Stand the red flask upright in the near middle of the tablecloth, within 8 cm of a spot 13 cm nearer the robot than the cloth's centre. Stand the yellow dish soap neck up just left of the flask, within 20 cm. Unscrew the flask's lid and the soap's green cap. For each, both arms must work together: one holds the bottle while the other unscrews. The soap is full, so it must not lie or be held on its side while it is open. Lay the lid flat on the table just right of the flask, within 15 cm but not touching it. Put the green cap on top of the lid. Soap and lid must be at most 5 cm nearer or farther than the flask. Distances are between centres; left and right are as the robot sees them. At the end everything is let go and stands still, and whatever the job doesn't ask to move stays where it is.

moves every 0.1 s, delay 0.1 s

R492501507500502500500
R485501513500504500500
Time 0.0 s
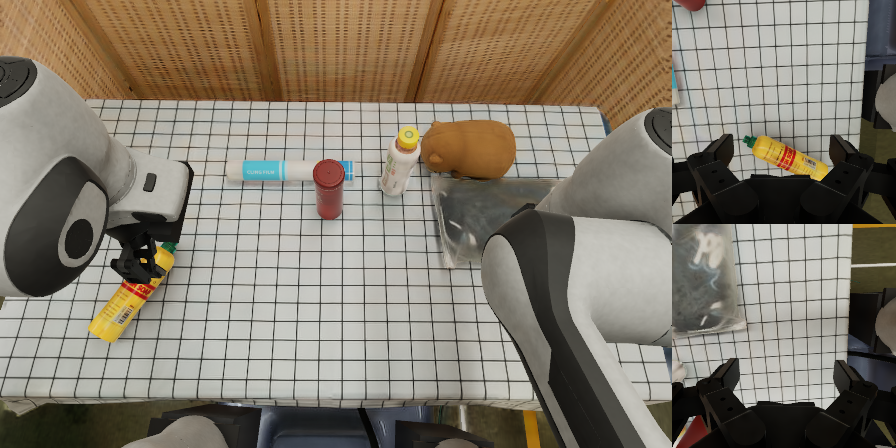C569 R568645286500600494492494400085e556556173 L440642297500600497494497400085e432557181

R470503526501508500500
R457505538501511500500
R444508549501514500500
R437510556500516500500
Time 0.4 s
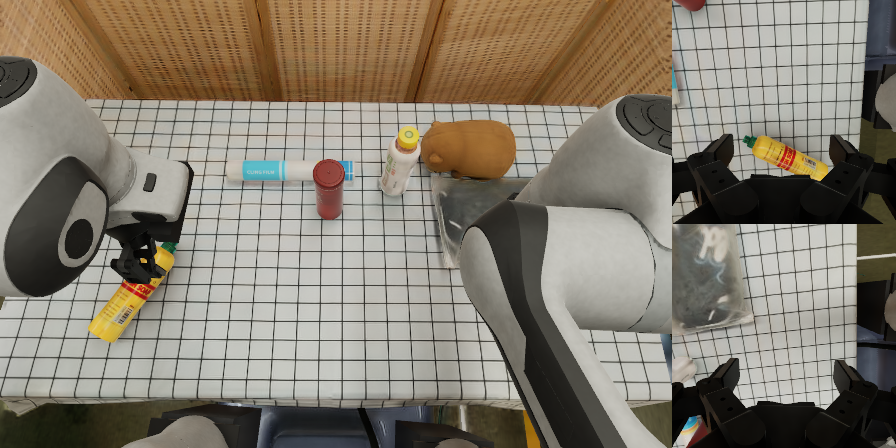C569 R561644291501600496486496401085e555554177 L440642297500600497494497400085e432557181

R434511561500518500500
R432512564500518501500
R432512565500519501500
R432512565499519502500
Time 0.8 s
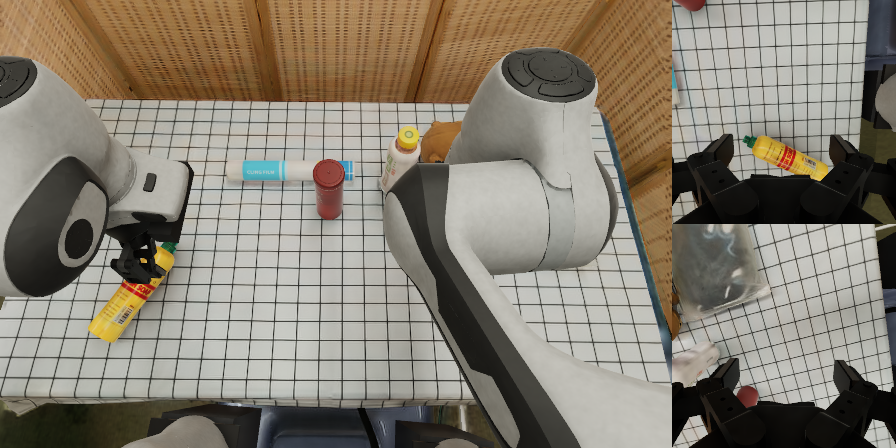C569 R543645306502600498470499405085e554550192 L440642297500600497494497400085e432557181

R431512565499519502500
R431513565500519502500
R432517565500518501500
R434521565501518500500
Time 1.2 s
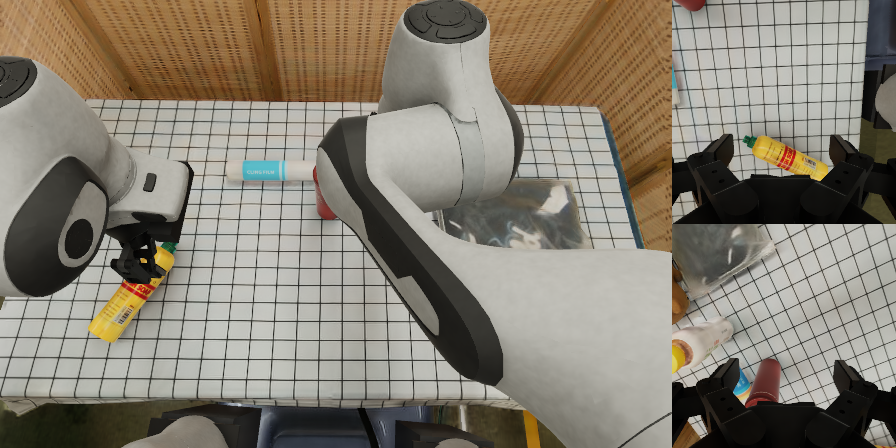C569 R523647321500600499454499411085e553549211 L440642297500600497494497400085e432557181

R441527559500517500500
R448532554500516500500
R460536543500512500500
R468536536500510500500
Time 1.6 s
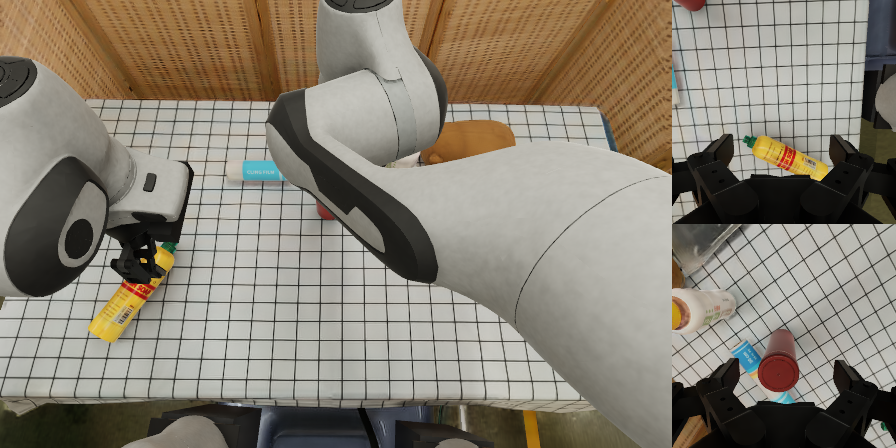C569 R507653335500600499441500420085e552552230 L440642297500600497494497400085e432557181

R477531527501506500500
R483524521501504500500
R489515515
R493508510
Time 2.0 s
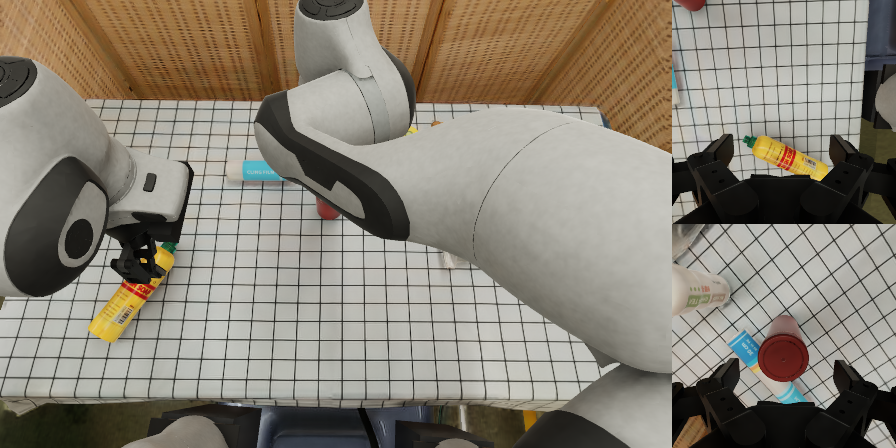C569 R501661342500600498436499423085e551556241 L440642297500600497494497400085e432557181

R495504508
R496503507
R496504506
R496504505
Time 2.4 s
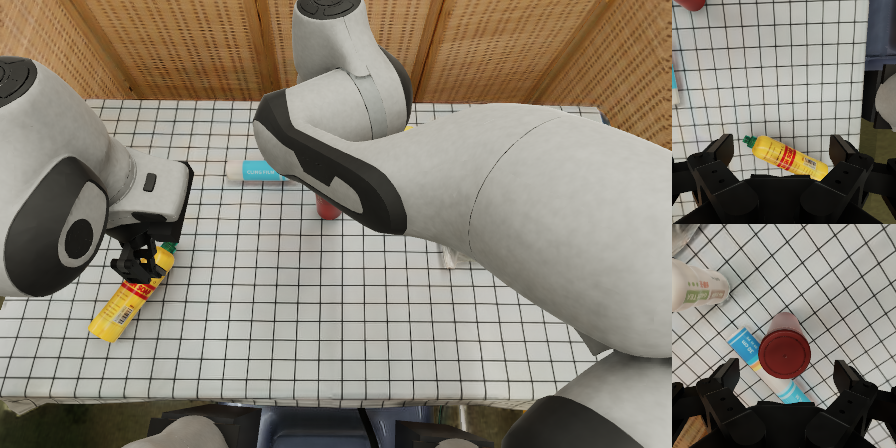C569 R501661343500600499436499423085e550557243 L440642297500600497494497400085e432557181

R496505504
R498504503
R499502503
R501501502
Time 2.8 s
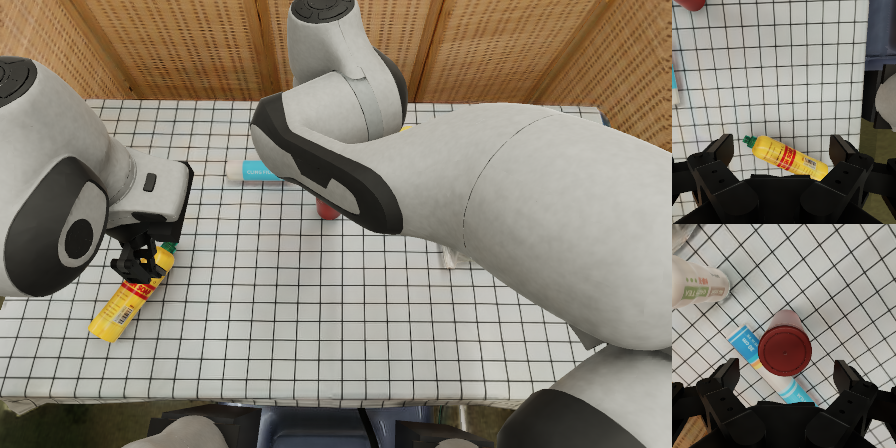C569 R499663344500600499435500424085e550558244 L440642297500600497494498400085e432557181

hold
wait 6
R500510499
R500521499
R500527499
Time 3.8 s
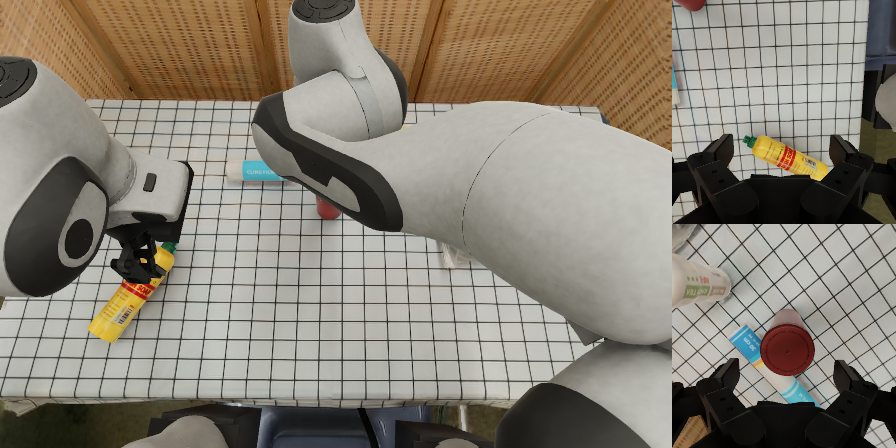C569 R500663344500600500435500424085e550558244 L440642297500600497494498400085e432557181

R501530497
R501525497
R501518497
R501510497
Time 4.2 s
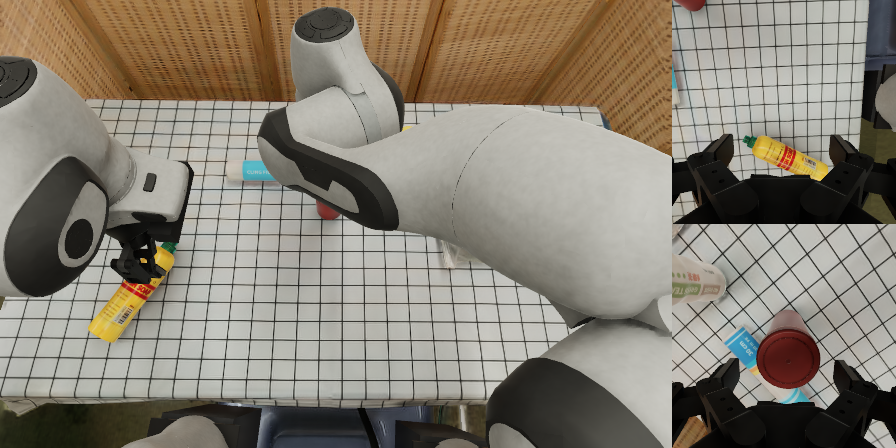C569 R500671345500600499436500424085e550560247 L440642297500600497494498400085e432557181

R501505497
R501503497
R501502497
R501502497500501500460
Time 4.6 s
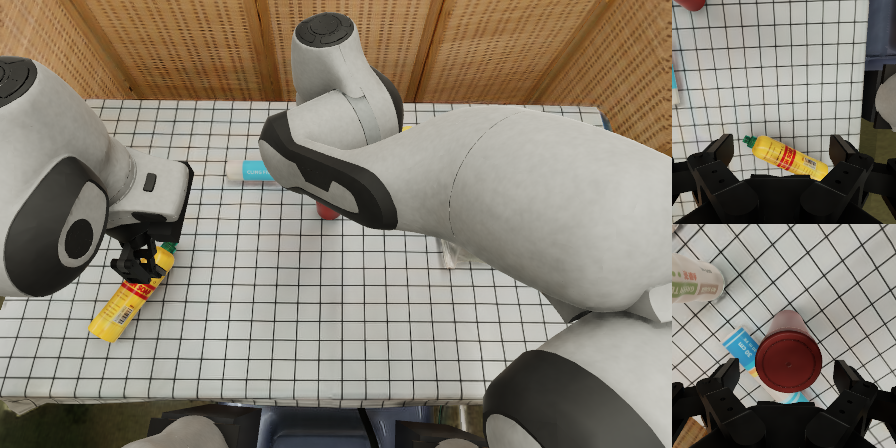C569 R499672345500600499436499424085e550560248 L440642297500600497494498400085e432557181

R501502497500500500460
R501501497500500500460
R501500498500500500460
R501499498500500500460
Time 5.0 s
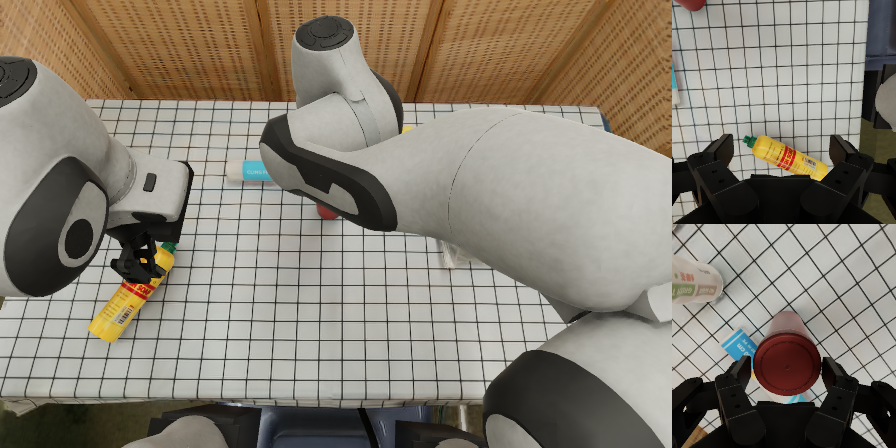C569 R499673344500600499435499424062e550560248 L440642297500600497494498400085e432557181

R501499499500500500460
R501499499500500500460
R501499499500500500460
R501499499
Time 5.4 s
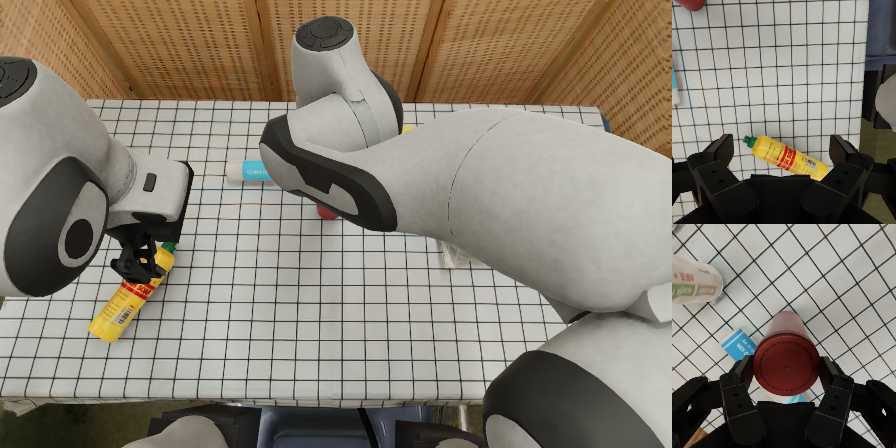C569 R500673344500600499435500424059e550560248 L440642297500600497494498400085e432557181

R501499499
R501499499
hold
R502493496 L505505501500500496500
R502486494 L511511502500500492500
R505475484500503500490 L521521504500499483500
R506464475500506500490 L530532505499500476500
R511462456500515501490 L538542506498500470500
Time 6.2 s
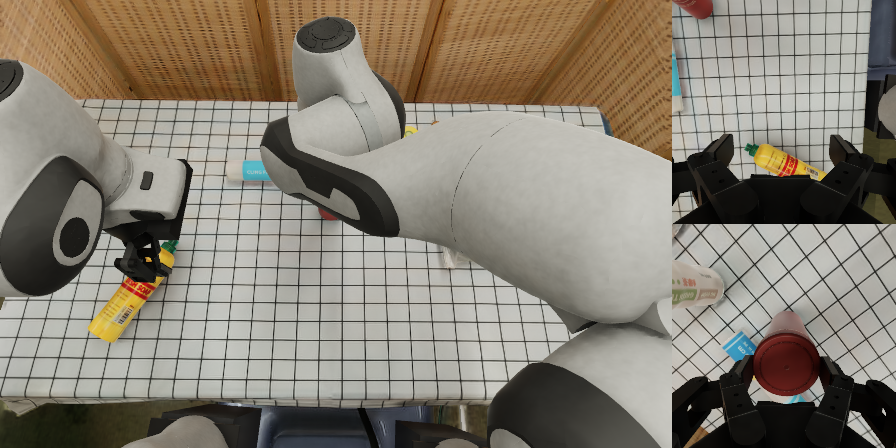C569 R500671343500600500435500424059e550559245 L443643298509600499496499400085e431556182

R516465440500522500490 L543548507498500467500
R521475426499528500490 L546551508498500465500
R524484419499530500490 L547552508498500465500
R523492423500528500490 L547551508499500465500
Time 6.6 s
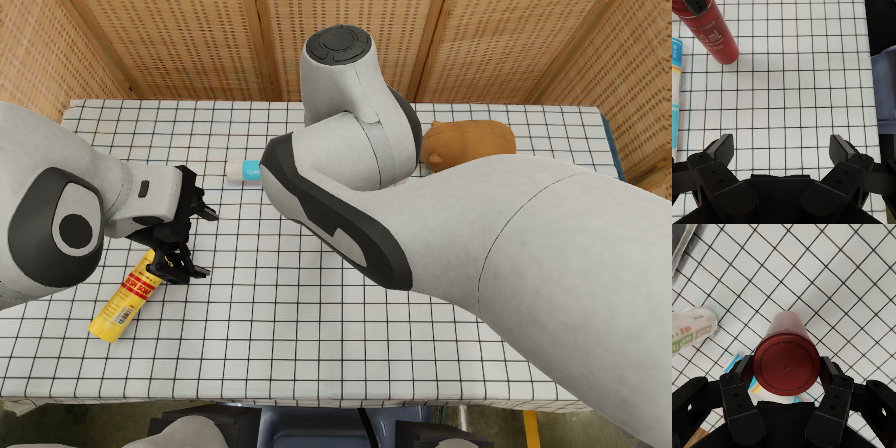C569 R504663328500600499420499440059e551552230 L455654300542591498497500400085e425553190

R520496431501526500490 L546550509499499466500
R513503447502521500490 L546549509499499467500
R507509459502518500490 L545550509499499467500
R501512475502514501490 L545549509499500468500
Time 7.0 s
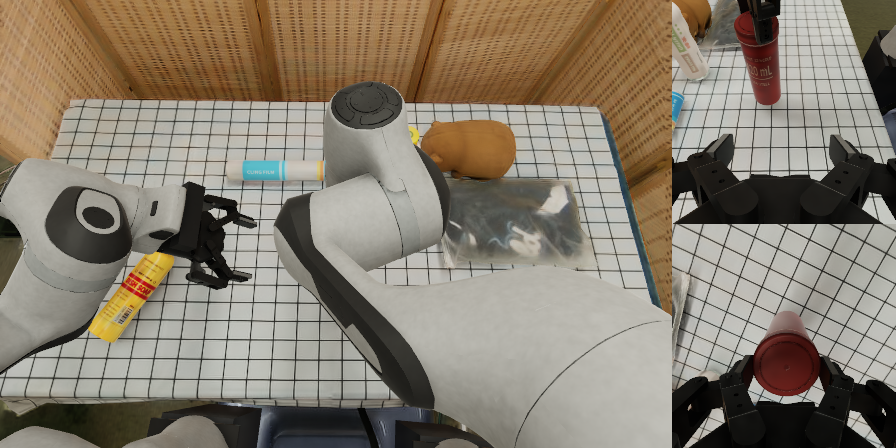C569 R511664309501600498408500462059e551549212 L470666302573568499499500400085e422550209

R496514487502511501490 L546548510499501468500
R493511496502508502490 L543543513500501471500
R491508501501506502490 L539541514500501475500
R490503503501503502490 L534538512500501482500
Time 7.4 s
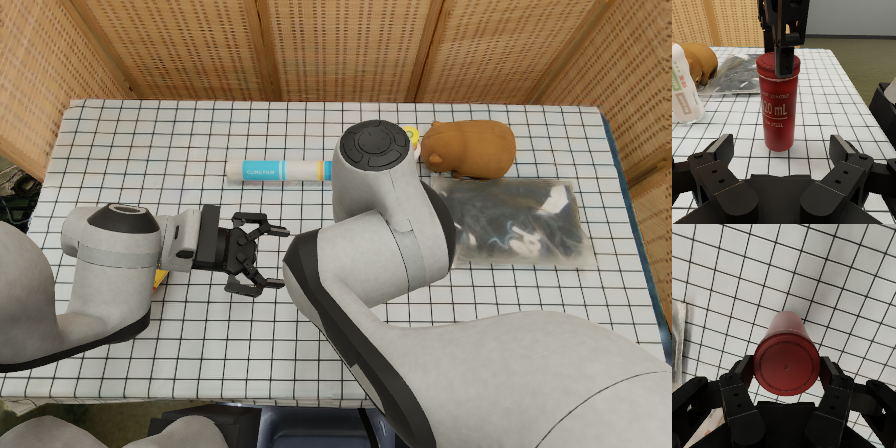C569 R514669303502600499404501473059e551549207 L484675302592539500500499400085e433551235

R489500504 L532534509500501488500
R489498504 L528527506501501494500
R489498504 L524520504501502497500
R489498504 L516512503
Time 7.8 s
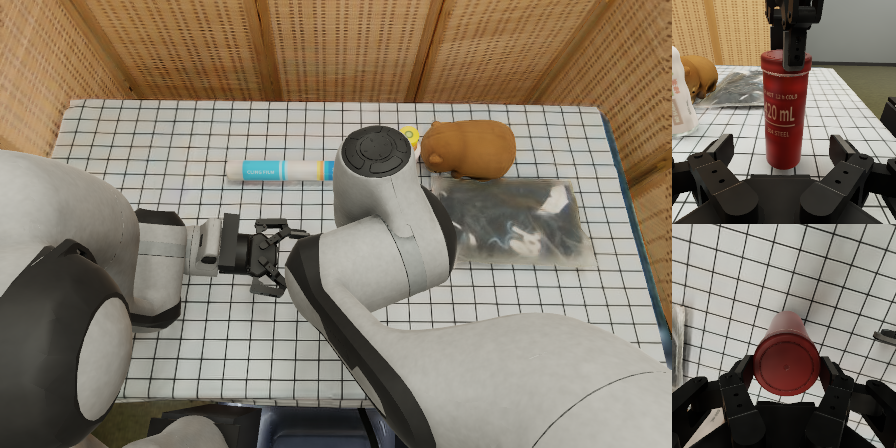C569 R514670303501600500403501475059e551549207 L492684304596528500500499400085e445558254

R490498504 L510506503
R493498504 L506504502
R496498505 L505503502
R498499505 L504503501
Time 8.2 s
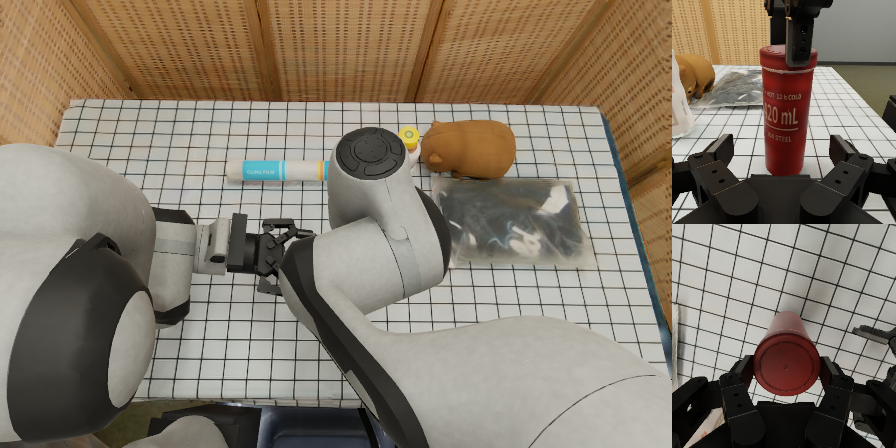C569 R511669303500600501403500474059e551549207 L494685304596528499499499400085e447559256

R500500503 L504503500
L504504500
L503504500
L502503500
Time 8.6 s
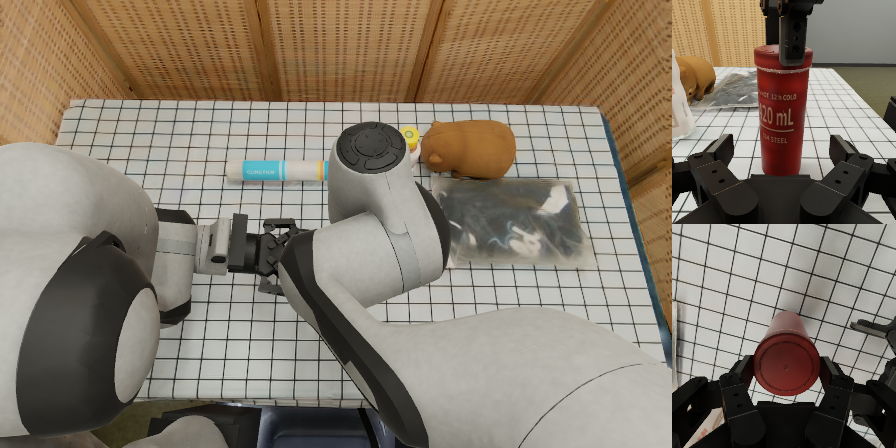C569 R511669305500600501403500475059e551549208 L495685304596526499499500400085e447560257

hold
hold
hold
hold
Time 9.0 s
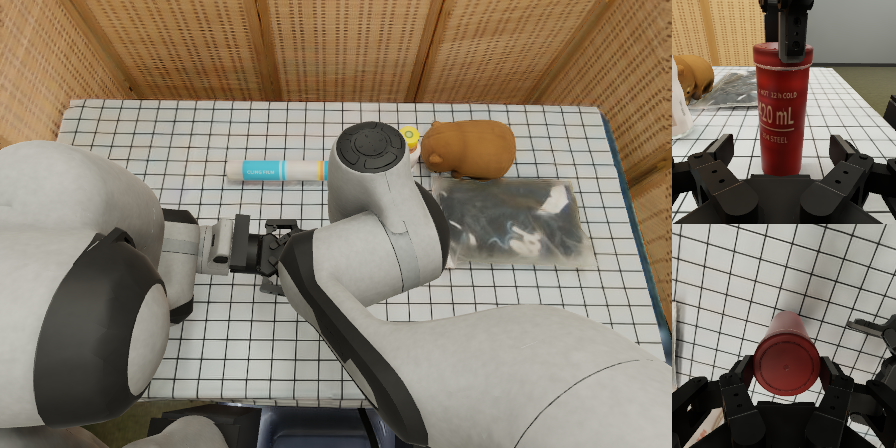C569 R511670305500600500403500475059e551549209 L495686305596526499499500400085e448561258

hold
hold
hold
hold
hold
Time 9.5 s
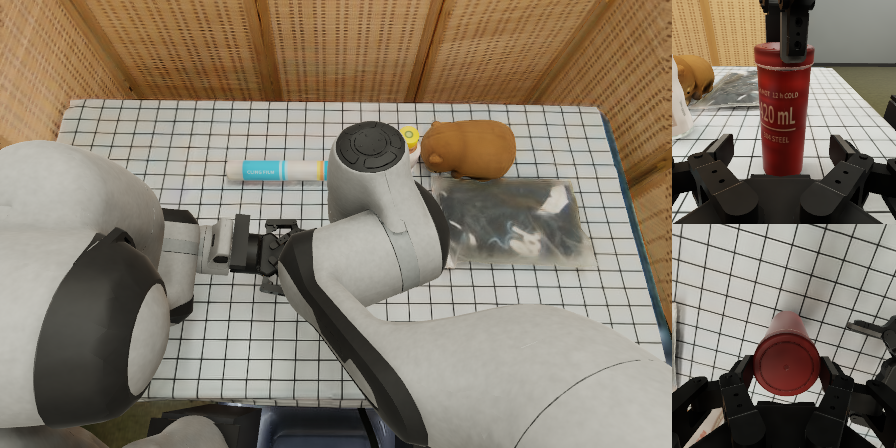C569 R511670304500600500403500475059e551549209 L495686305596526499499500400085e449561258

hold
R500502500 L518503499
R500506500 L536508499
R500507500 L545512498
R500509500 L547517496
R501510500 L536519497
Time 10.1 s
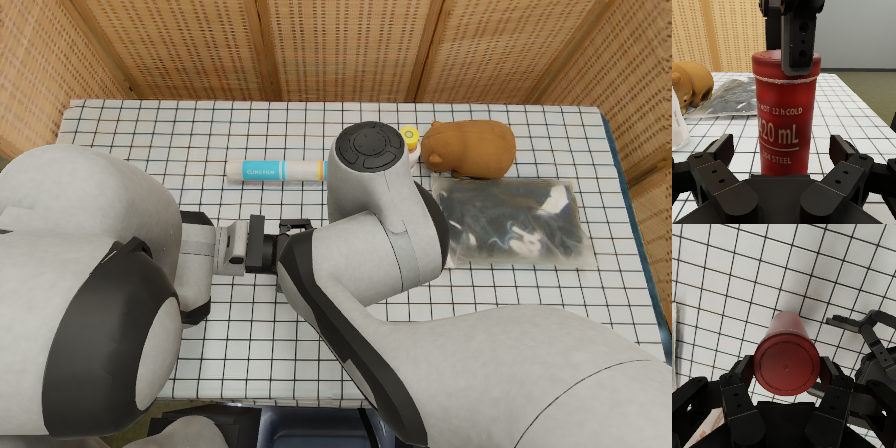C569 R511670304500600500403500475059e551549209 L504686304597524500500500400085e451561257

R501511500 L527518500
R501510501 L517515502
R501509501 L511513504
R501508502 L505511504
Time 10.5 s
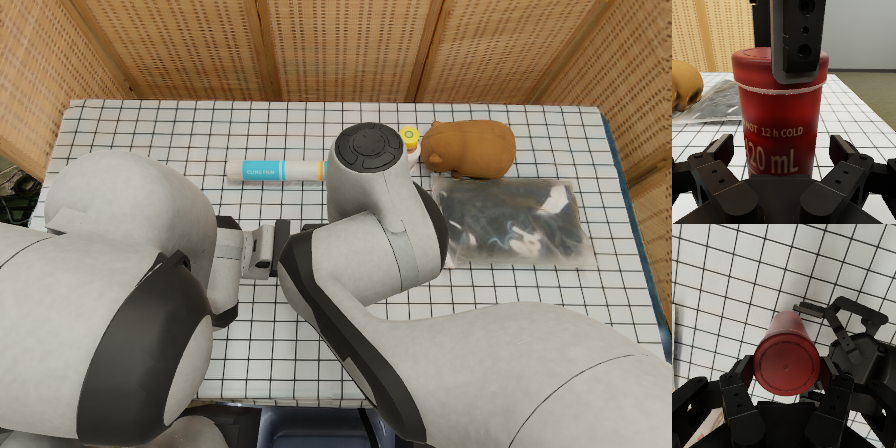C569 R511670304500600499403500475059e551549209 L513689303597524499499499400085e456563258

R501507502 L502510503
R501507502 L500509502
R501507502 L500509502
R501505501 L500509502500499503460
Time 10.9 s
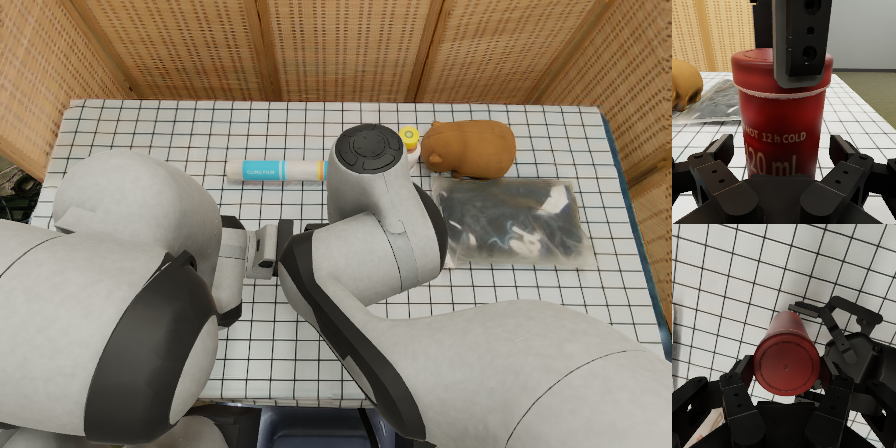C569 R511671304500600499403499475059e551549210 L514689304597524499499499400085e456563259

R501503501 L500509502500499503460
L501507501500500502460
L501505501500500501460
L500503501500500501460
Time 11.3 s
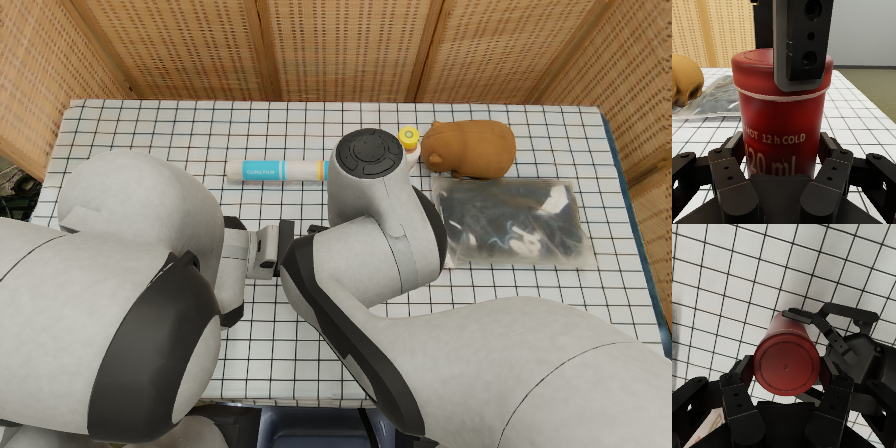C569 R511673304500600500403500474059e551549211 L514691304597526499500500400060e457563259

L500501501500500500460
L500501501500500500460
L500501500500500500460
hold
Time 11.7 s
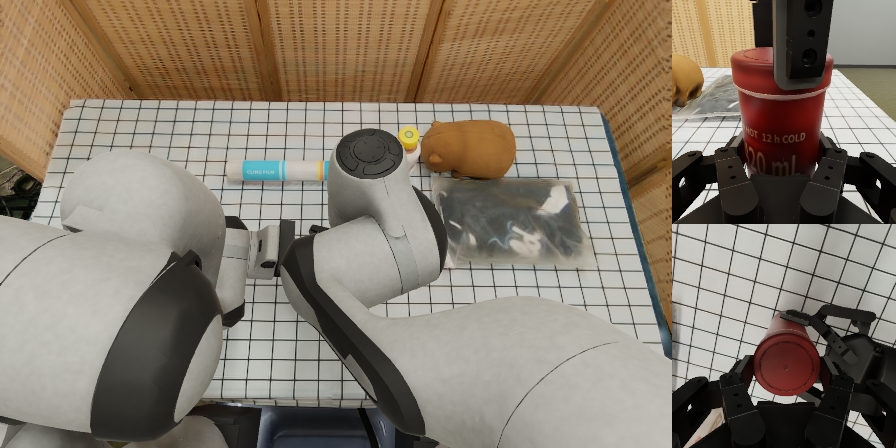C569 R511673304500600500403500474059e551549211 L514691304597526499499500400056e457564259

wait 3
R500498500500476500490
R500498500500455500490
R500498500500454500490
R499498499499442500490
R499498499499436500490
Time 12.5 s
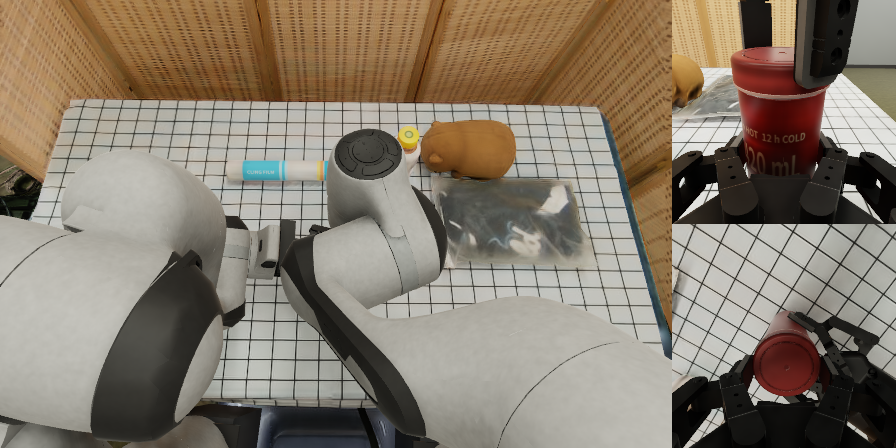C569 R511673304500600500417501444059e551549211 L515691304597526499499500400056e457564259

R499498499499445501490
R500498499499439501490
R500498500499435501490
R500498500499445500490
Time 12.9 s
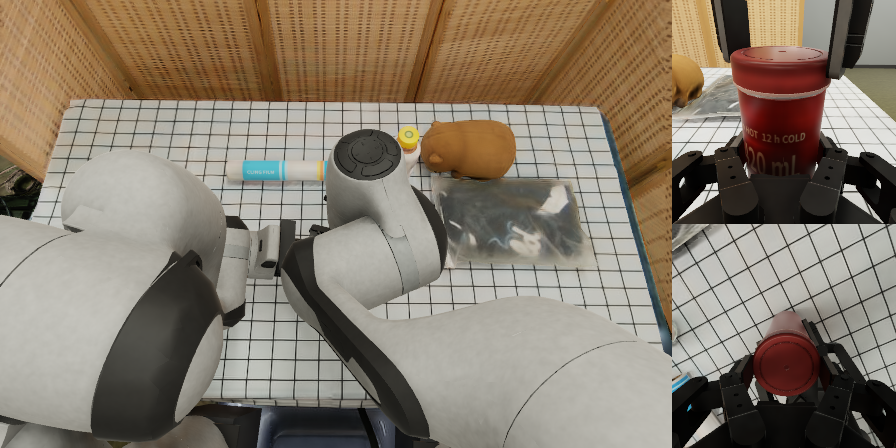C569 R511672304500600500461500408059e551549211 L515691304597526499499500400056e457564259

R500498500499439500490
R500498500499435500490
R500498500499445500490
R501497500499439501490
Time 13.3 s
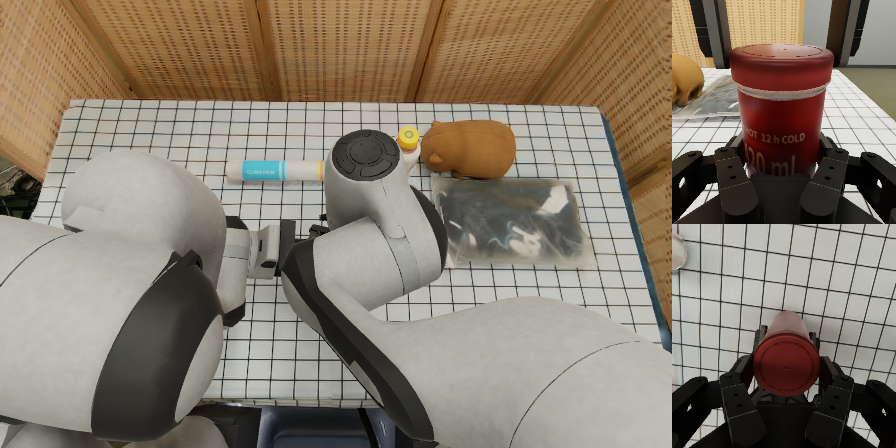C569 R511672304501600501519500402059e552549211 L515691304597526500500500400056e457564259

R501496500499435501490
R501496500499445501490
R500496500499438500490
R500498500499434500490
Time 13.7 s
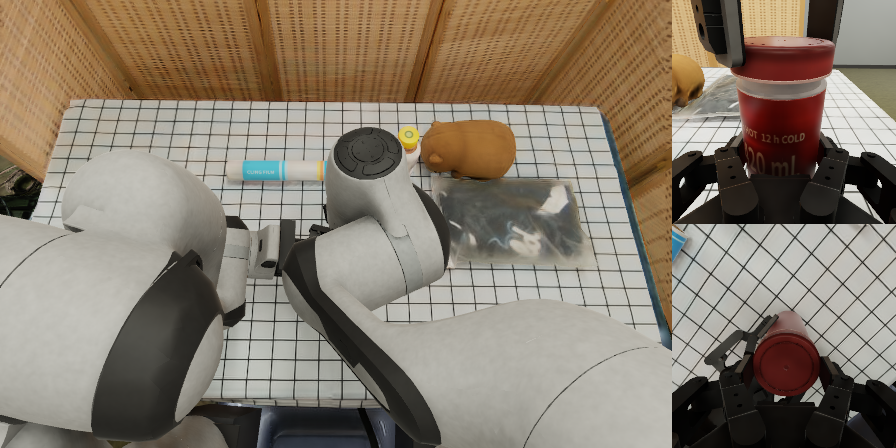C569 R511671304501600501569500427059e553549210 L515691304597526500500500400056e457564259

R500498500499445500490
R500495501498464501490
R500491501499481501490
R500491501499490501490
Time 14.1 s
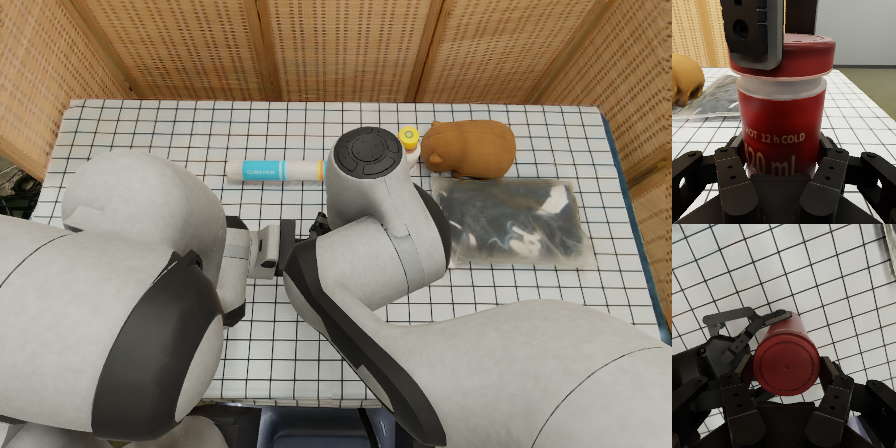C569 R511670304501600501594499467059e554549210 L515691304597526500500500400056e457564259

R500493501499494501490
R500496500498495501490
R501499499498496500490
R502502497497497500490
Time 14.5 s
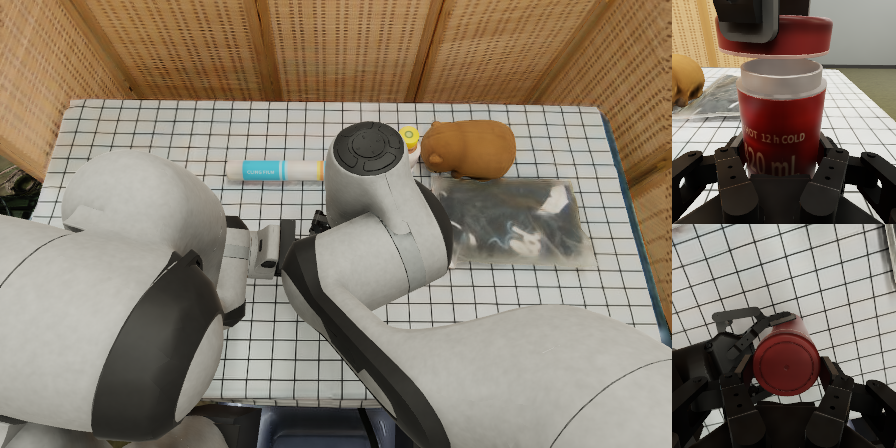C569 R510668305500600502596500471059e554548209 L515691304597526500500500400056e457564259

R502502497497498500490
R501502498
hold
R498502500
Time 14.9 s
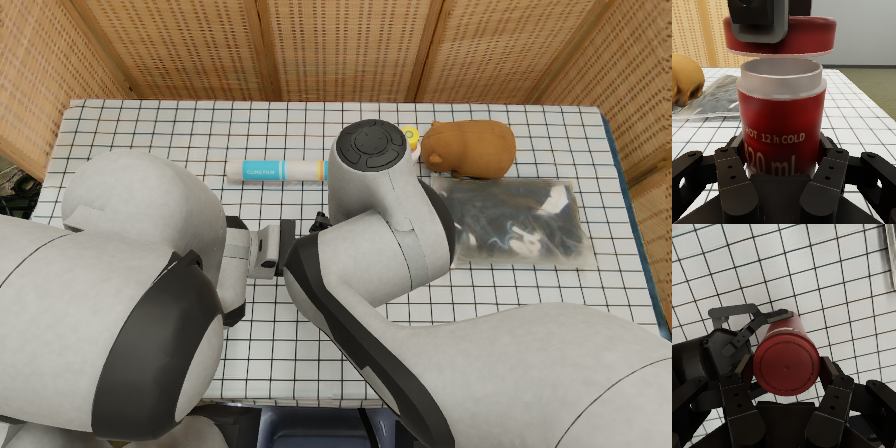C569 R511668304501600500596500473059e555548209 L515691304597526500500500400056e457564259

R498502500
R498502500
R499502501
hold
hold
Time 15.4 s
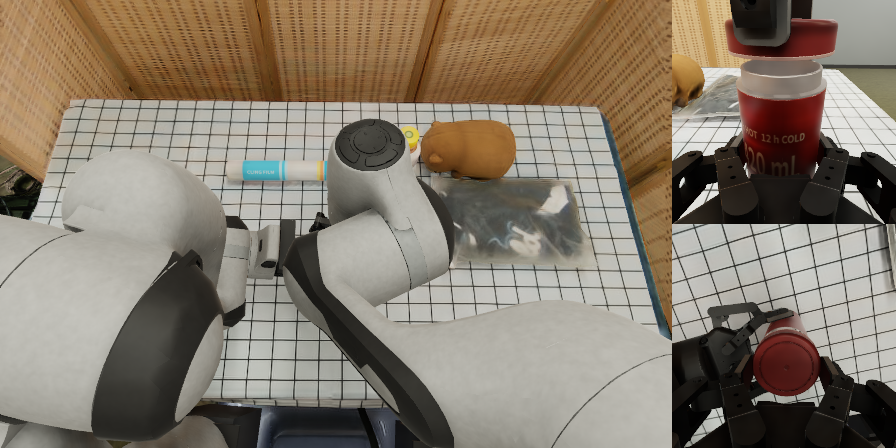C569 R511668304501600500597499474059e555548209 L515691304597526500500500400056e457564259

hold
hold
hold
R501492500 L499501499500500500529
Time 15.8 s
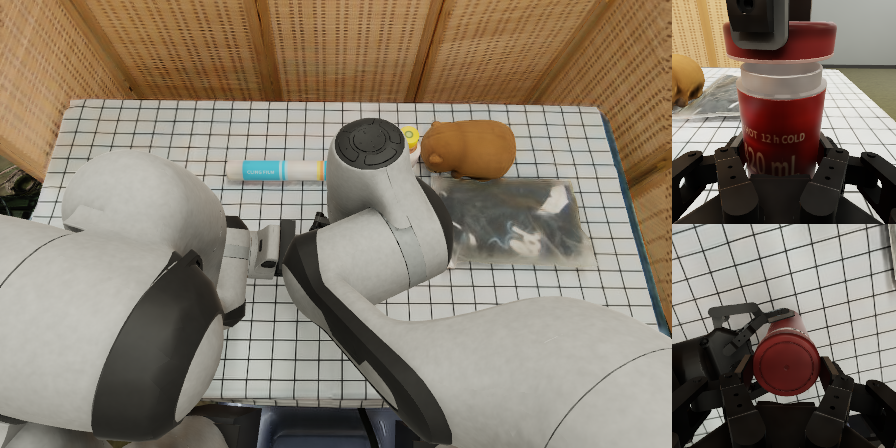C569 R511668304500600499596499474059e555548210 L515691304597526500500500400056e457564259

R502484500 L499501499500500500529
R515480500 L499501499500500500529
R529477499 L500497500500500500521
R550482497 L492488503501500499513
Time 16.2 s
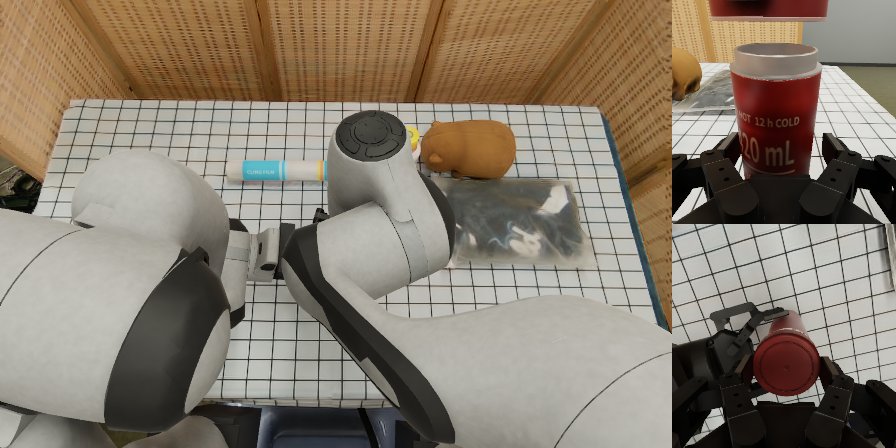C569 R512666305500600499596499473059e555548209 L514694303596527499499499400076e458565260

R566487496 L483482505
R574501493 L464476505500499500500
R576512490 L448470504499498501500
R559534489 L437467502494492509500
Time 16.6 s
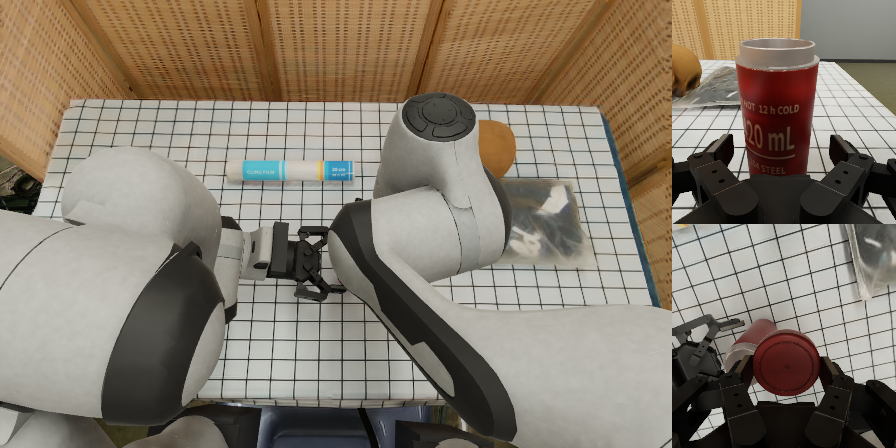C569 R528663307499600498596501472059e558548205 L508693304596529498498500400085e455564259

R541552491503498498490 L432465500489486516500
R522566492503498498490 L433465497485482523500
R510576494502498497490 L435462493484481525500
R505574496501498498490 L436462491484480525500
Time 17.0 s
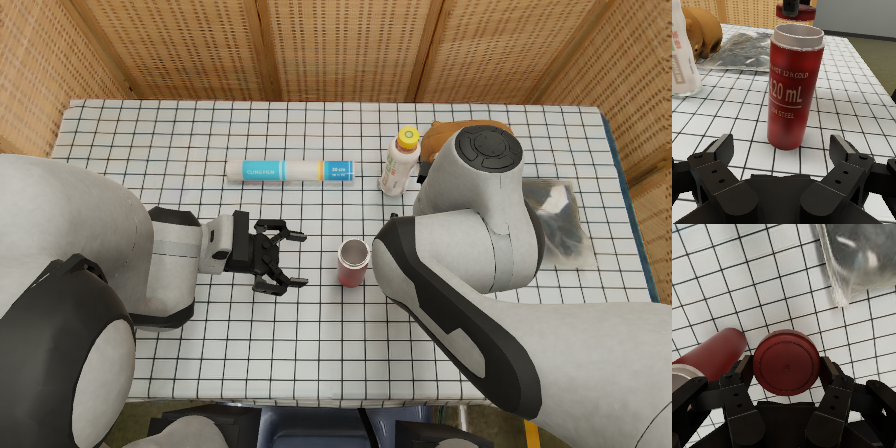C569 R540676305498600499596501472059e559548208 L487691306588548503509491401085e444556249

R504570499501498498490 L436464490484479524500
R503559500501498498490 L435467490485478524500
R502551501502498498490 L435471489485477525500
R501541501502498499490 L436475490486478526500
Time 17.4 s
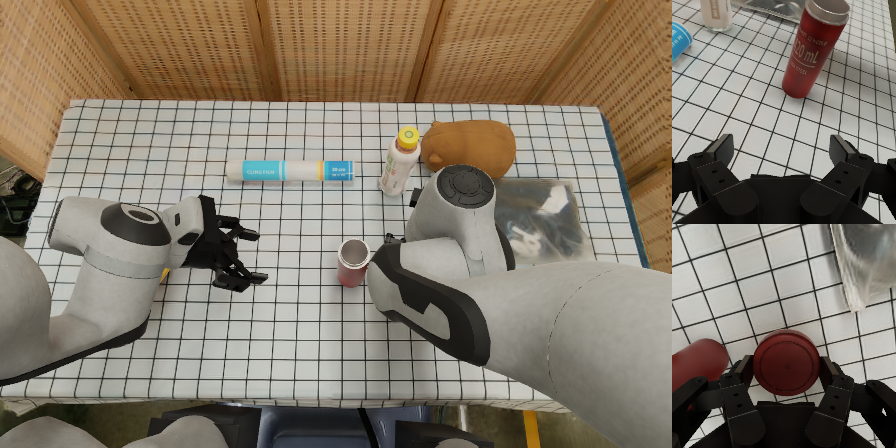C569 R541695304499600498596500472059e556550224 L466685305569573506529480407085e429549226

R501534501 L436478490486478526500
R501527501 L435485491486478527500
R500522502 L433491491486477528500
R500518503 L433500491485478529500
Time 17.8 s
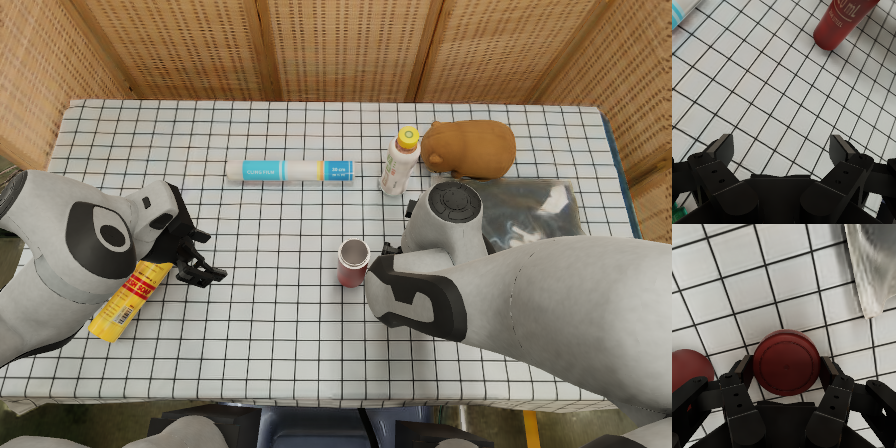C569 R542705303500600498596500472059e554553234 L445680304544590504551478417085e426549211

R500515503 L434507491484478529500
R500512504 L435514493484478529500
R499510503 L435520495483479529500
R499508503 L442523497484480527500
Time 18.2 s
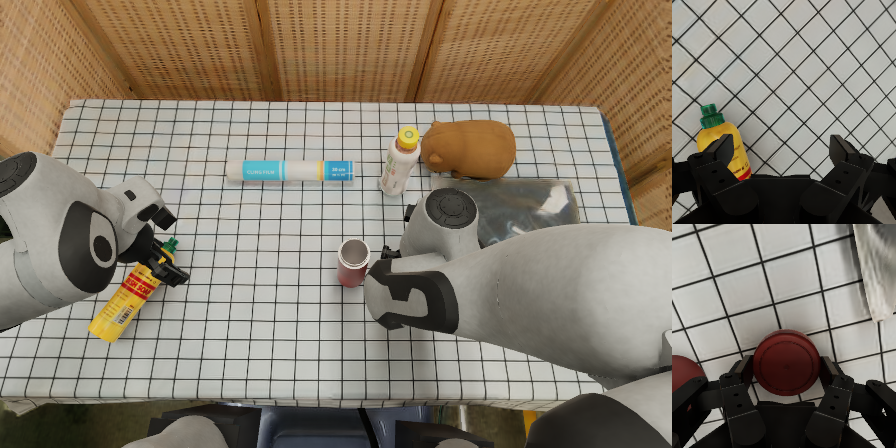C569 R542709303500600498596499472059e553555239 L424683301515599496571487431085e431549211

R499506503 L448525499485482524500
R499504503 L458522500487485519500
R499503503 L463519501490487516500
R499502503 L471513501493490511500
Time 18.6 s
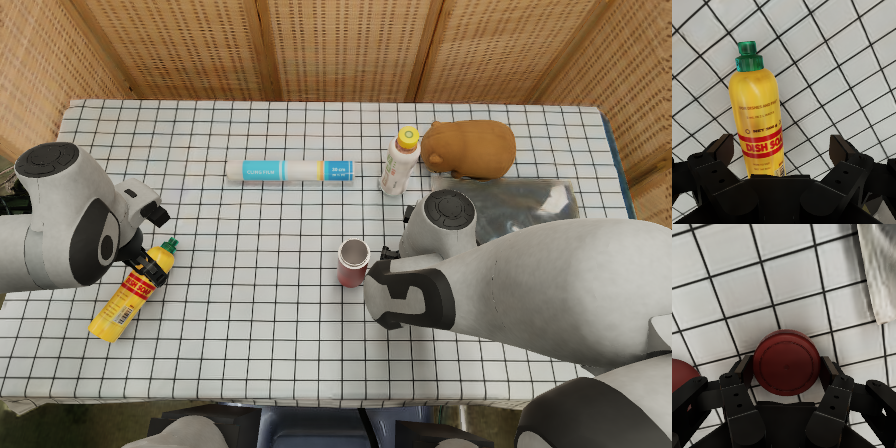C569 R542711303500600498596499472059e553556240 L410690299493598483582496443085e432549224

R499501503 L476509501496492507500
L484503501498494504500
L490499501499495502500
L494497501500496502500
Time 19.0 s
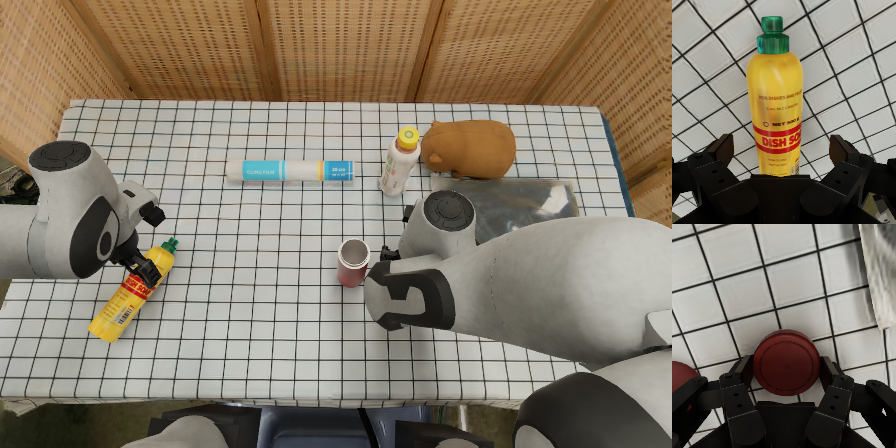C569 R542711304500600499596500473059e553556241 L404694299488597478585499447085e430550231

L496496501500497502500
L496496501500497502500
L496496501500497502500
L497496500500497502500
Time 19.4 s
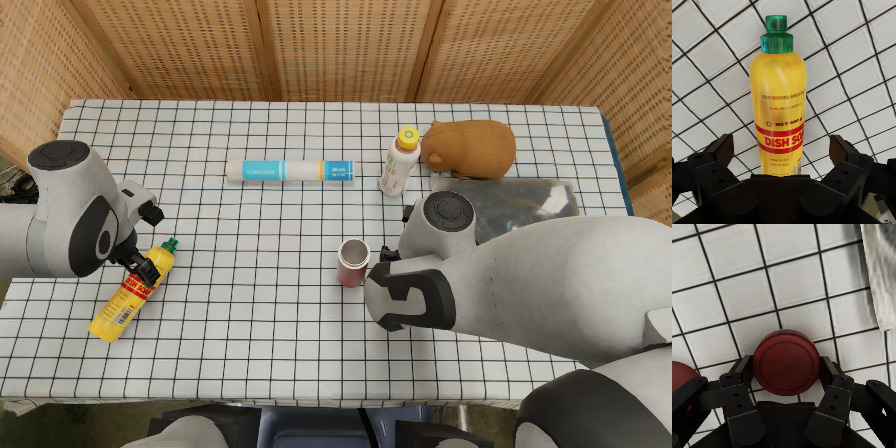C569 R541711304500600500597500474059e553556241 L403694300488597478585499448085e430550232

L498497499
L499497499
L500498499
L500498499
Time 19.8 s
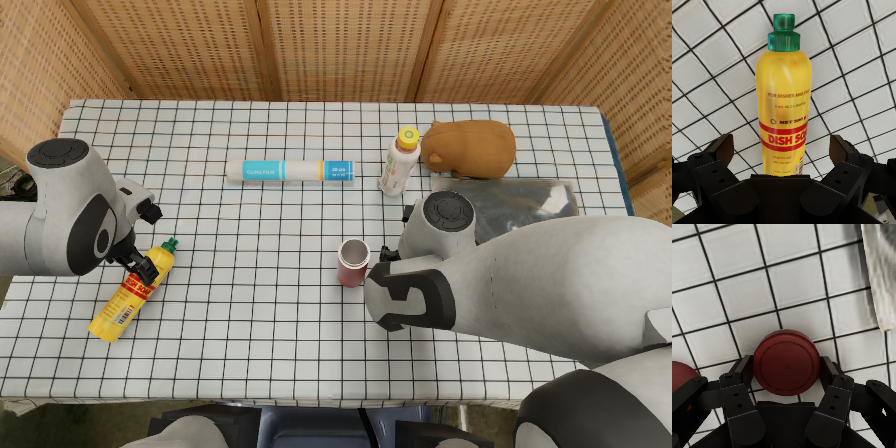C569 R541711304500600500597500474059e553556241 L402693300487597478586500450085e430550232

hold
hold
hold
hold
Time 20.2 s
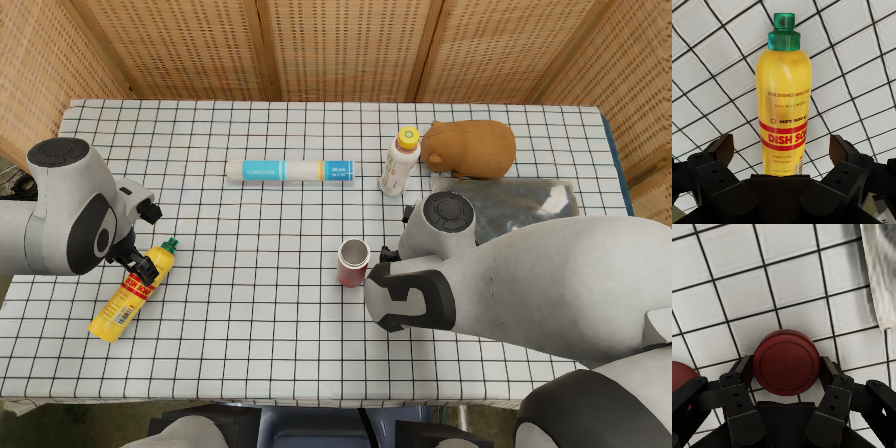C569 R541711304500600500596500473059e553556241 L402693300487597478586500450085e430550232

hold
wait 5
L498517494
L496532490
L495542489
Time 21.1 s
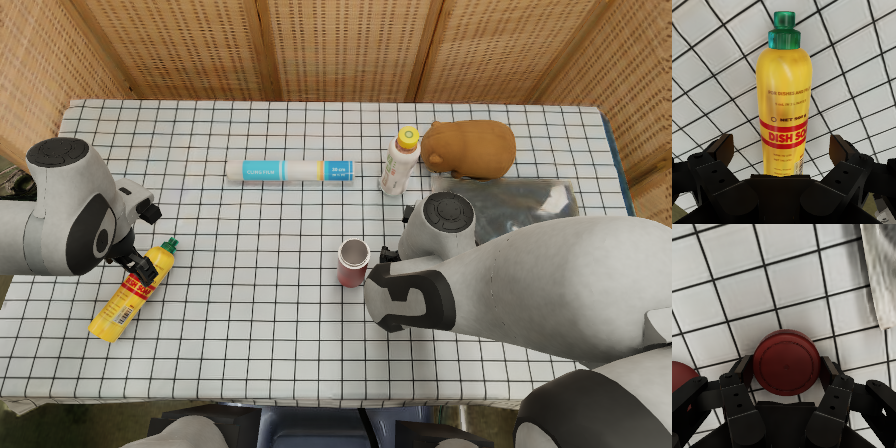C569 R541711304500600500596500473059e553556241 L402693299486596477586501449085e430550232

L495547491
L495543494
L495536497
L496528500
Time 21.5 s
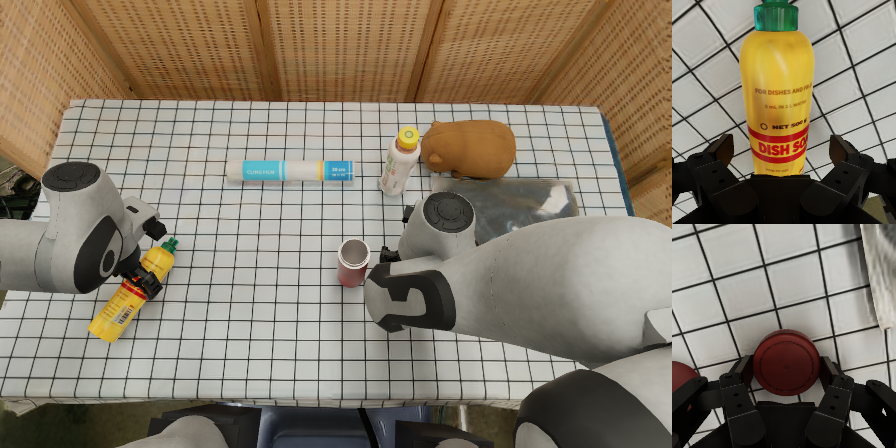C569 R541711304500600500596500473059e553556241 L401703295486596476586500449085e428552239

L496521502
L497515503
L497510504
L497508505
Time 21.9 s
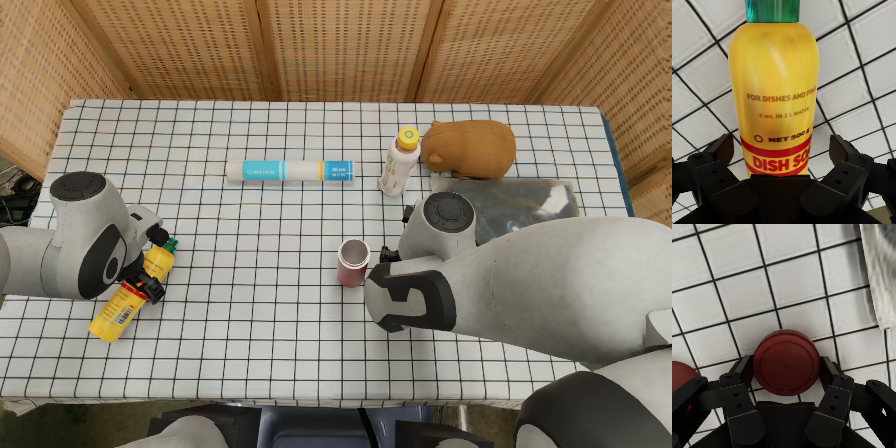C569 R541711304500600500596500473059e553556241 L400708294486596476586500449085e426553243

L497507505
R500500499500500500517 L497507505502499499460
R500500499500500500517 L497507505502499499460
R500500500500500500517 L498507504501499499460
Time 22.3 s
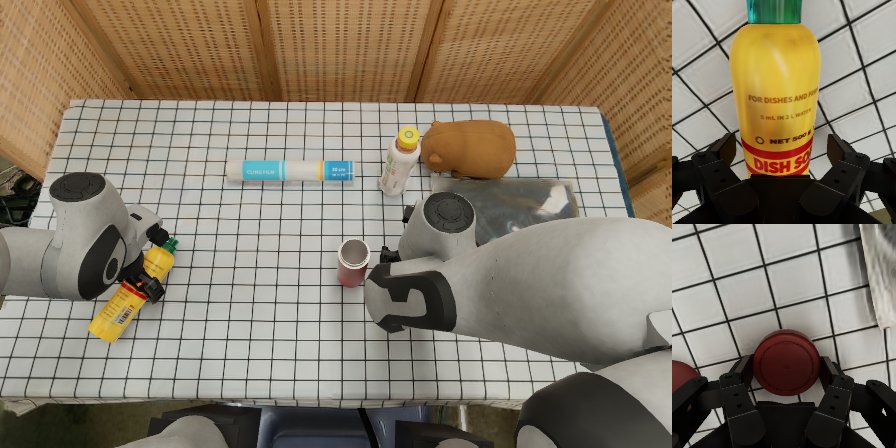C569 R541711304500600500596500473062e553556241 L400708294486596477586500449076e426553243

R500500500500500500512 L499505503501499500460
L500503503500500500460
L500502502500500500460
L500502502500500500460
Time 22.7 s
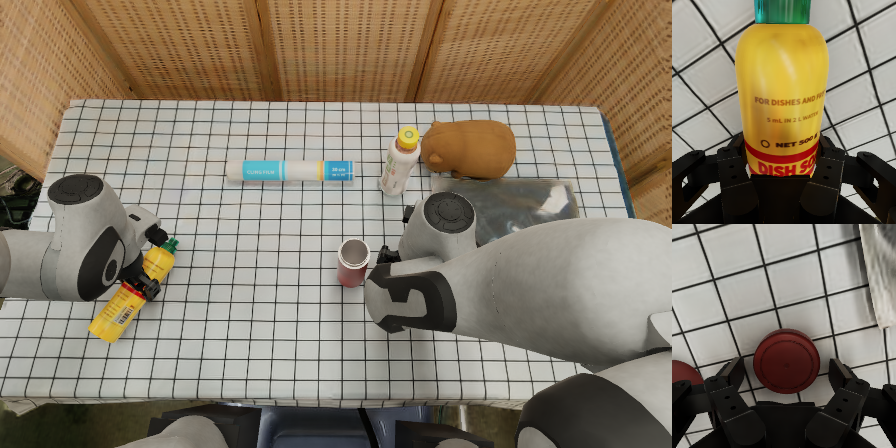C569 R541711304500600500596500473077e553556241 L400709295487597478586500450053e425554245

L500502502500500500460
L500502502500500500460
L501502502
L500502502
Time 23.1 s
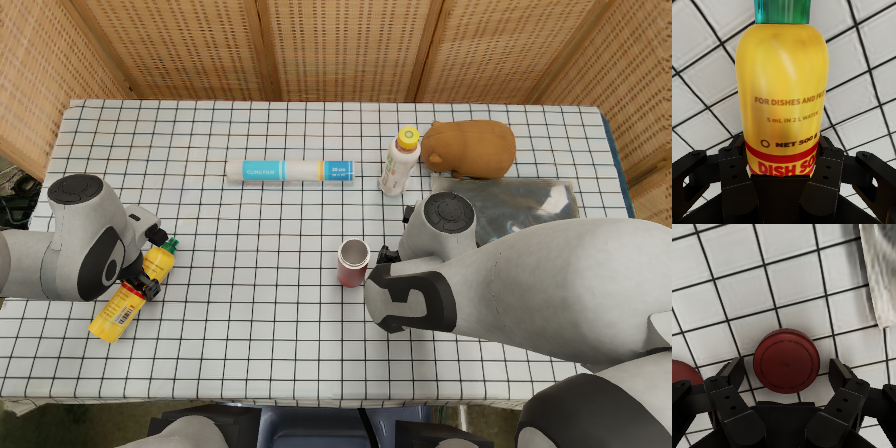C569 R541711304500600500596500473077e554556240 L400709295487597478587500450052e425554244

L501502502
L501502502
R500490500 L500493502
R500479500 L500484503
R500458500 L501469503502502496490
R500440498 L501454504504504492490
R500425497499506500474 L506435504508510485490
R501418496500513500474 L511421503513514478490
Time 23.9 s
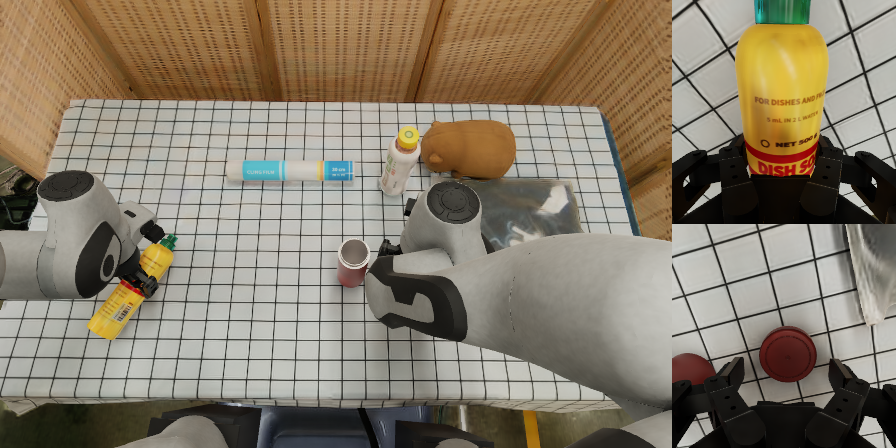C569 R541702305500600500596500473075e555553232 L400706296491597480586497449051e426553240

R501421496500523500478 L526419501516517474490
R501428495500531500486 L543423498518519471490
R500435496499536500495 L564440497519520469490
R498439497499539501500 L579455498519521468490
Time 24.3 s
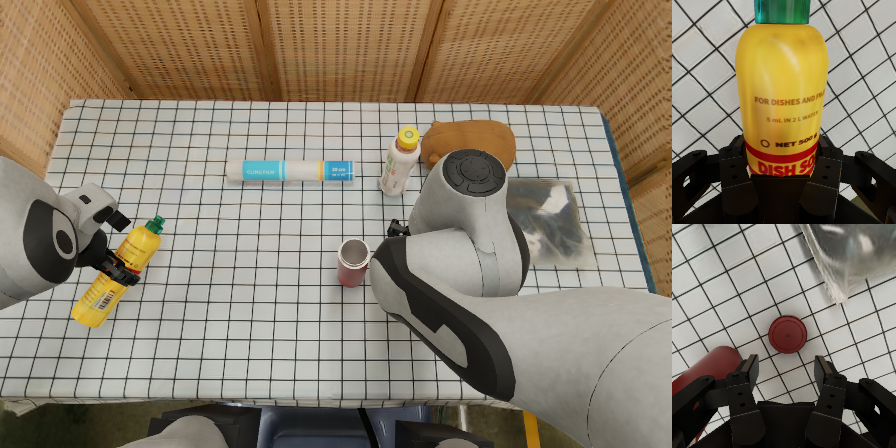C569 R541680305501600501588500452051e558549211 L403688299512599492577486438051e429549222

R494441498499540501500 L586470500519521468490
R489442499499541501500 L588479500519521468490
R481444499499541502500 L587484502520520468490
R475446499499541502500 L586484503520520467490
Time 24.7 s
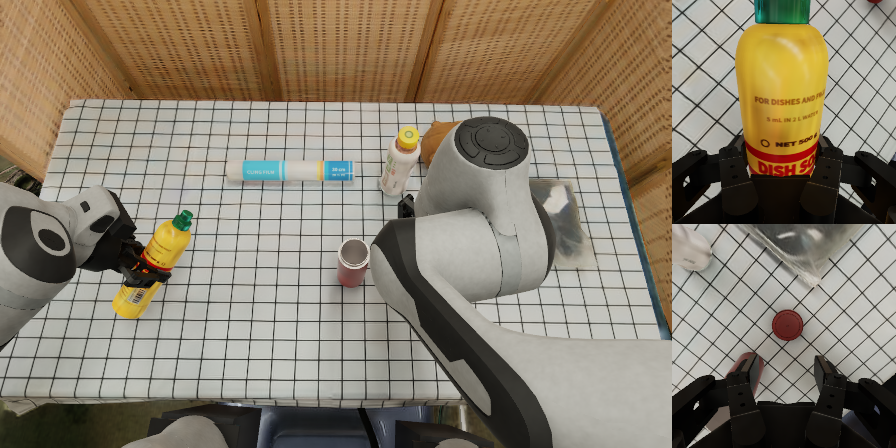C569 R540664304502600501562500422051e558549198 L423682300539592504559478423051e428549211

R467451500498540502500 L585483504520520467490
R461456500498540502500 L584483506520520467490
R455464500498540502500 L583484507520520467490
R450470500498540502500 L583485508520520467490
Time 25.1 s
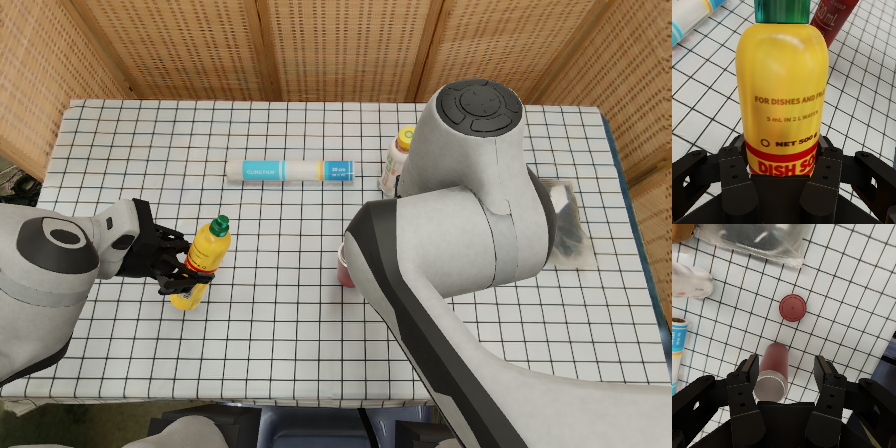C569 R531650304502600502526502403051e557550192 L445681300565575509538478410051e425549214

R446478500497541502500 L582485511521520466490
R444484501497541503500 L580485514521519466490
R442490502497540503500 L572488516519517469490
R441495503497540503500 L565491517518516472490
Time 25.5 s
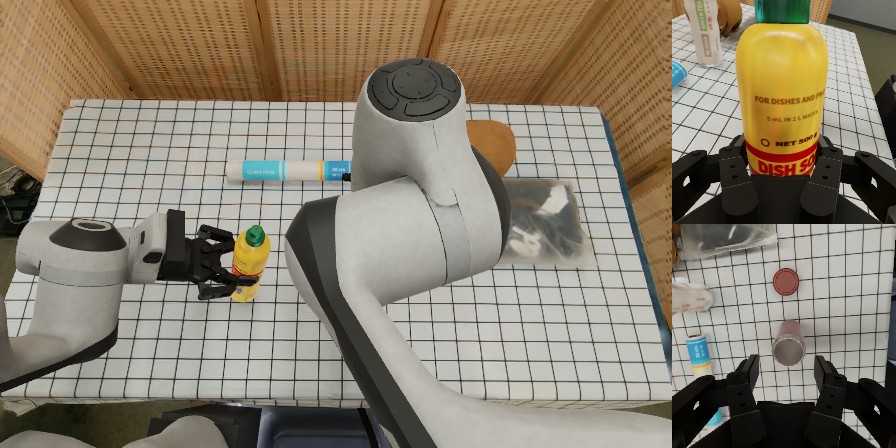C569 R517643303502600503485504401051e553550192 L467679300586550506516485402051e428550229

R440498504496540503500 L554495516515513477490
R439499504496540504500 L548497515513510480490
R444499505495537504500 L538500512510507485490
R448499505495533504500 L530501510508504489490
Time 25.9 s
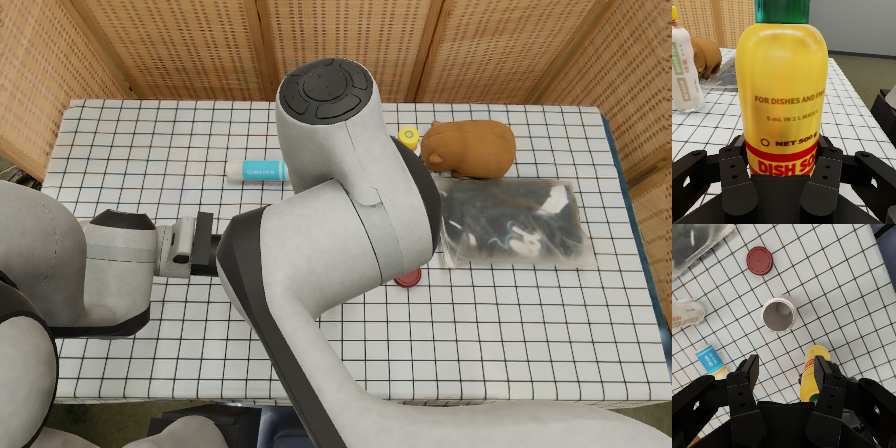C569 R501643303503600504447505415051e550550196 L480682302594534500502494400051e437554248

R456499505495528504500 L522497509506502491490
R462498505495523503500 L517492508505501492490
R470498504496518503500 L515487507505501493490
R476498504496514502500 L514487507505501494490
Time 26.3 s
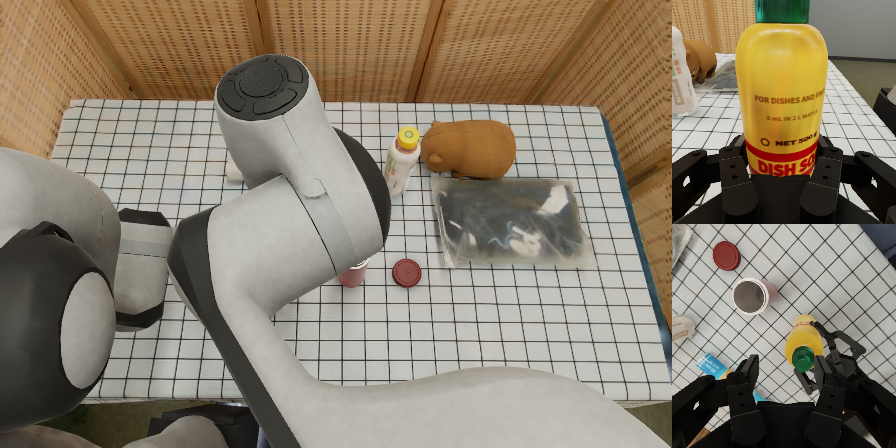C569 R489643303501600503425503434051e548549201 L483686303595531499500495400051e441558255

R482498503496510501500 L513487506505501494490
R486498503496507501500 L513487506505501494490
R490498503497504501500 L513487506505501494490
R493498503497502501500 L513487506505500494490
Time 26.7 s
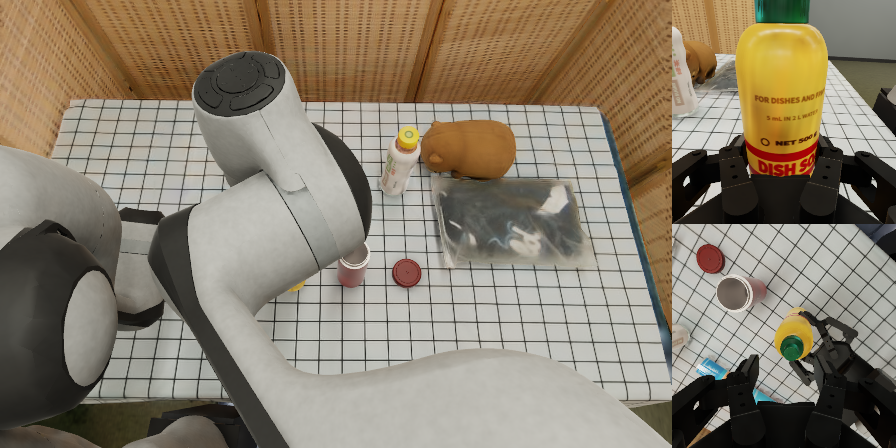C569 R485643304500600503418502442051e547549204 L484686303595531499500496400051e441558256

R495498503497501500500 L512487505504500494490
R495498503497500500500 L509488503502500495490
R495498503497500500500 L505490501501500497490
R495498503497499500500 L502493500
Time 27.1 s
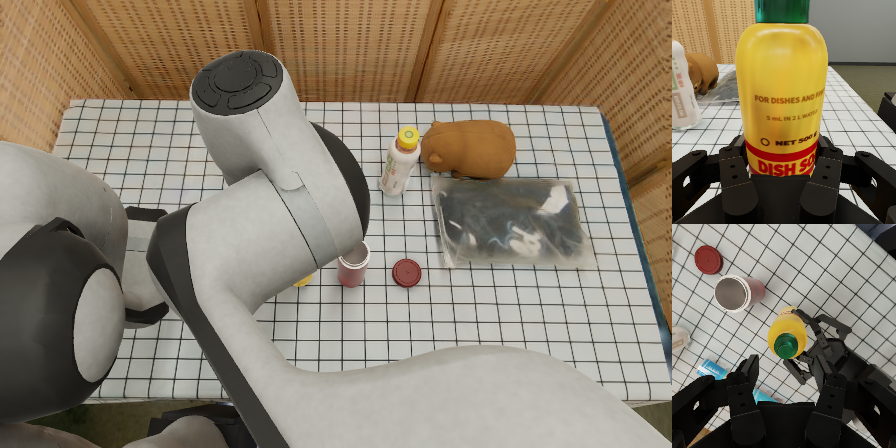C569 R485643304500600502418502444051e547549205 L486685304596527499499499400051e442559257

R496498503 L500495500
R497499502 L500496499
R498500501 L500496499
L500497499
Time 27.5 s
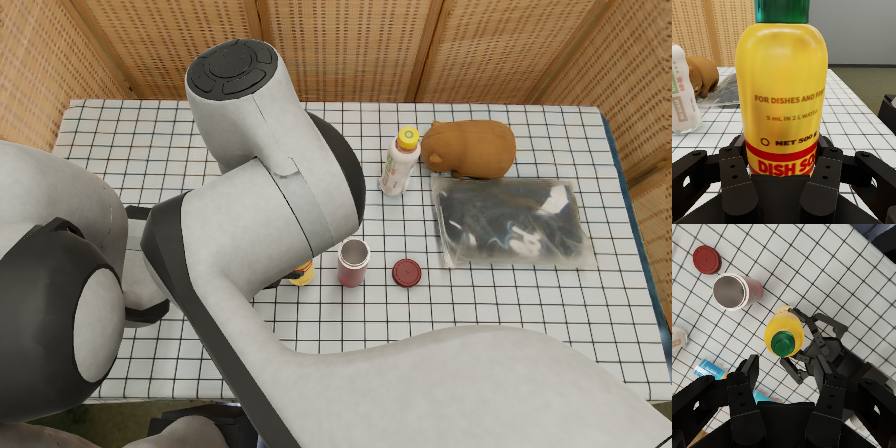C569 R484643304500600500418500443051e547549207 L487684305597526499499500400051e442559256

L500497499
L500498499
R501499499 L499499498
R502499499 L499500498
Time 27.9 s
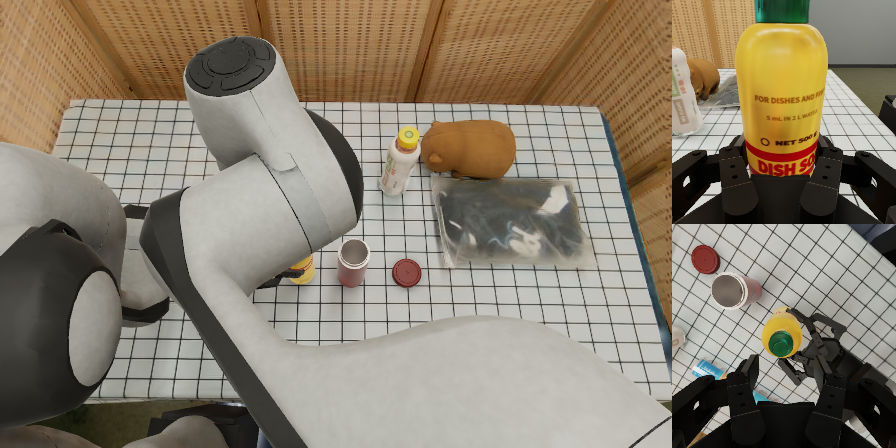C569 R483643305500600499418500443051e547549208 L487683305597526499499500400051e441559256

R502499499 L499501498
R502499499
R502499499
R502499499
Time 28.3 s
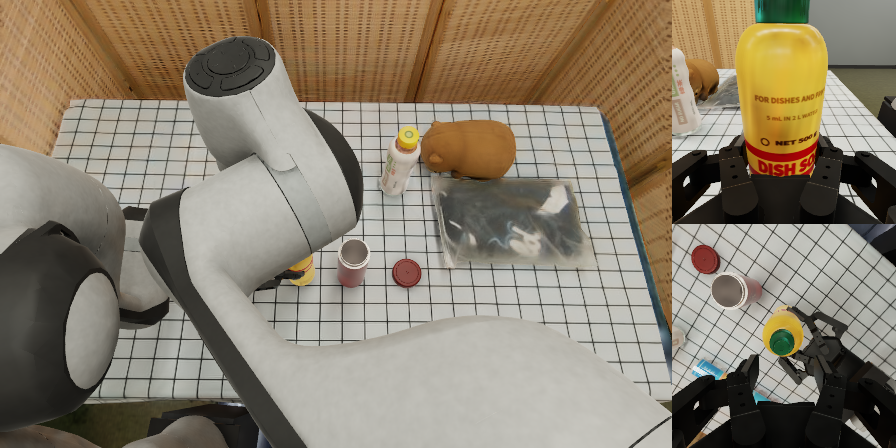C569 R483643305500600500418500443051e547549208 L487683304597526499499500400051e441558256

R502499499
R502499499
R502499499
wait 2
R501501500
R501502500
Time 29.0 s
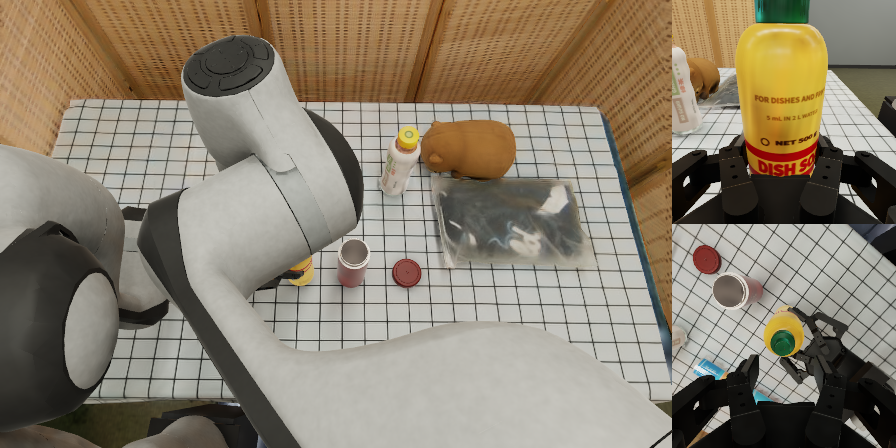C569 R483642304500600500418500443051e547549207 L487683304597526500500500400051e441558256

R501502500
hold
hold
hold
hold
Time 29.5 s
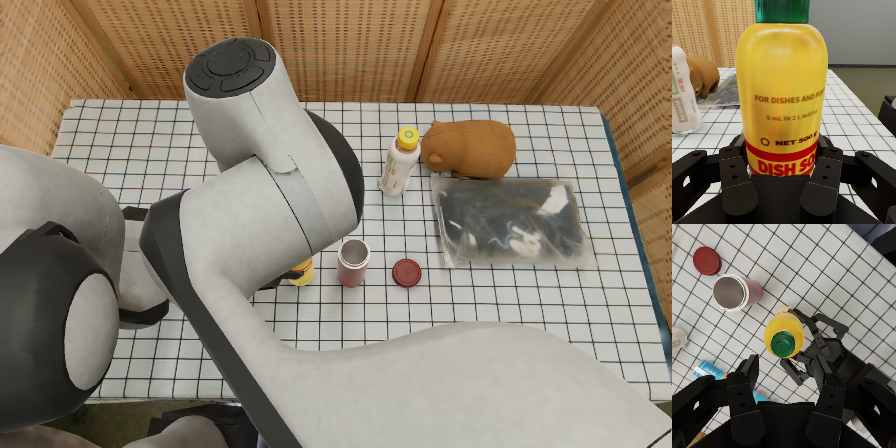C569 R484643304501600500418500443051e547549207 L487683304597526500500500400051e441558256

hold
R501516501 L500504500
R502533501 L500508500
R502542501 L500510500
R501545502 L500512500
R498539502 L500513501
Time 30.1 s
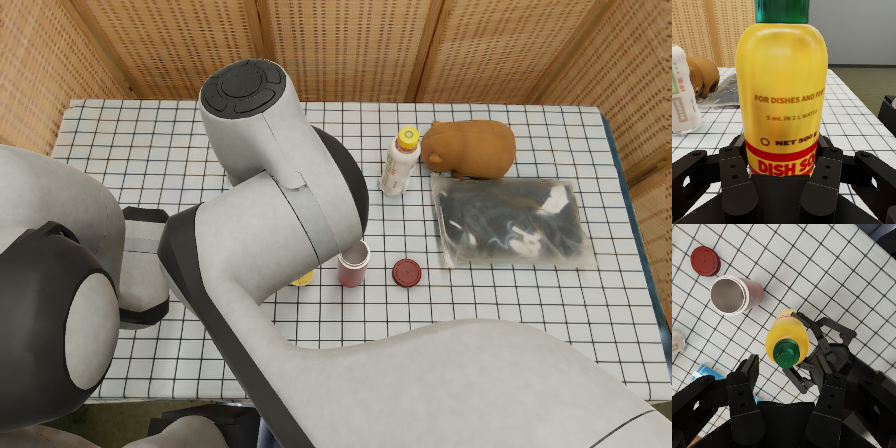C569 R486649304501600500418501443051e547549208 L487683304596526500500499400051e441558256

R495532502 L500513501
R494523503 L501511501
R493517503 L501509502
R493511503 L501508502
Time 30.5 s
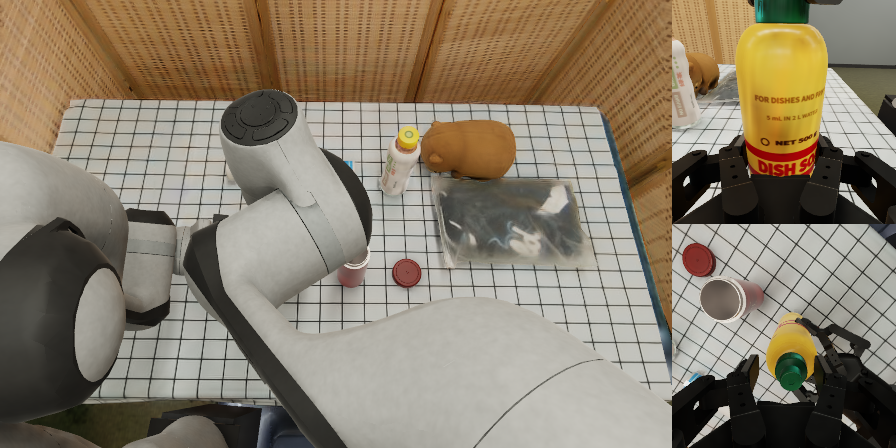C569 R487658304501600499418500442051e547549212 L486685304596527500500498400051e442559257

R492507503 L502507502
R492505503 L502507502
R492504503 L501507502
R493504502500502501460 L501505501
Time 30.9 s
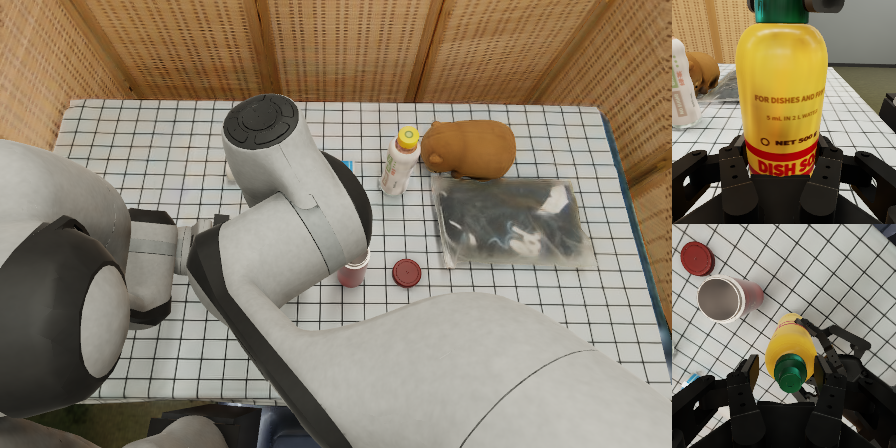C569 R487659304501600500419500442051e547549213 L487686304596527500500499400051e442560257

R493504502500502501460 L500502500
R493504502500502501460
R495503502500501501461
R496502502500501501470
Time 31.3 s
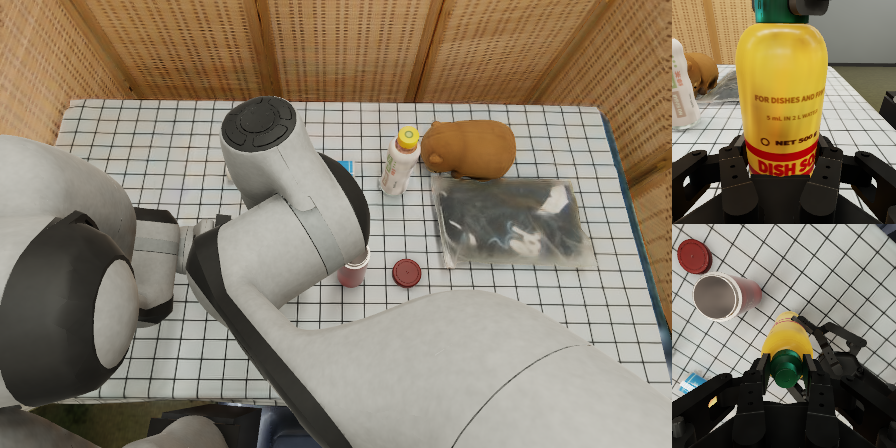C569 R486660304500600500418500442030e547549213 L487687305596526499499500400051e443560259

R497502502500501500471
R497502502500501500472
R498502501499501500472
R498502501
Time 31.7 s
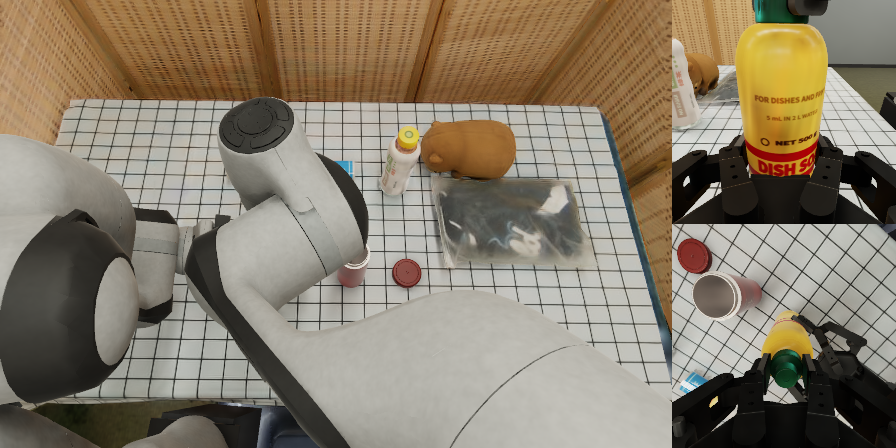C569 R485660304501600500418501443029e547550213 L487687305597526500500500400051e443561259

R498502501
R498502501
R499502501
R499502501499478501490
R499501501499475501490
R499502501499455501490
R499501501499461501490
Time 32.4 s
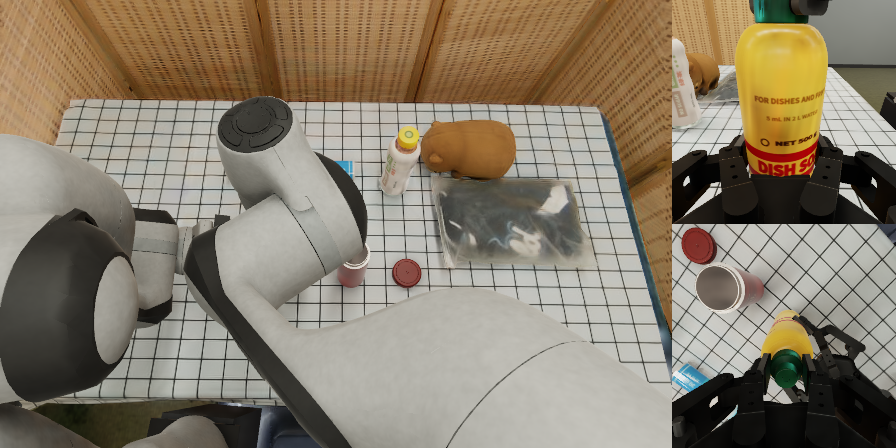C569 R485660304500600500427501432029e547550214 L487687305597526500500500400051e443561259

R499501501499449501490
R499501500499459501490
R499501500499448500490
R499501499499458500490
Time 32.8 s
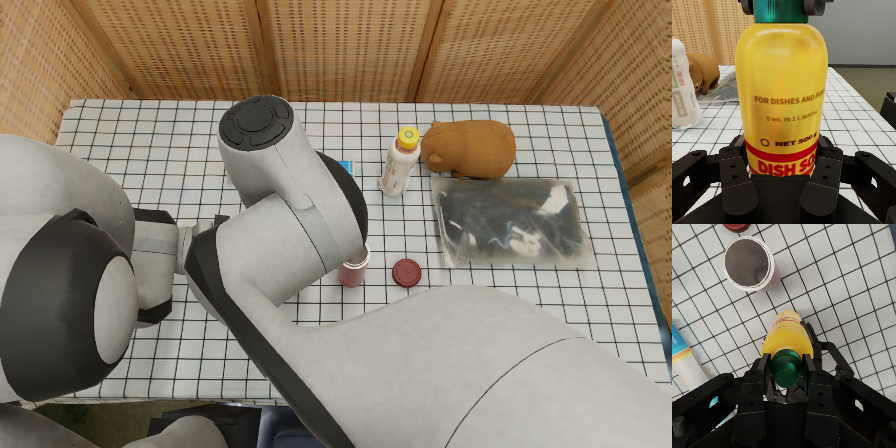C569 R485660305500600500461500408029e547550214 L487687305597526500500500400051e443561259

R499501499499448500490
R499501499499458501490
R499500499499448501490
R499500498499458501490
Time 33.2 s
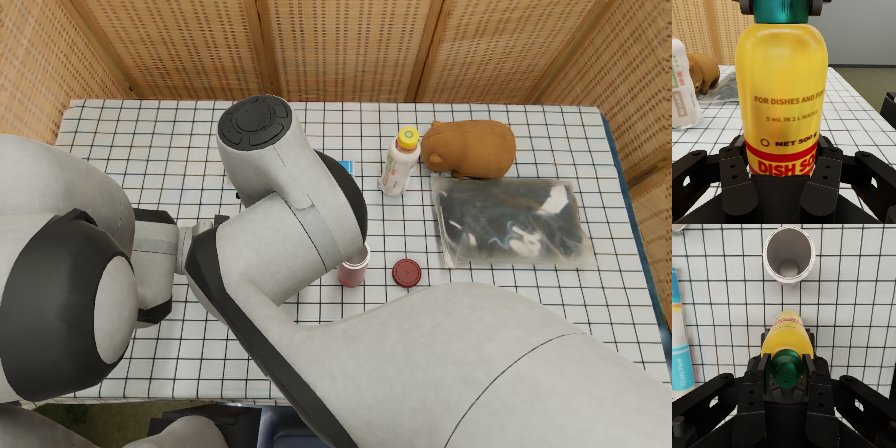C569 R485660305501600500503500400029e547550214 L487687305597526500500500400051e443561259

R499499498499448500490
R500499498499459500490
R500498497499448500490
R500499497499458500490
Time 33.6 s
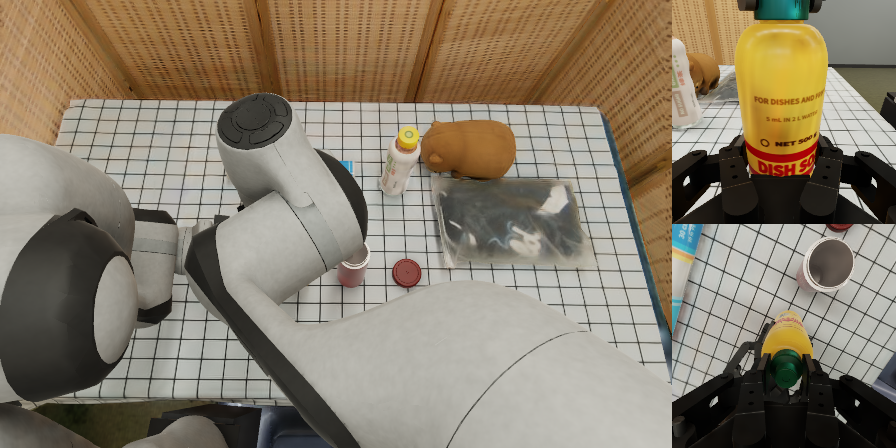C569 R485659305500600501545500411029e547550215 L486687305597526500500500400051e443561259

R501498497499447500490
R501499496498458500490
R501499496498447500490
R502499496498458500490
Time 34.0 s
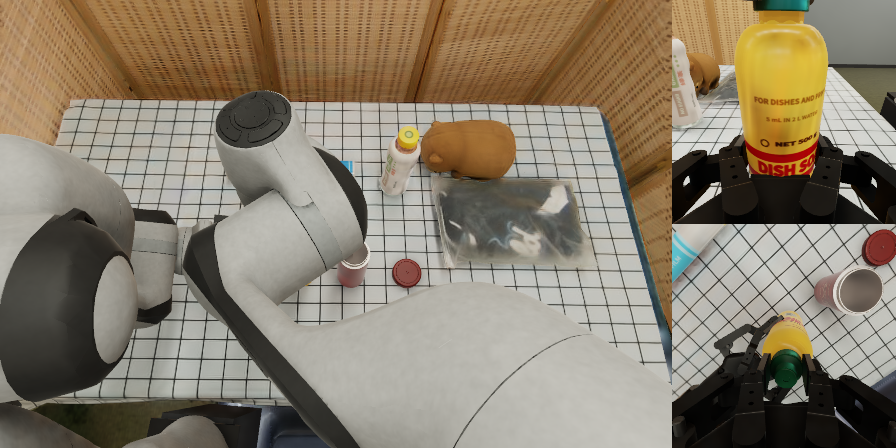C569 R484658306500600501578501438029e548549214 L486687305597526500500500400051e443561259

R502494496498470500490
R502488496498483500490
R502488496498490500490
R502488496498493500490
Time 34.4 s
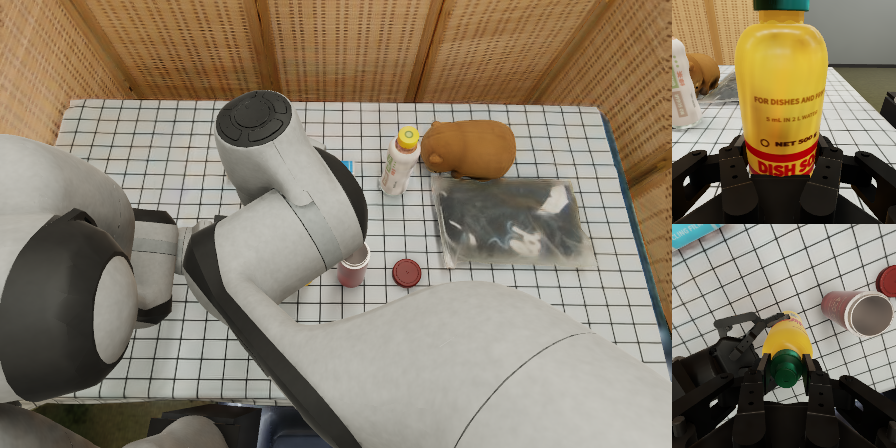C569 R484658305500600501592500460029e548549214 L487687305597526500500500400051e443561259

R502489496499495500490
R501489496499495500490
R501489497499496500490
R501489497499496500490
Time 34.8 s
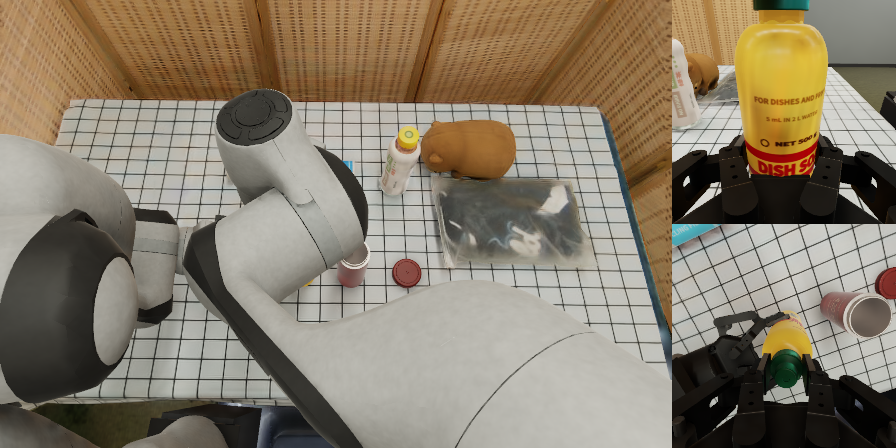C569 R484658305500600500593500462029e548549214 L487687305597526500500500400051e443561259

R500489497499497500490
R500491497
R500494497
R502498496
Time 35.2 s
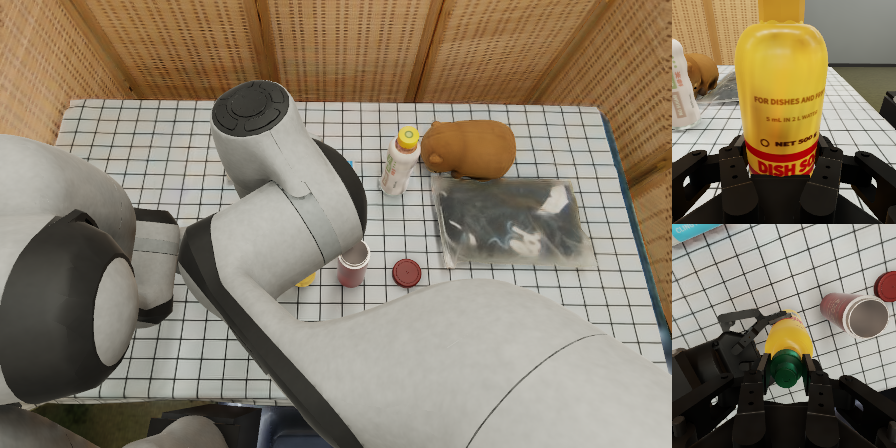C569 R484656305500600500594500465029e548549214 L487687304597526499499500400051e443561259

R504500496
R504502497 L498501500
R503503498 L498501500
R503503498 L498501500
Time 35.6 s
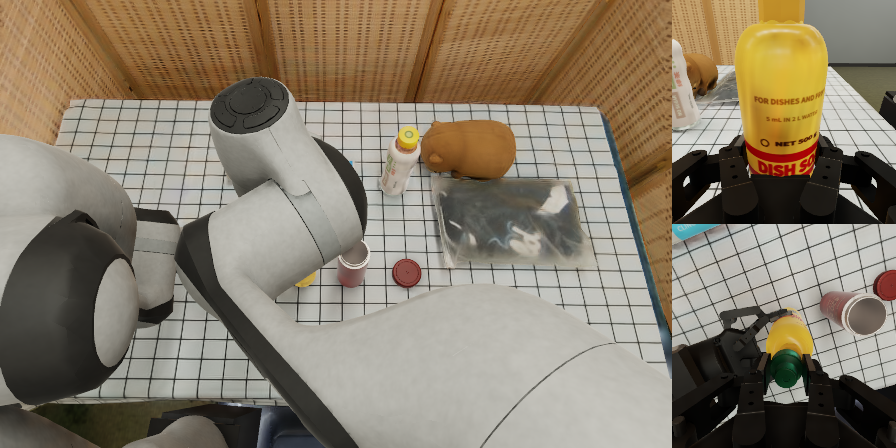C569 R484655305500600499594500465029e548549213 L487687304597526499499500400051e443561259

R502503499 L498501500
R502502499 L498501501
L498501501
L498501501
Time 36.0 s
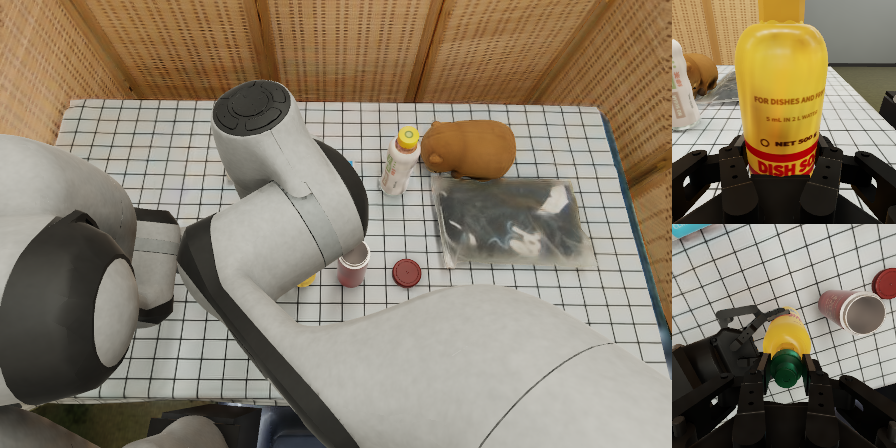C569 R485656304501600499594499465029e548549213 L487687304597526499499500400051e443561259

L498501501
R499499502 L498501501
R499500502
R499500502
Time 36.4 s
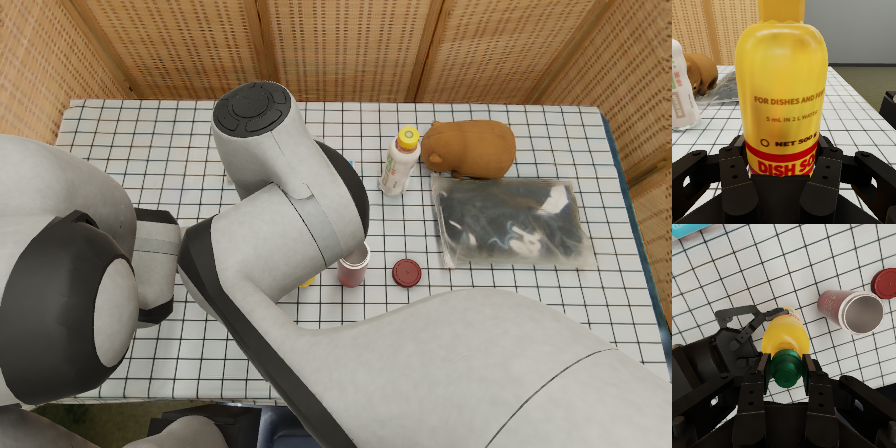C569 R485655304501600499594499465029e548549213 L487687304597526499499500400051e443561259

R499501502
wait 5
R502492500
R505484500
R523483500 L499501500500500500534
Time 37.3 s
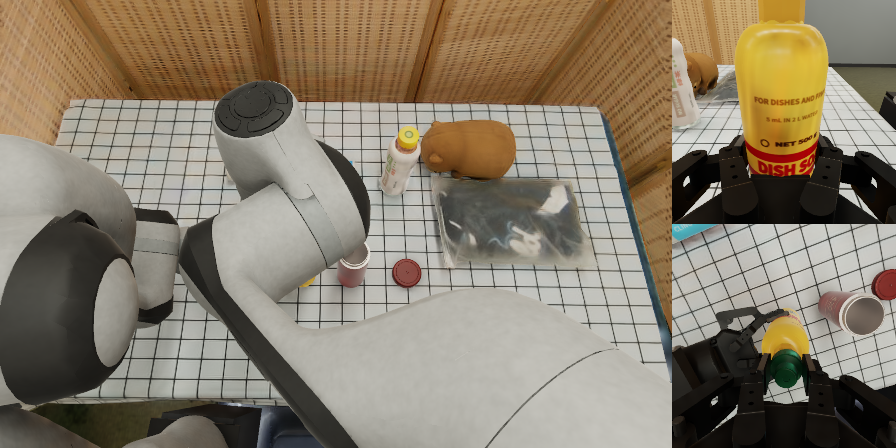C569 R485655305500600500594500465029e549549212 L487687304597526499499500400051e443561259

R540484499 L499501500500500500534
R564489498 L499501500500500500534
R581495495 L500499501501501500526
R590499492 L502496502502501499517
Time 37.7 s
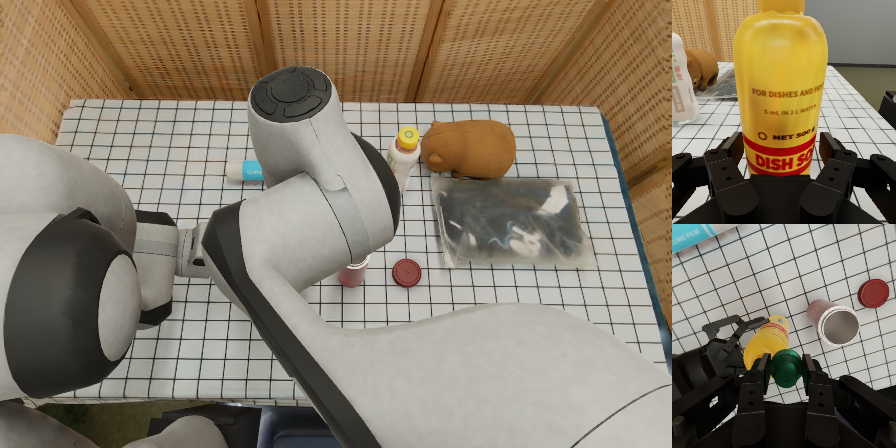C569 R495652307500600500594501465029e550549207 L486688304596527500500498400071e443561260

R592500490 L503494503502501499509
R589506489 L482489503
R585512489 L461483503
R571532491 L445479503
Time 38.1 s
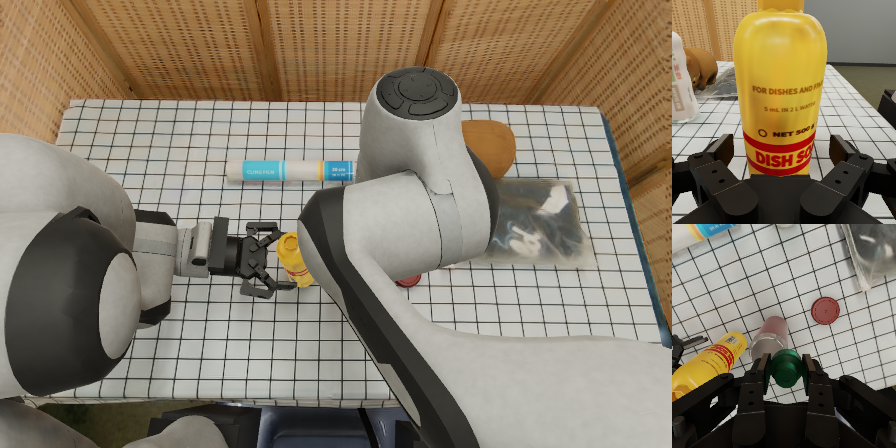C569 R523653307500600499593500464029e553549199 L484688304596527499499498400085e442561260

R560550493 L437475504
R538569495 L447476503
R522581496 L460479502
R508581498499497498490 L480485501
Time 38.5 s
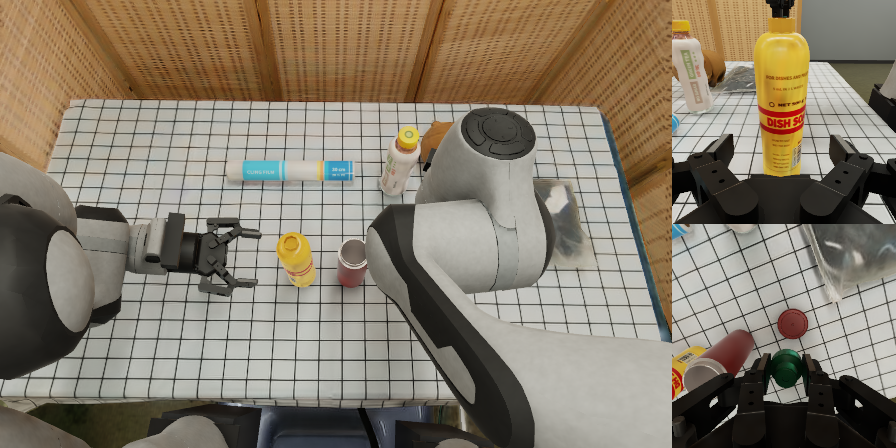C569 R540667305499600501593501463029e555549200 L466684304596528500500500400085e435560258

R502577501498497499490 L494489501
R500564503 L502492501
R499554505 L504493500
R499541506 L504494500
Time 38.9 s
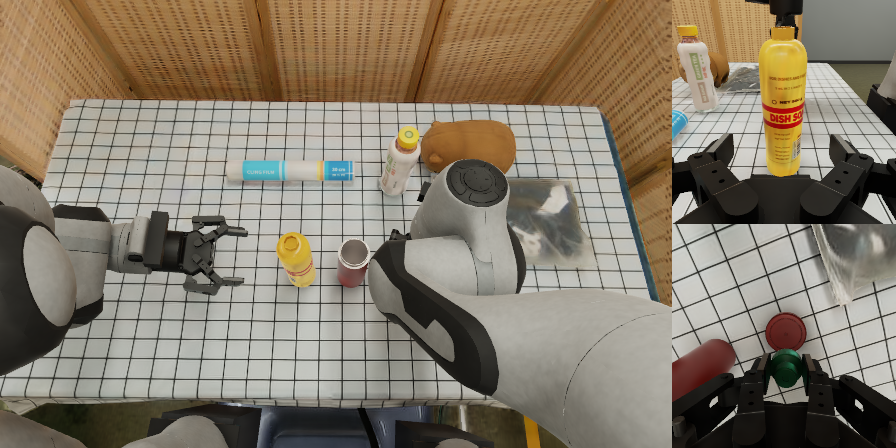C569 R542687303499600500594501465029e555549215 L462682305596527500500501400085e433559257

R499531506 L504494501
R499520505 L503495501
R499511505 L502496501
R499506506 L502498500
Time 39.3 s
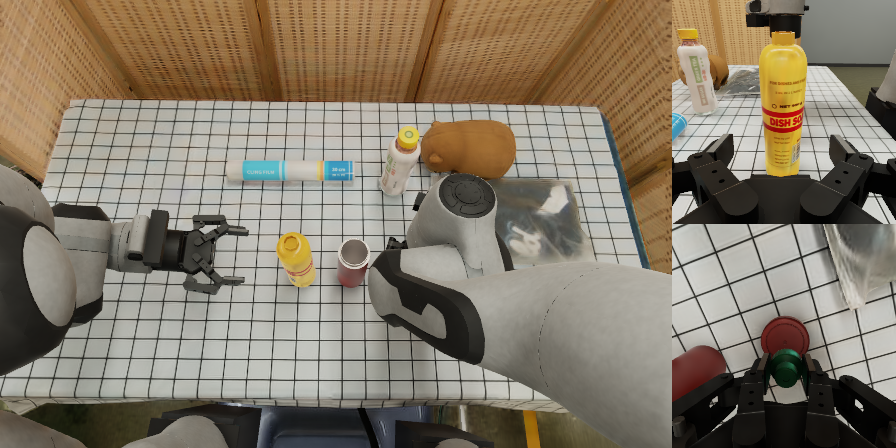C569 R542696303499600500594501466029e556550224 L462681305597526500500500400085e433559257

R499503506 L502499500
R499502506
R499503506
R499503505
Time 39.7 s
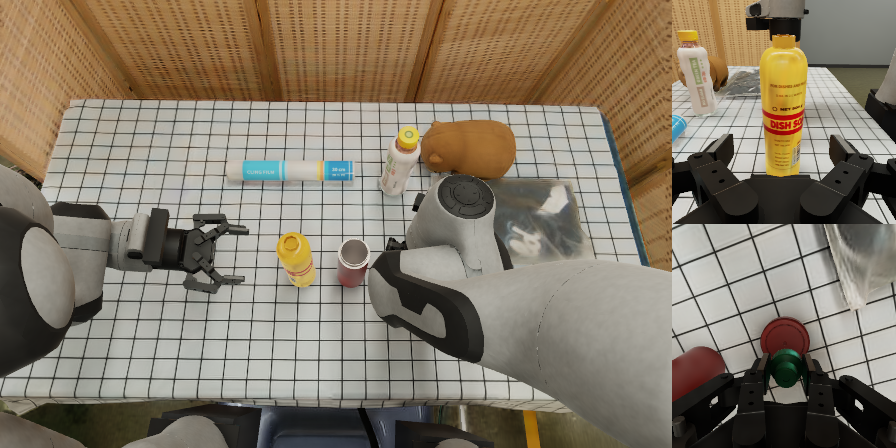C569 R542696303499600500594501466029e556551225 L463680305597526499499500400085e433559257

R499503504
R499502503
R499501502
hold
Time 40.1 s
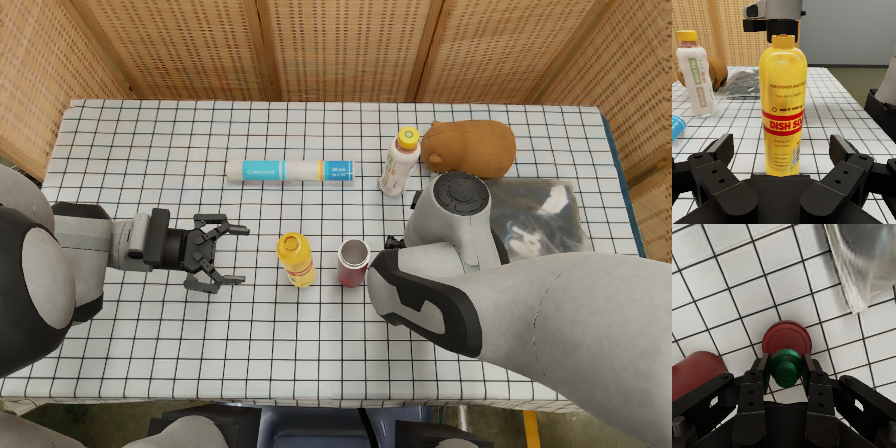C569 R541697305500600499594500466029e556551227 L463680305597526499499500400085e433559257

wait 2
R501499498
R501499498
R501499498
R501499498
R501499498
R501499498
R501507499
R501515499
R501520499
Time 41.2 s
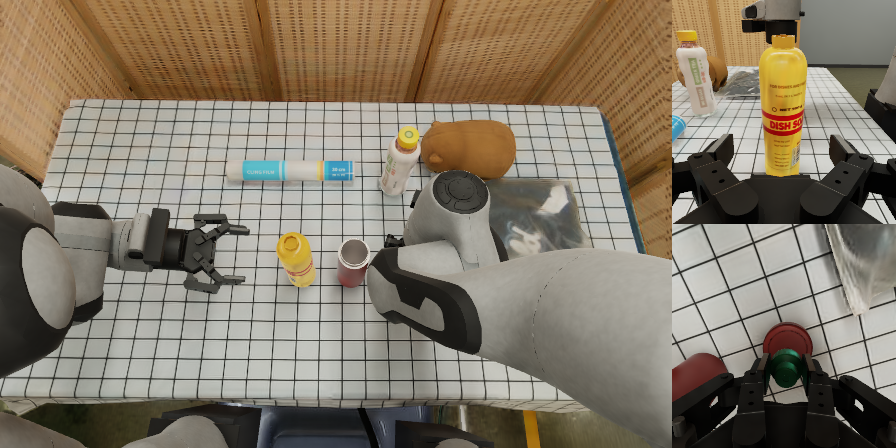C569 R542698305500600499594500466029e556551228 L463680305597526499499500400085e433559257

R500524501
R499523502
R499521503
R498517504
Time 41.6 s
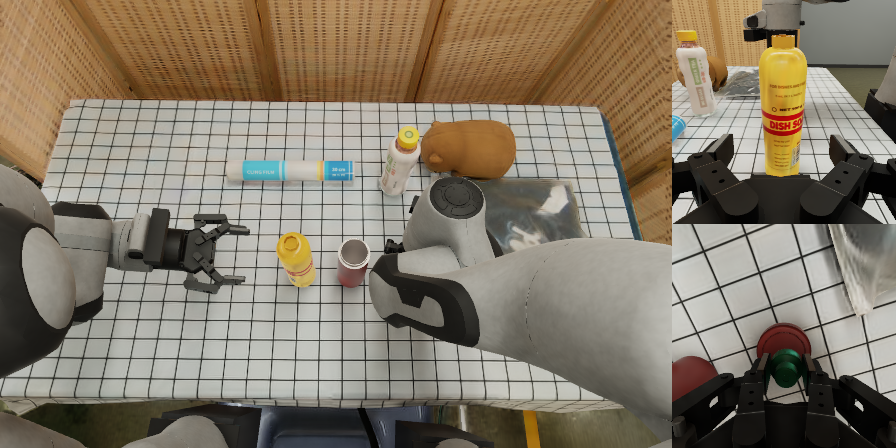C569 R542703304501600498594499466029e556553232 L463680305597526499499500400085e433559257

R498513505
R498510506
R497508506
R497506506
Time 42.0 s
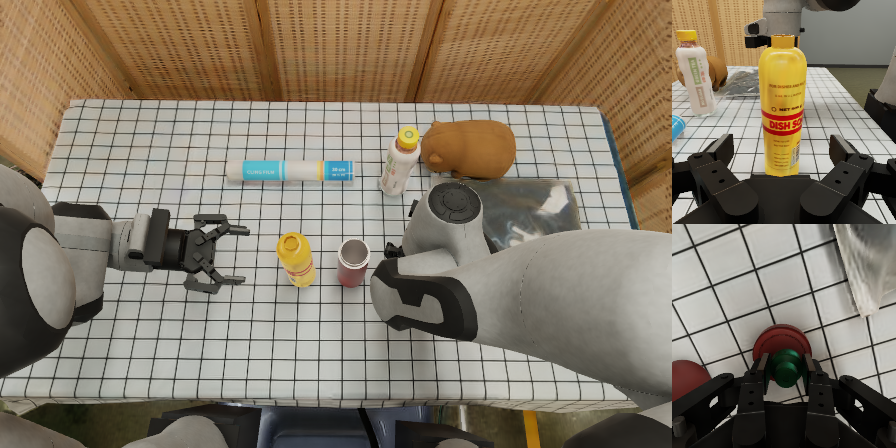C569 R542706304501600498594499466029e557554236 L463680305597526499499500400085e433559257

R497505506
R497504506502501500523
R497503506502501500523
R497503504501501500523
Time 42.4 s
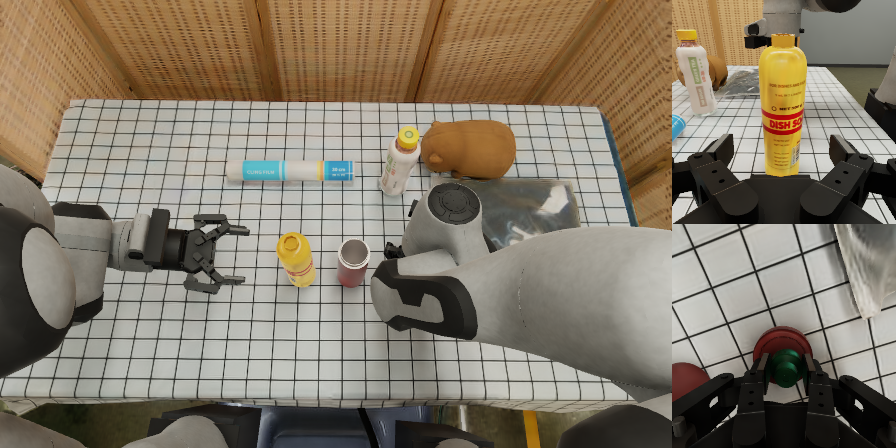C569 R542706304501600499594499466032e557554237 L463680305597526499499500400085e433559257

R497503503501500501515
R498502501500500500507
hold
hold
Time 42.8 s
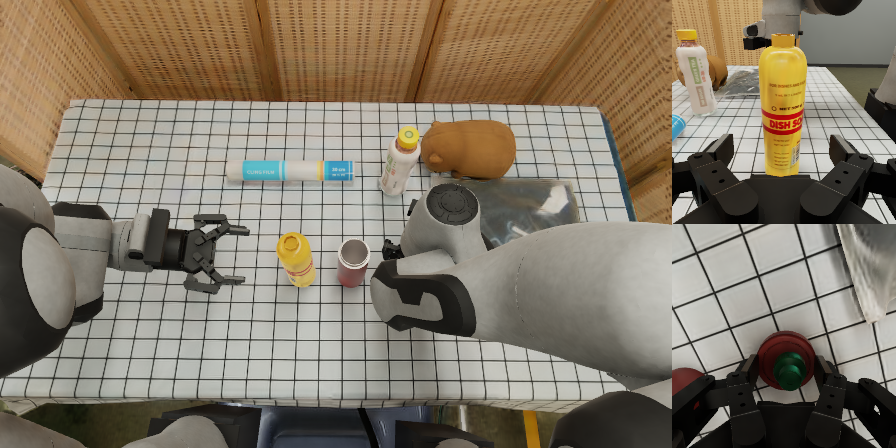C569 R542707305500600500594500465051e557555238 L463680305597526499499500400085e433559257

hold
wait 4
R500479499
R500460499
R500443499
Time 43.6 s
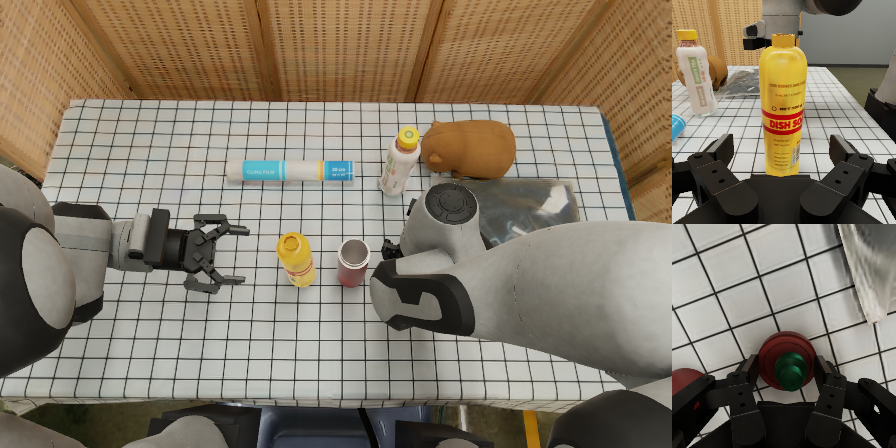C569 R542706306501600499594499465051e556554237 L463680305597526499499500400085e433559257

R499433498
R499438495
R499448493
R498467491500497502500
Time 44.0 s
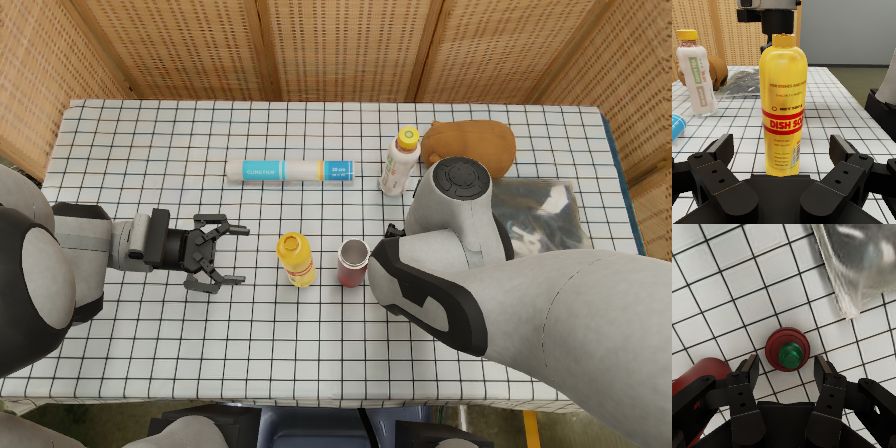C569 R542691308502600500593498463051e556550224 L463680305597526499499500400085e433559257

R498483490499497502500
R498493490499497502500
R498499490498498502500
R498500490499498502500
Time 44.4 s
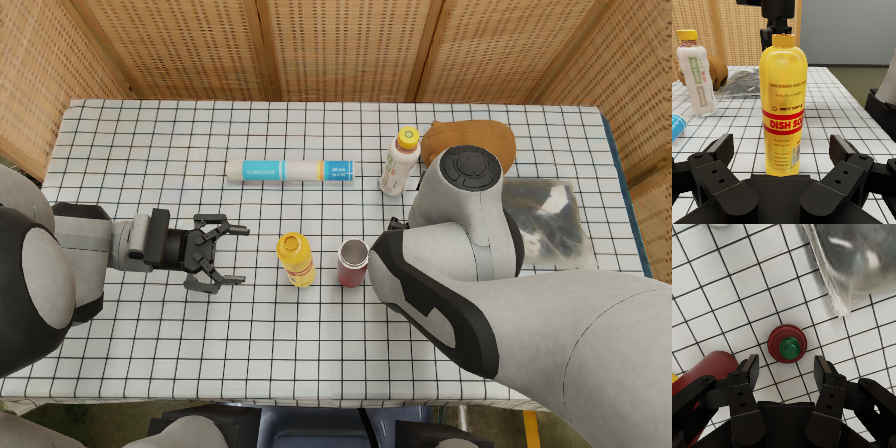C569 R542685308502600501593499463051e556549217 L463680305597526499499500400085e433559257

R498500491499498502500
R498499492
R499498494
R500497497
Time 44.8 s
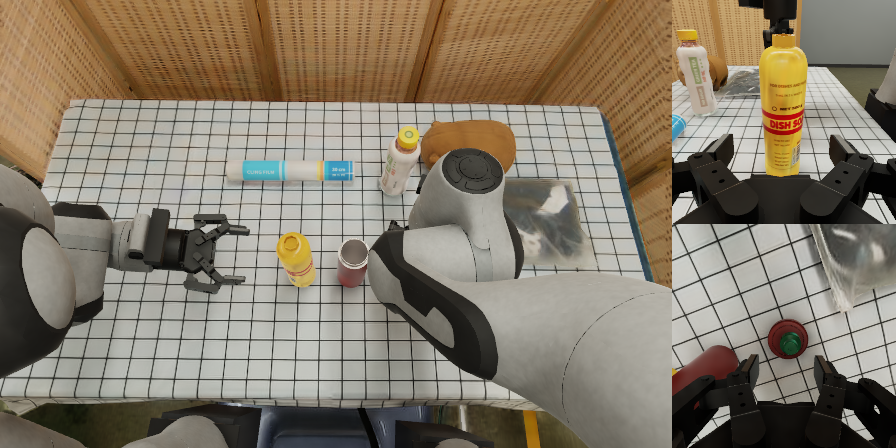C569 R542685306500600500593500464051e555549216 L463680305597526499499500400085e433559257

R501497499
R502498500
R502500501
R502501501
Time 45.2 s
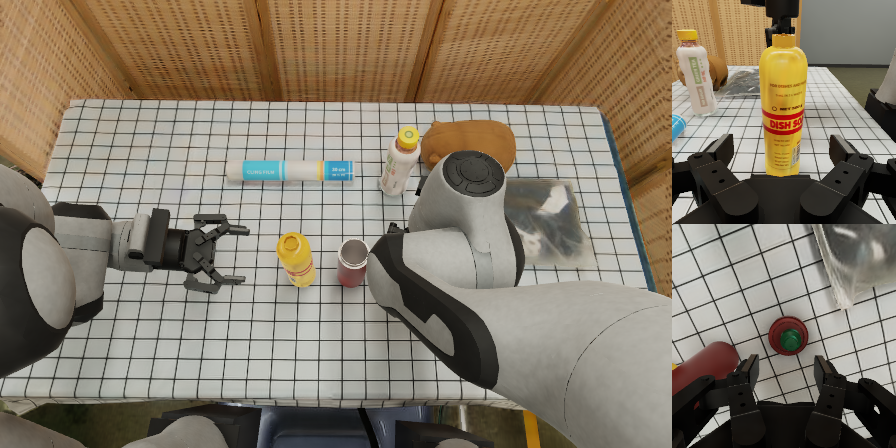C569 R541684305500600500594500465051e555549214 L463680305597526499499500400085e433559257

R501501501
hold
hold
hold
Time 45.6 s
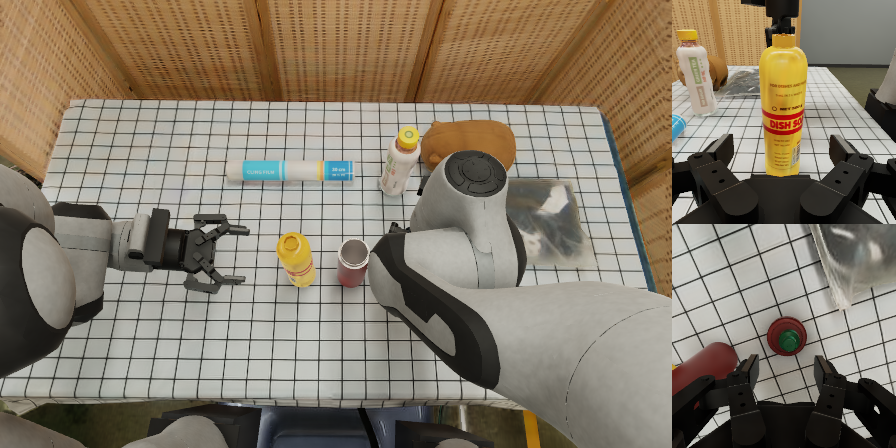C569 R542684305500600500594500465051e555549214 L463680305597526499499500400085e433559257

hold
hold
hold
hold
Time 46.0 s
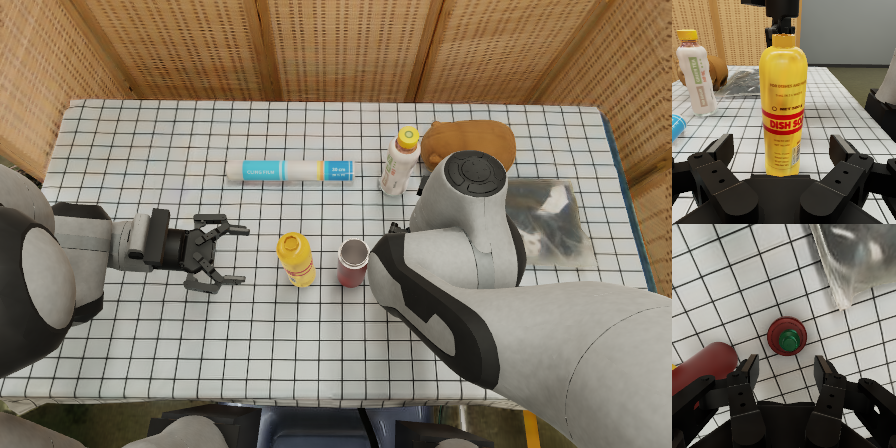C569 R542684305500600500594500465051e555549214 L463680305597526499499500400085e433559257

hold
hold
hold
hold
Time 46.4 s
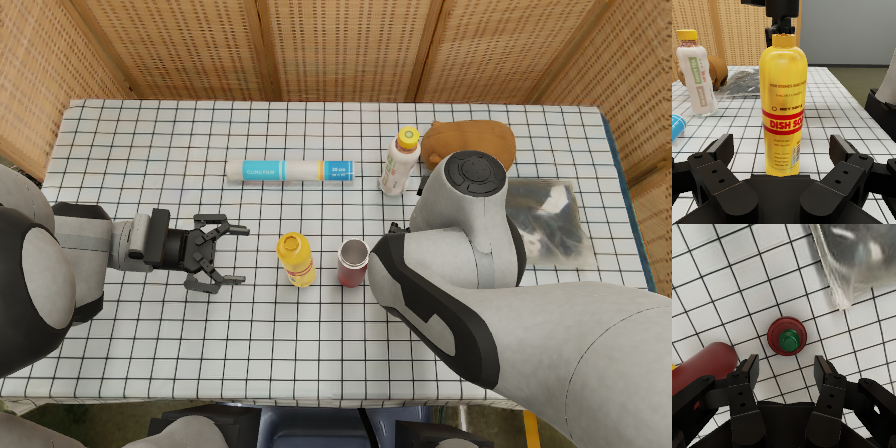C569 R542684305500600500594500465051e555549214 L463680305597526499499500400085e433559257

hold
hold
hold
hold
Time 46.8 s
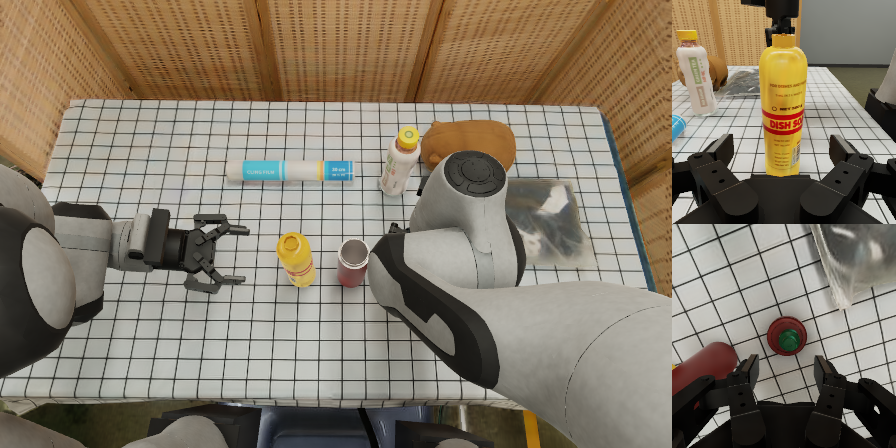C569 R542684305500600500594500465051e555549214 L463680305597526499499500400085e433559257

done
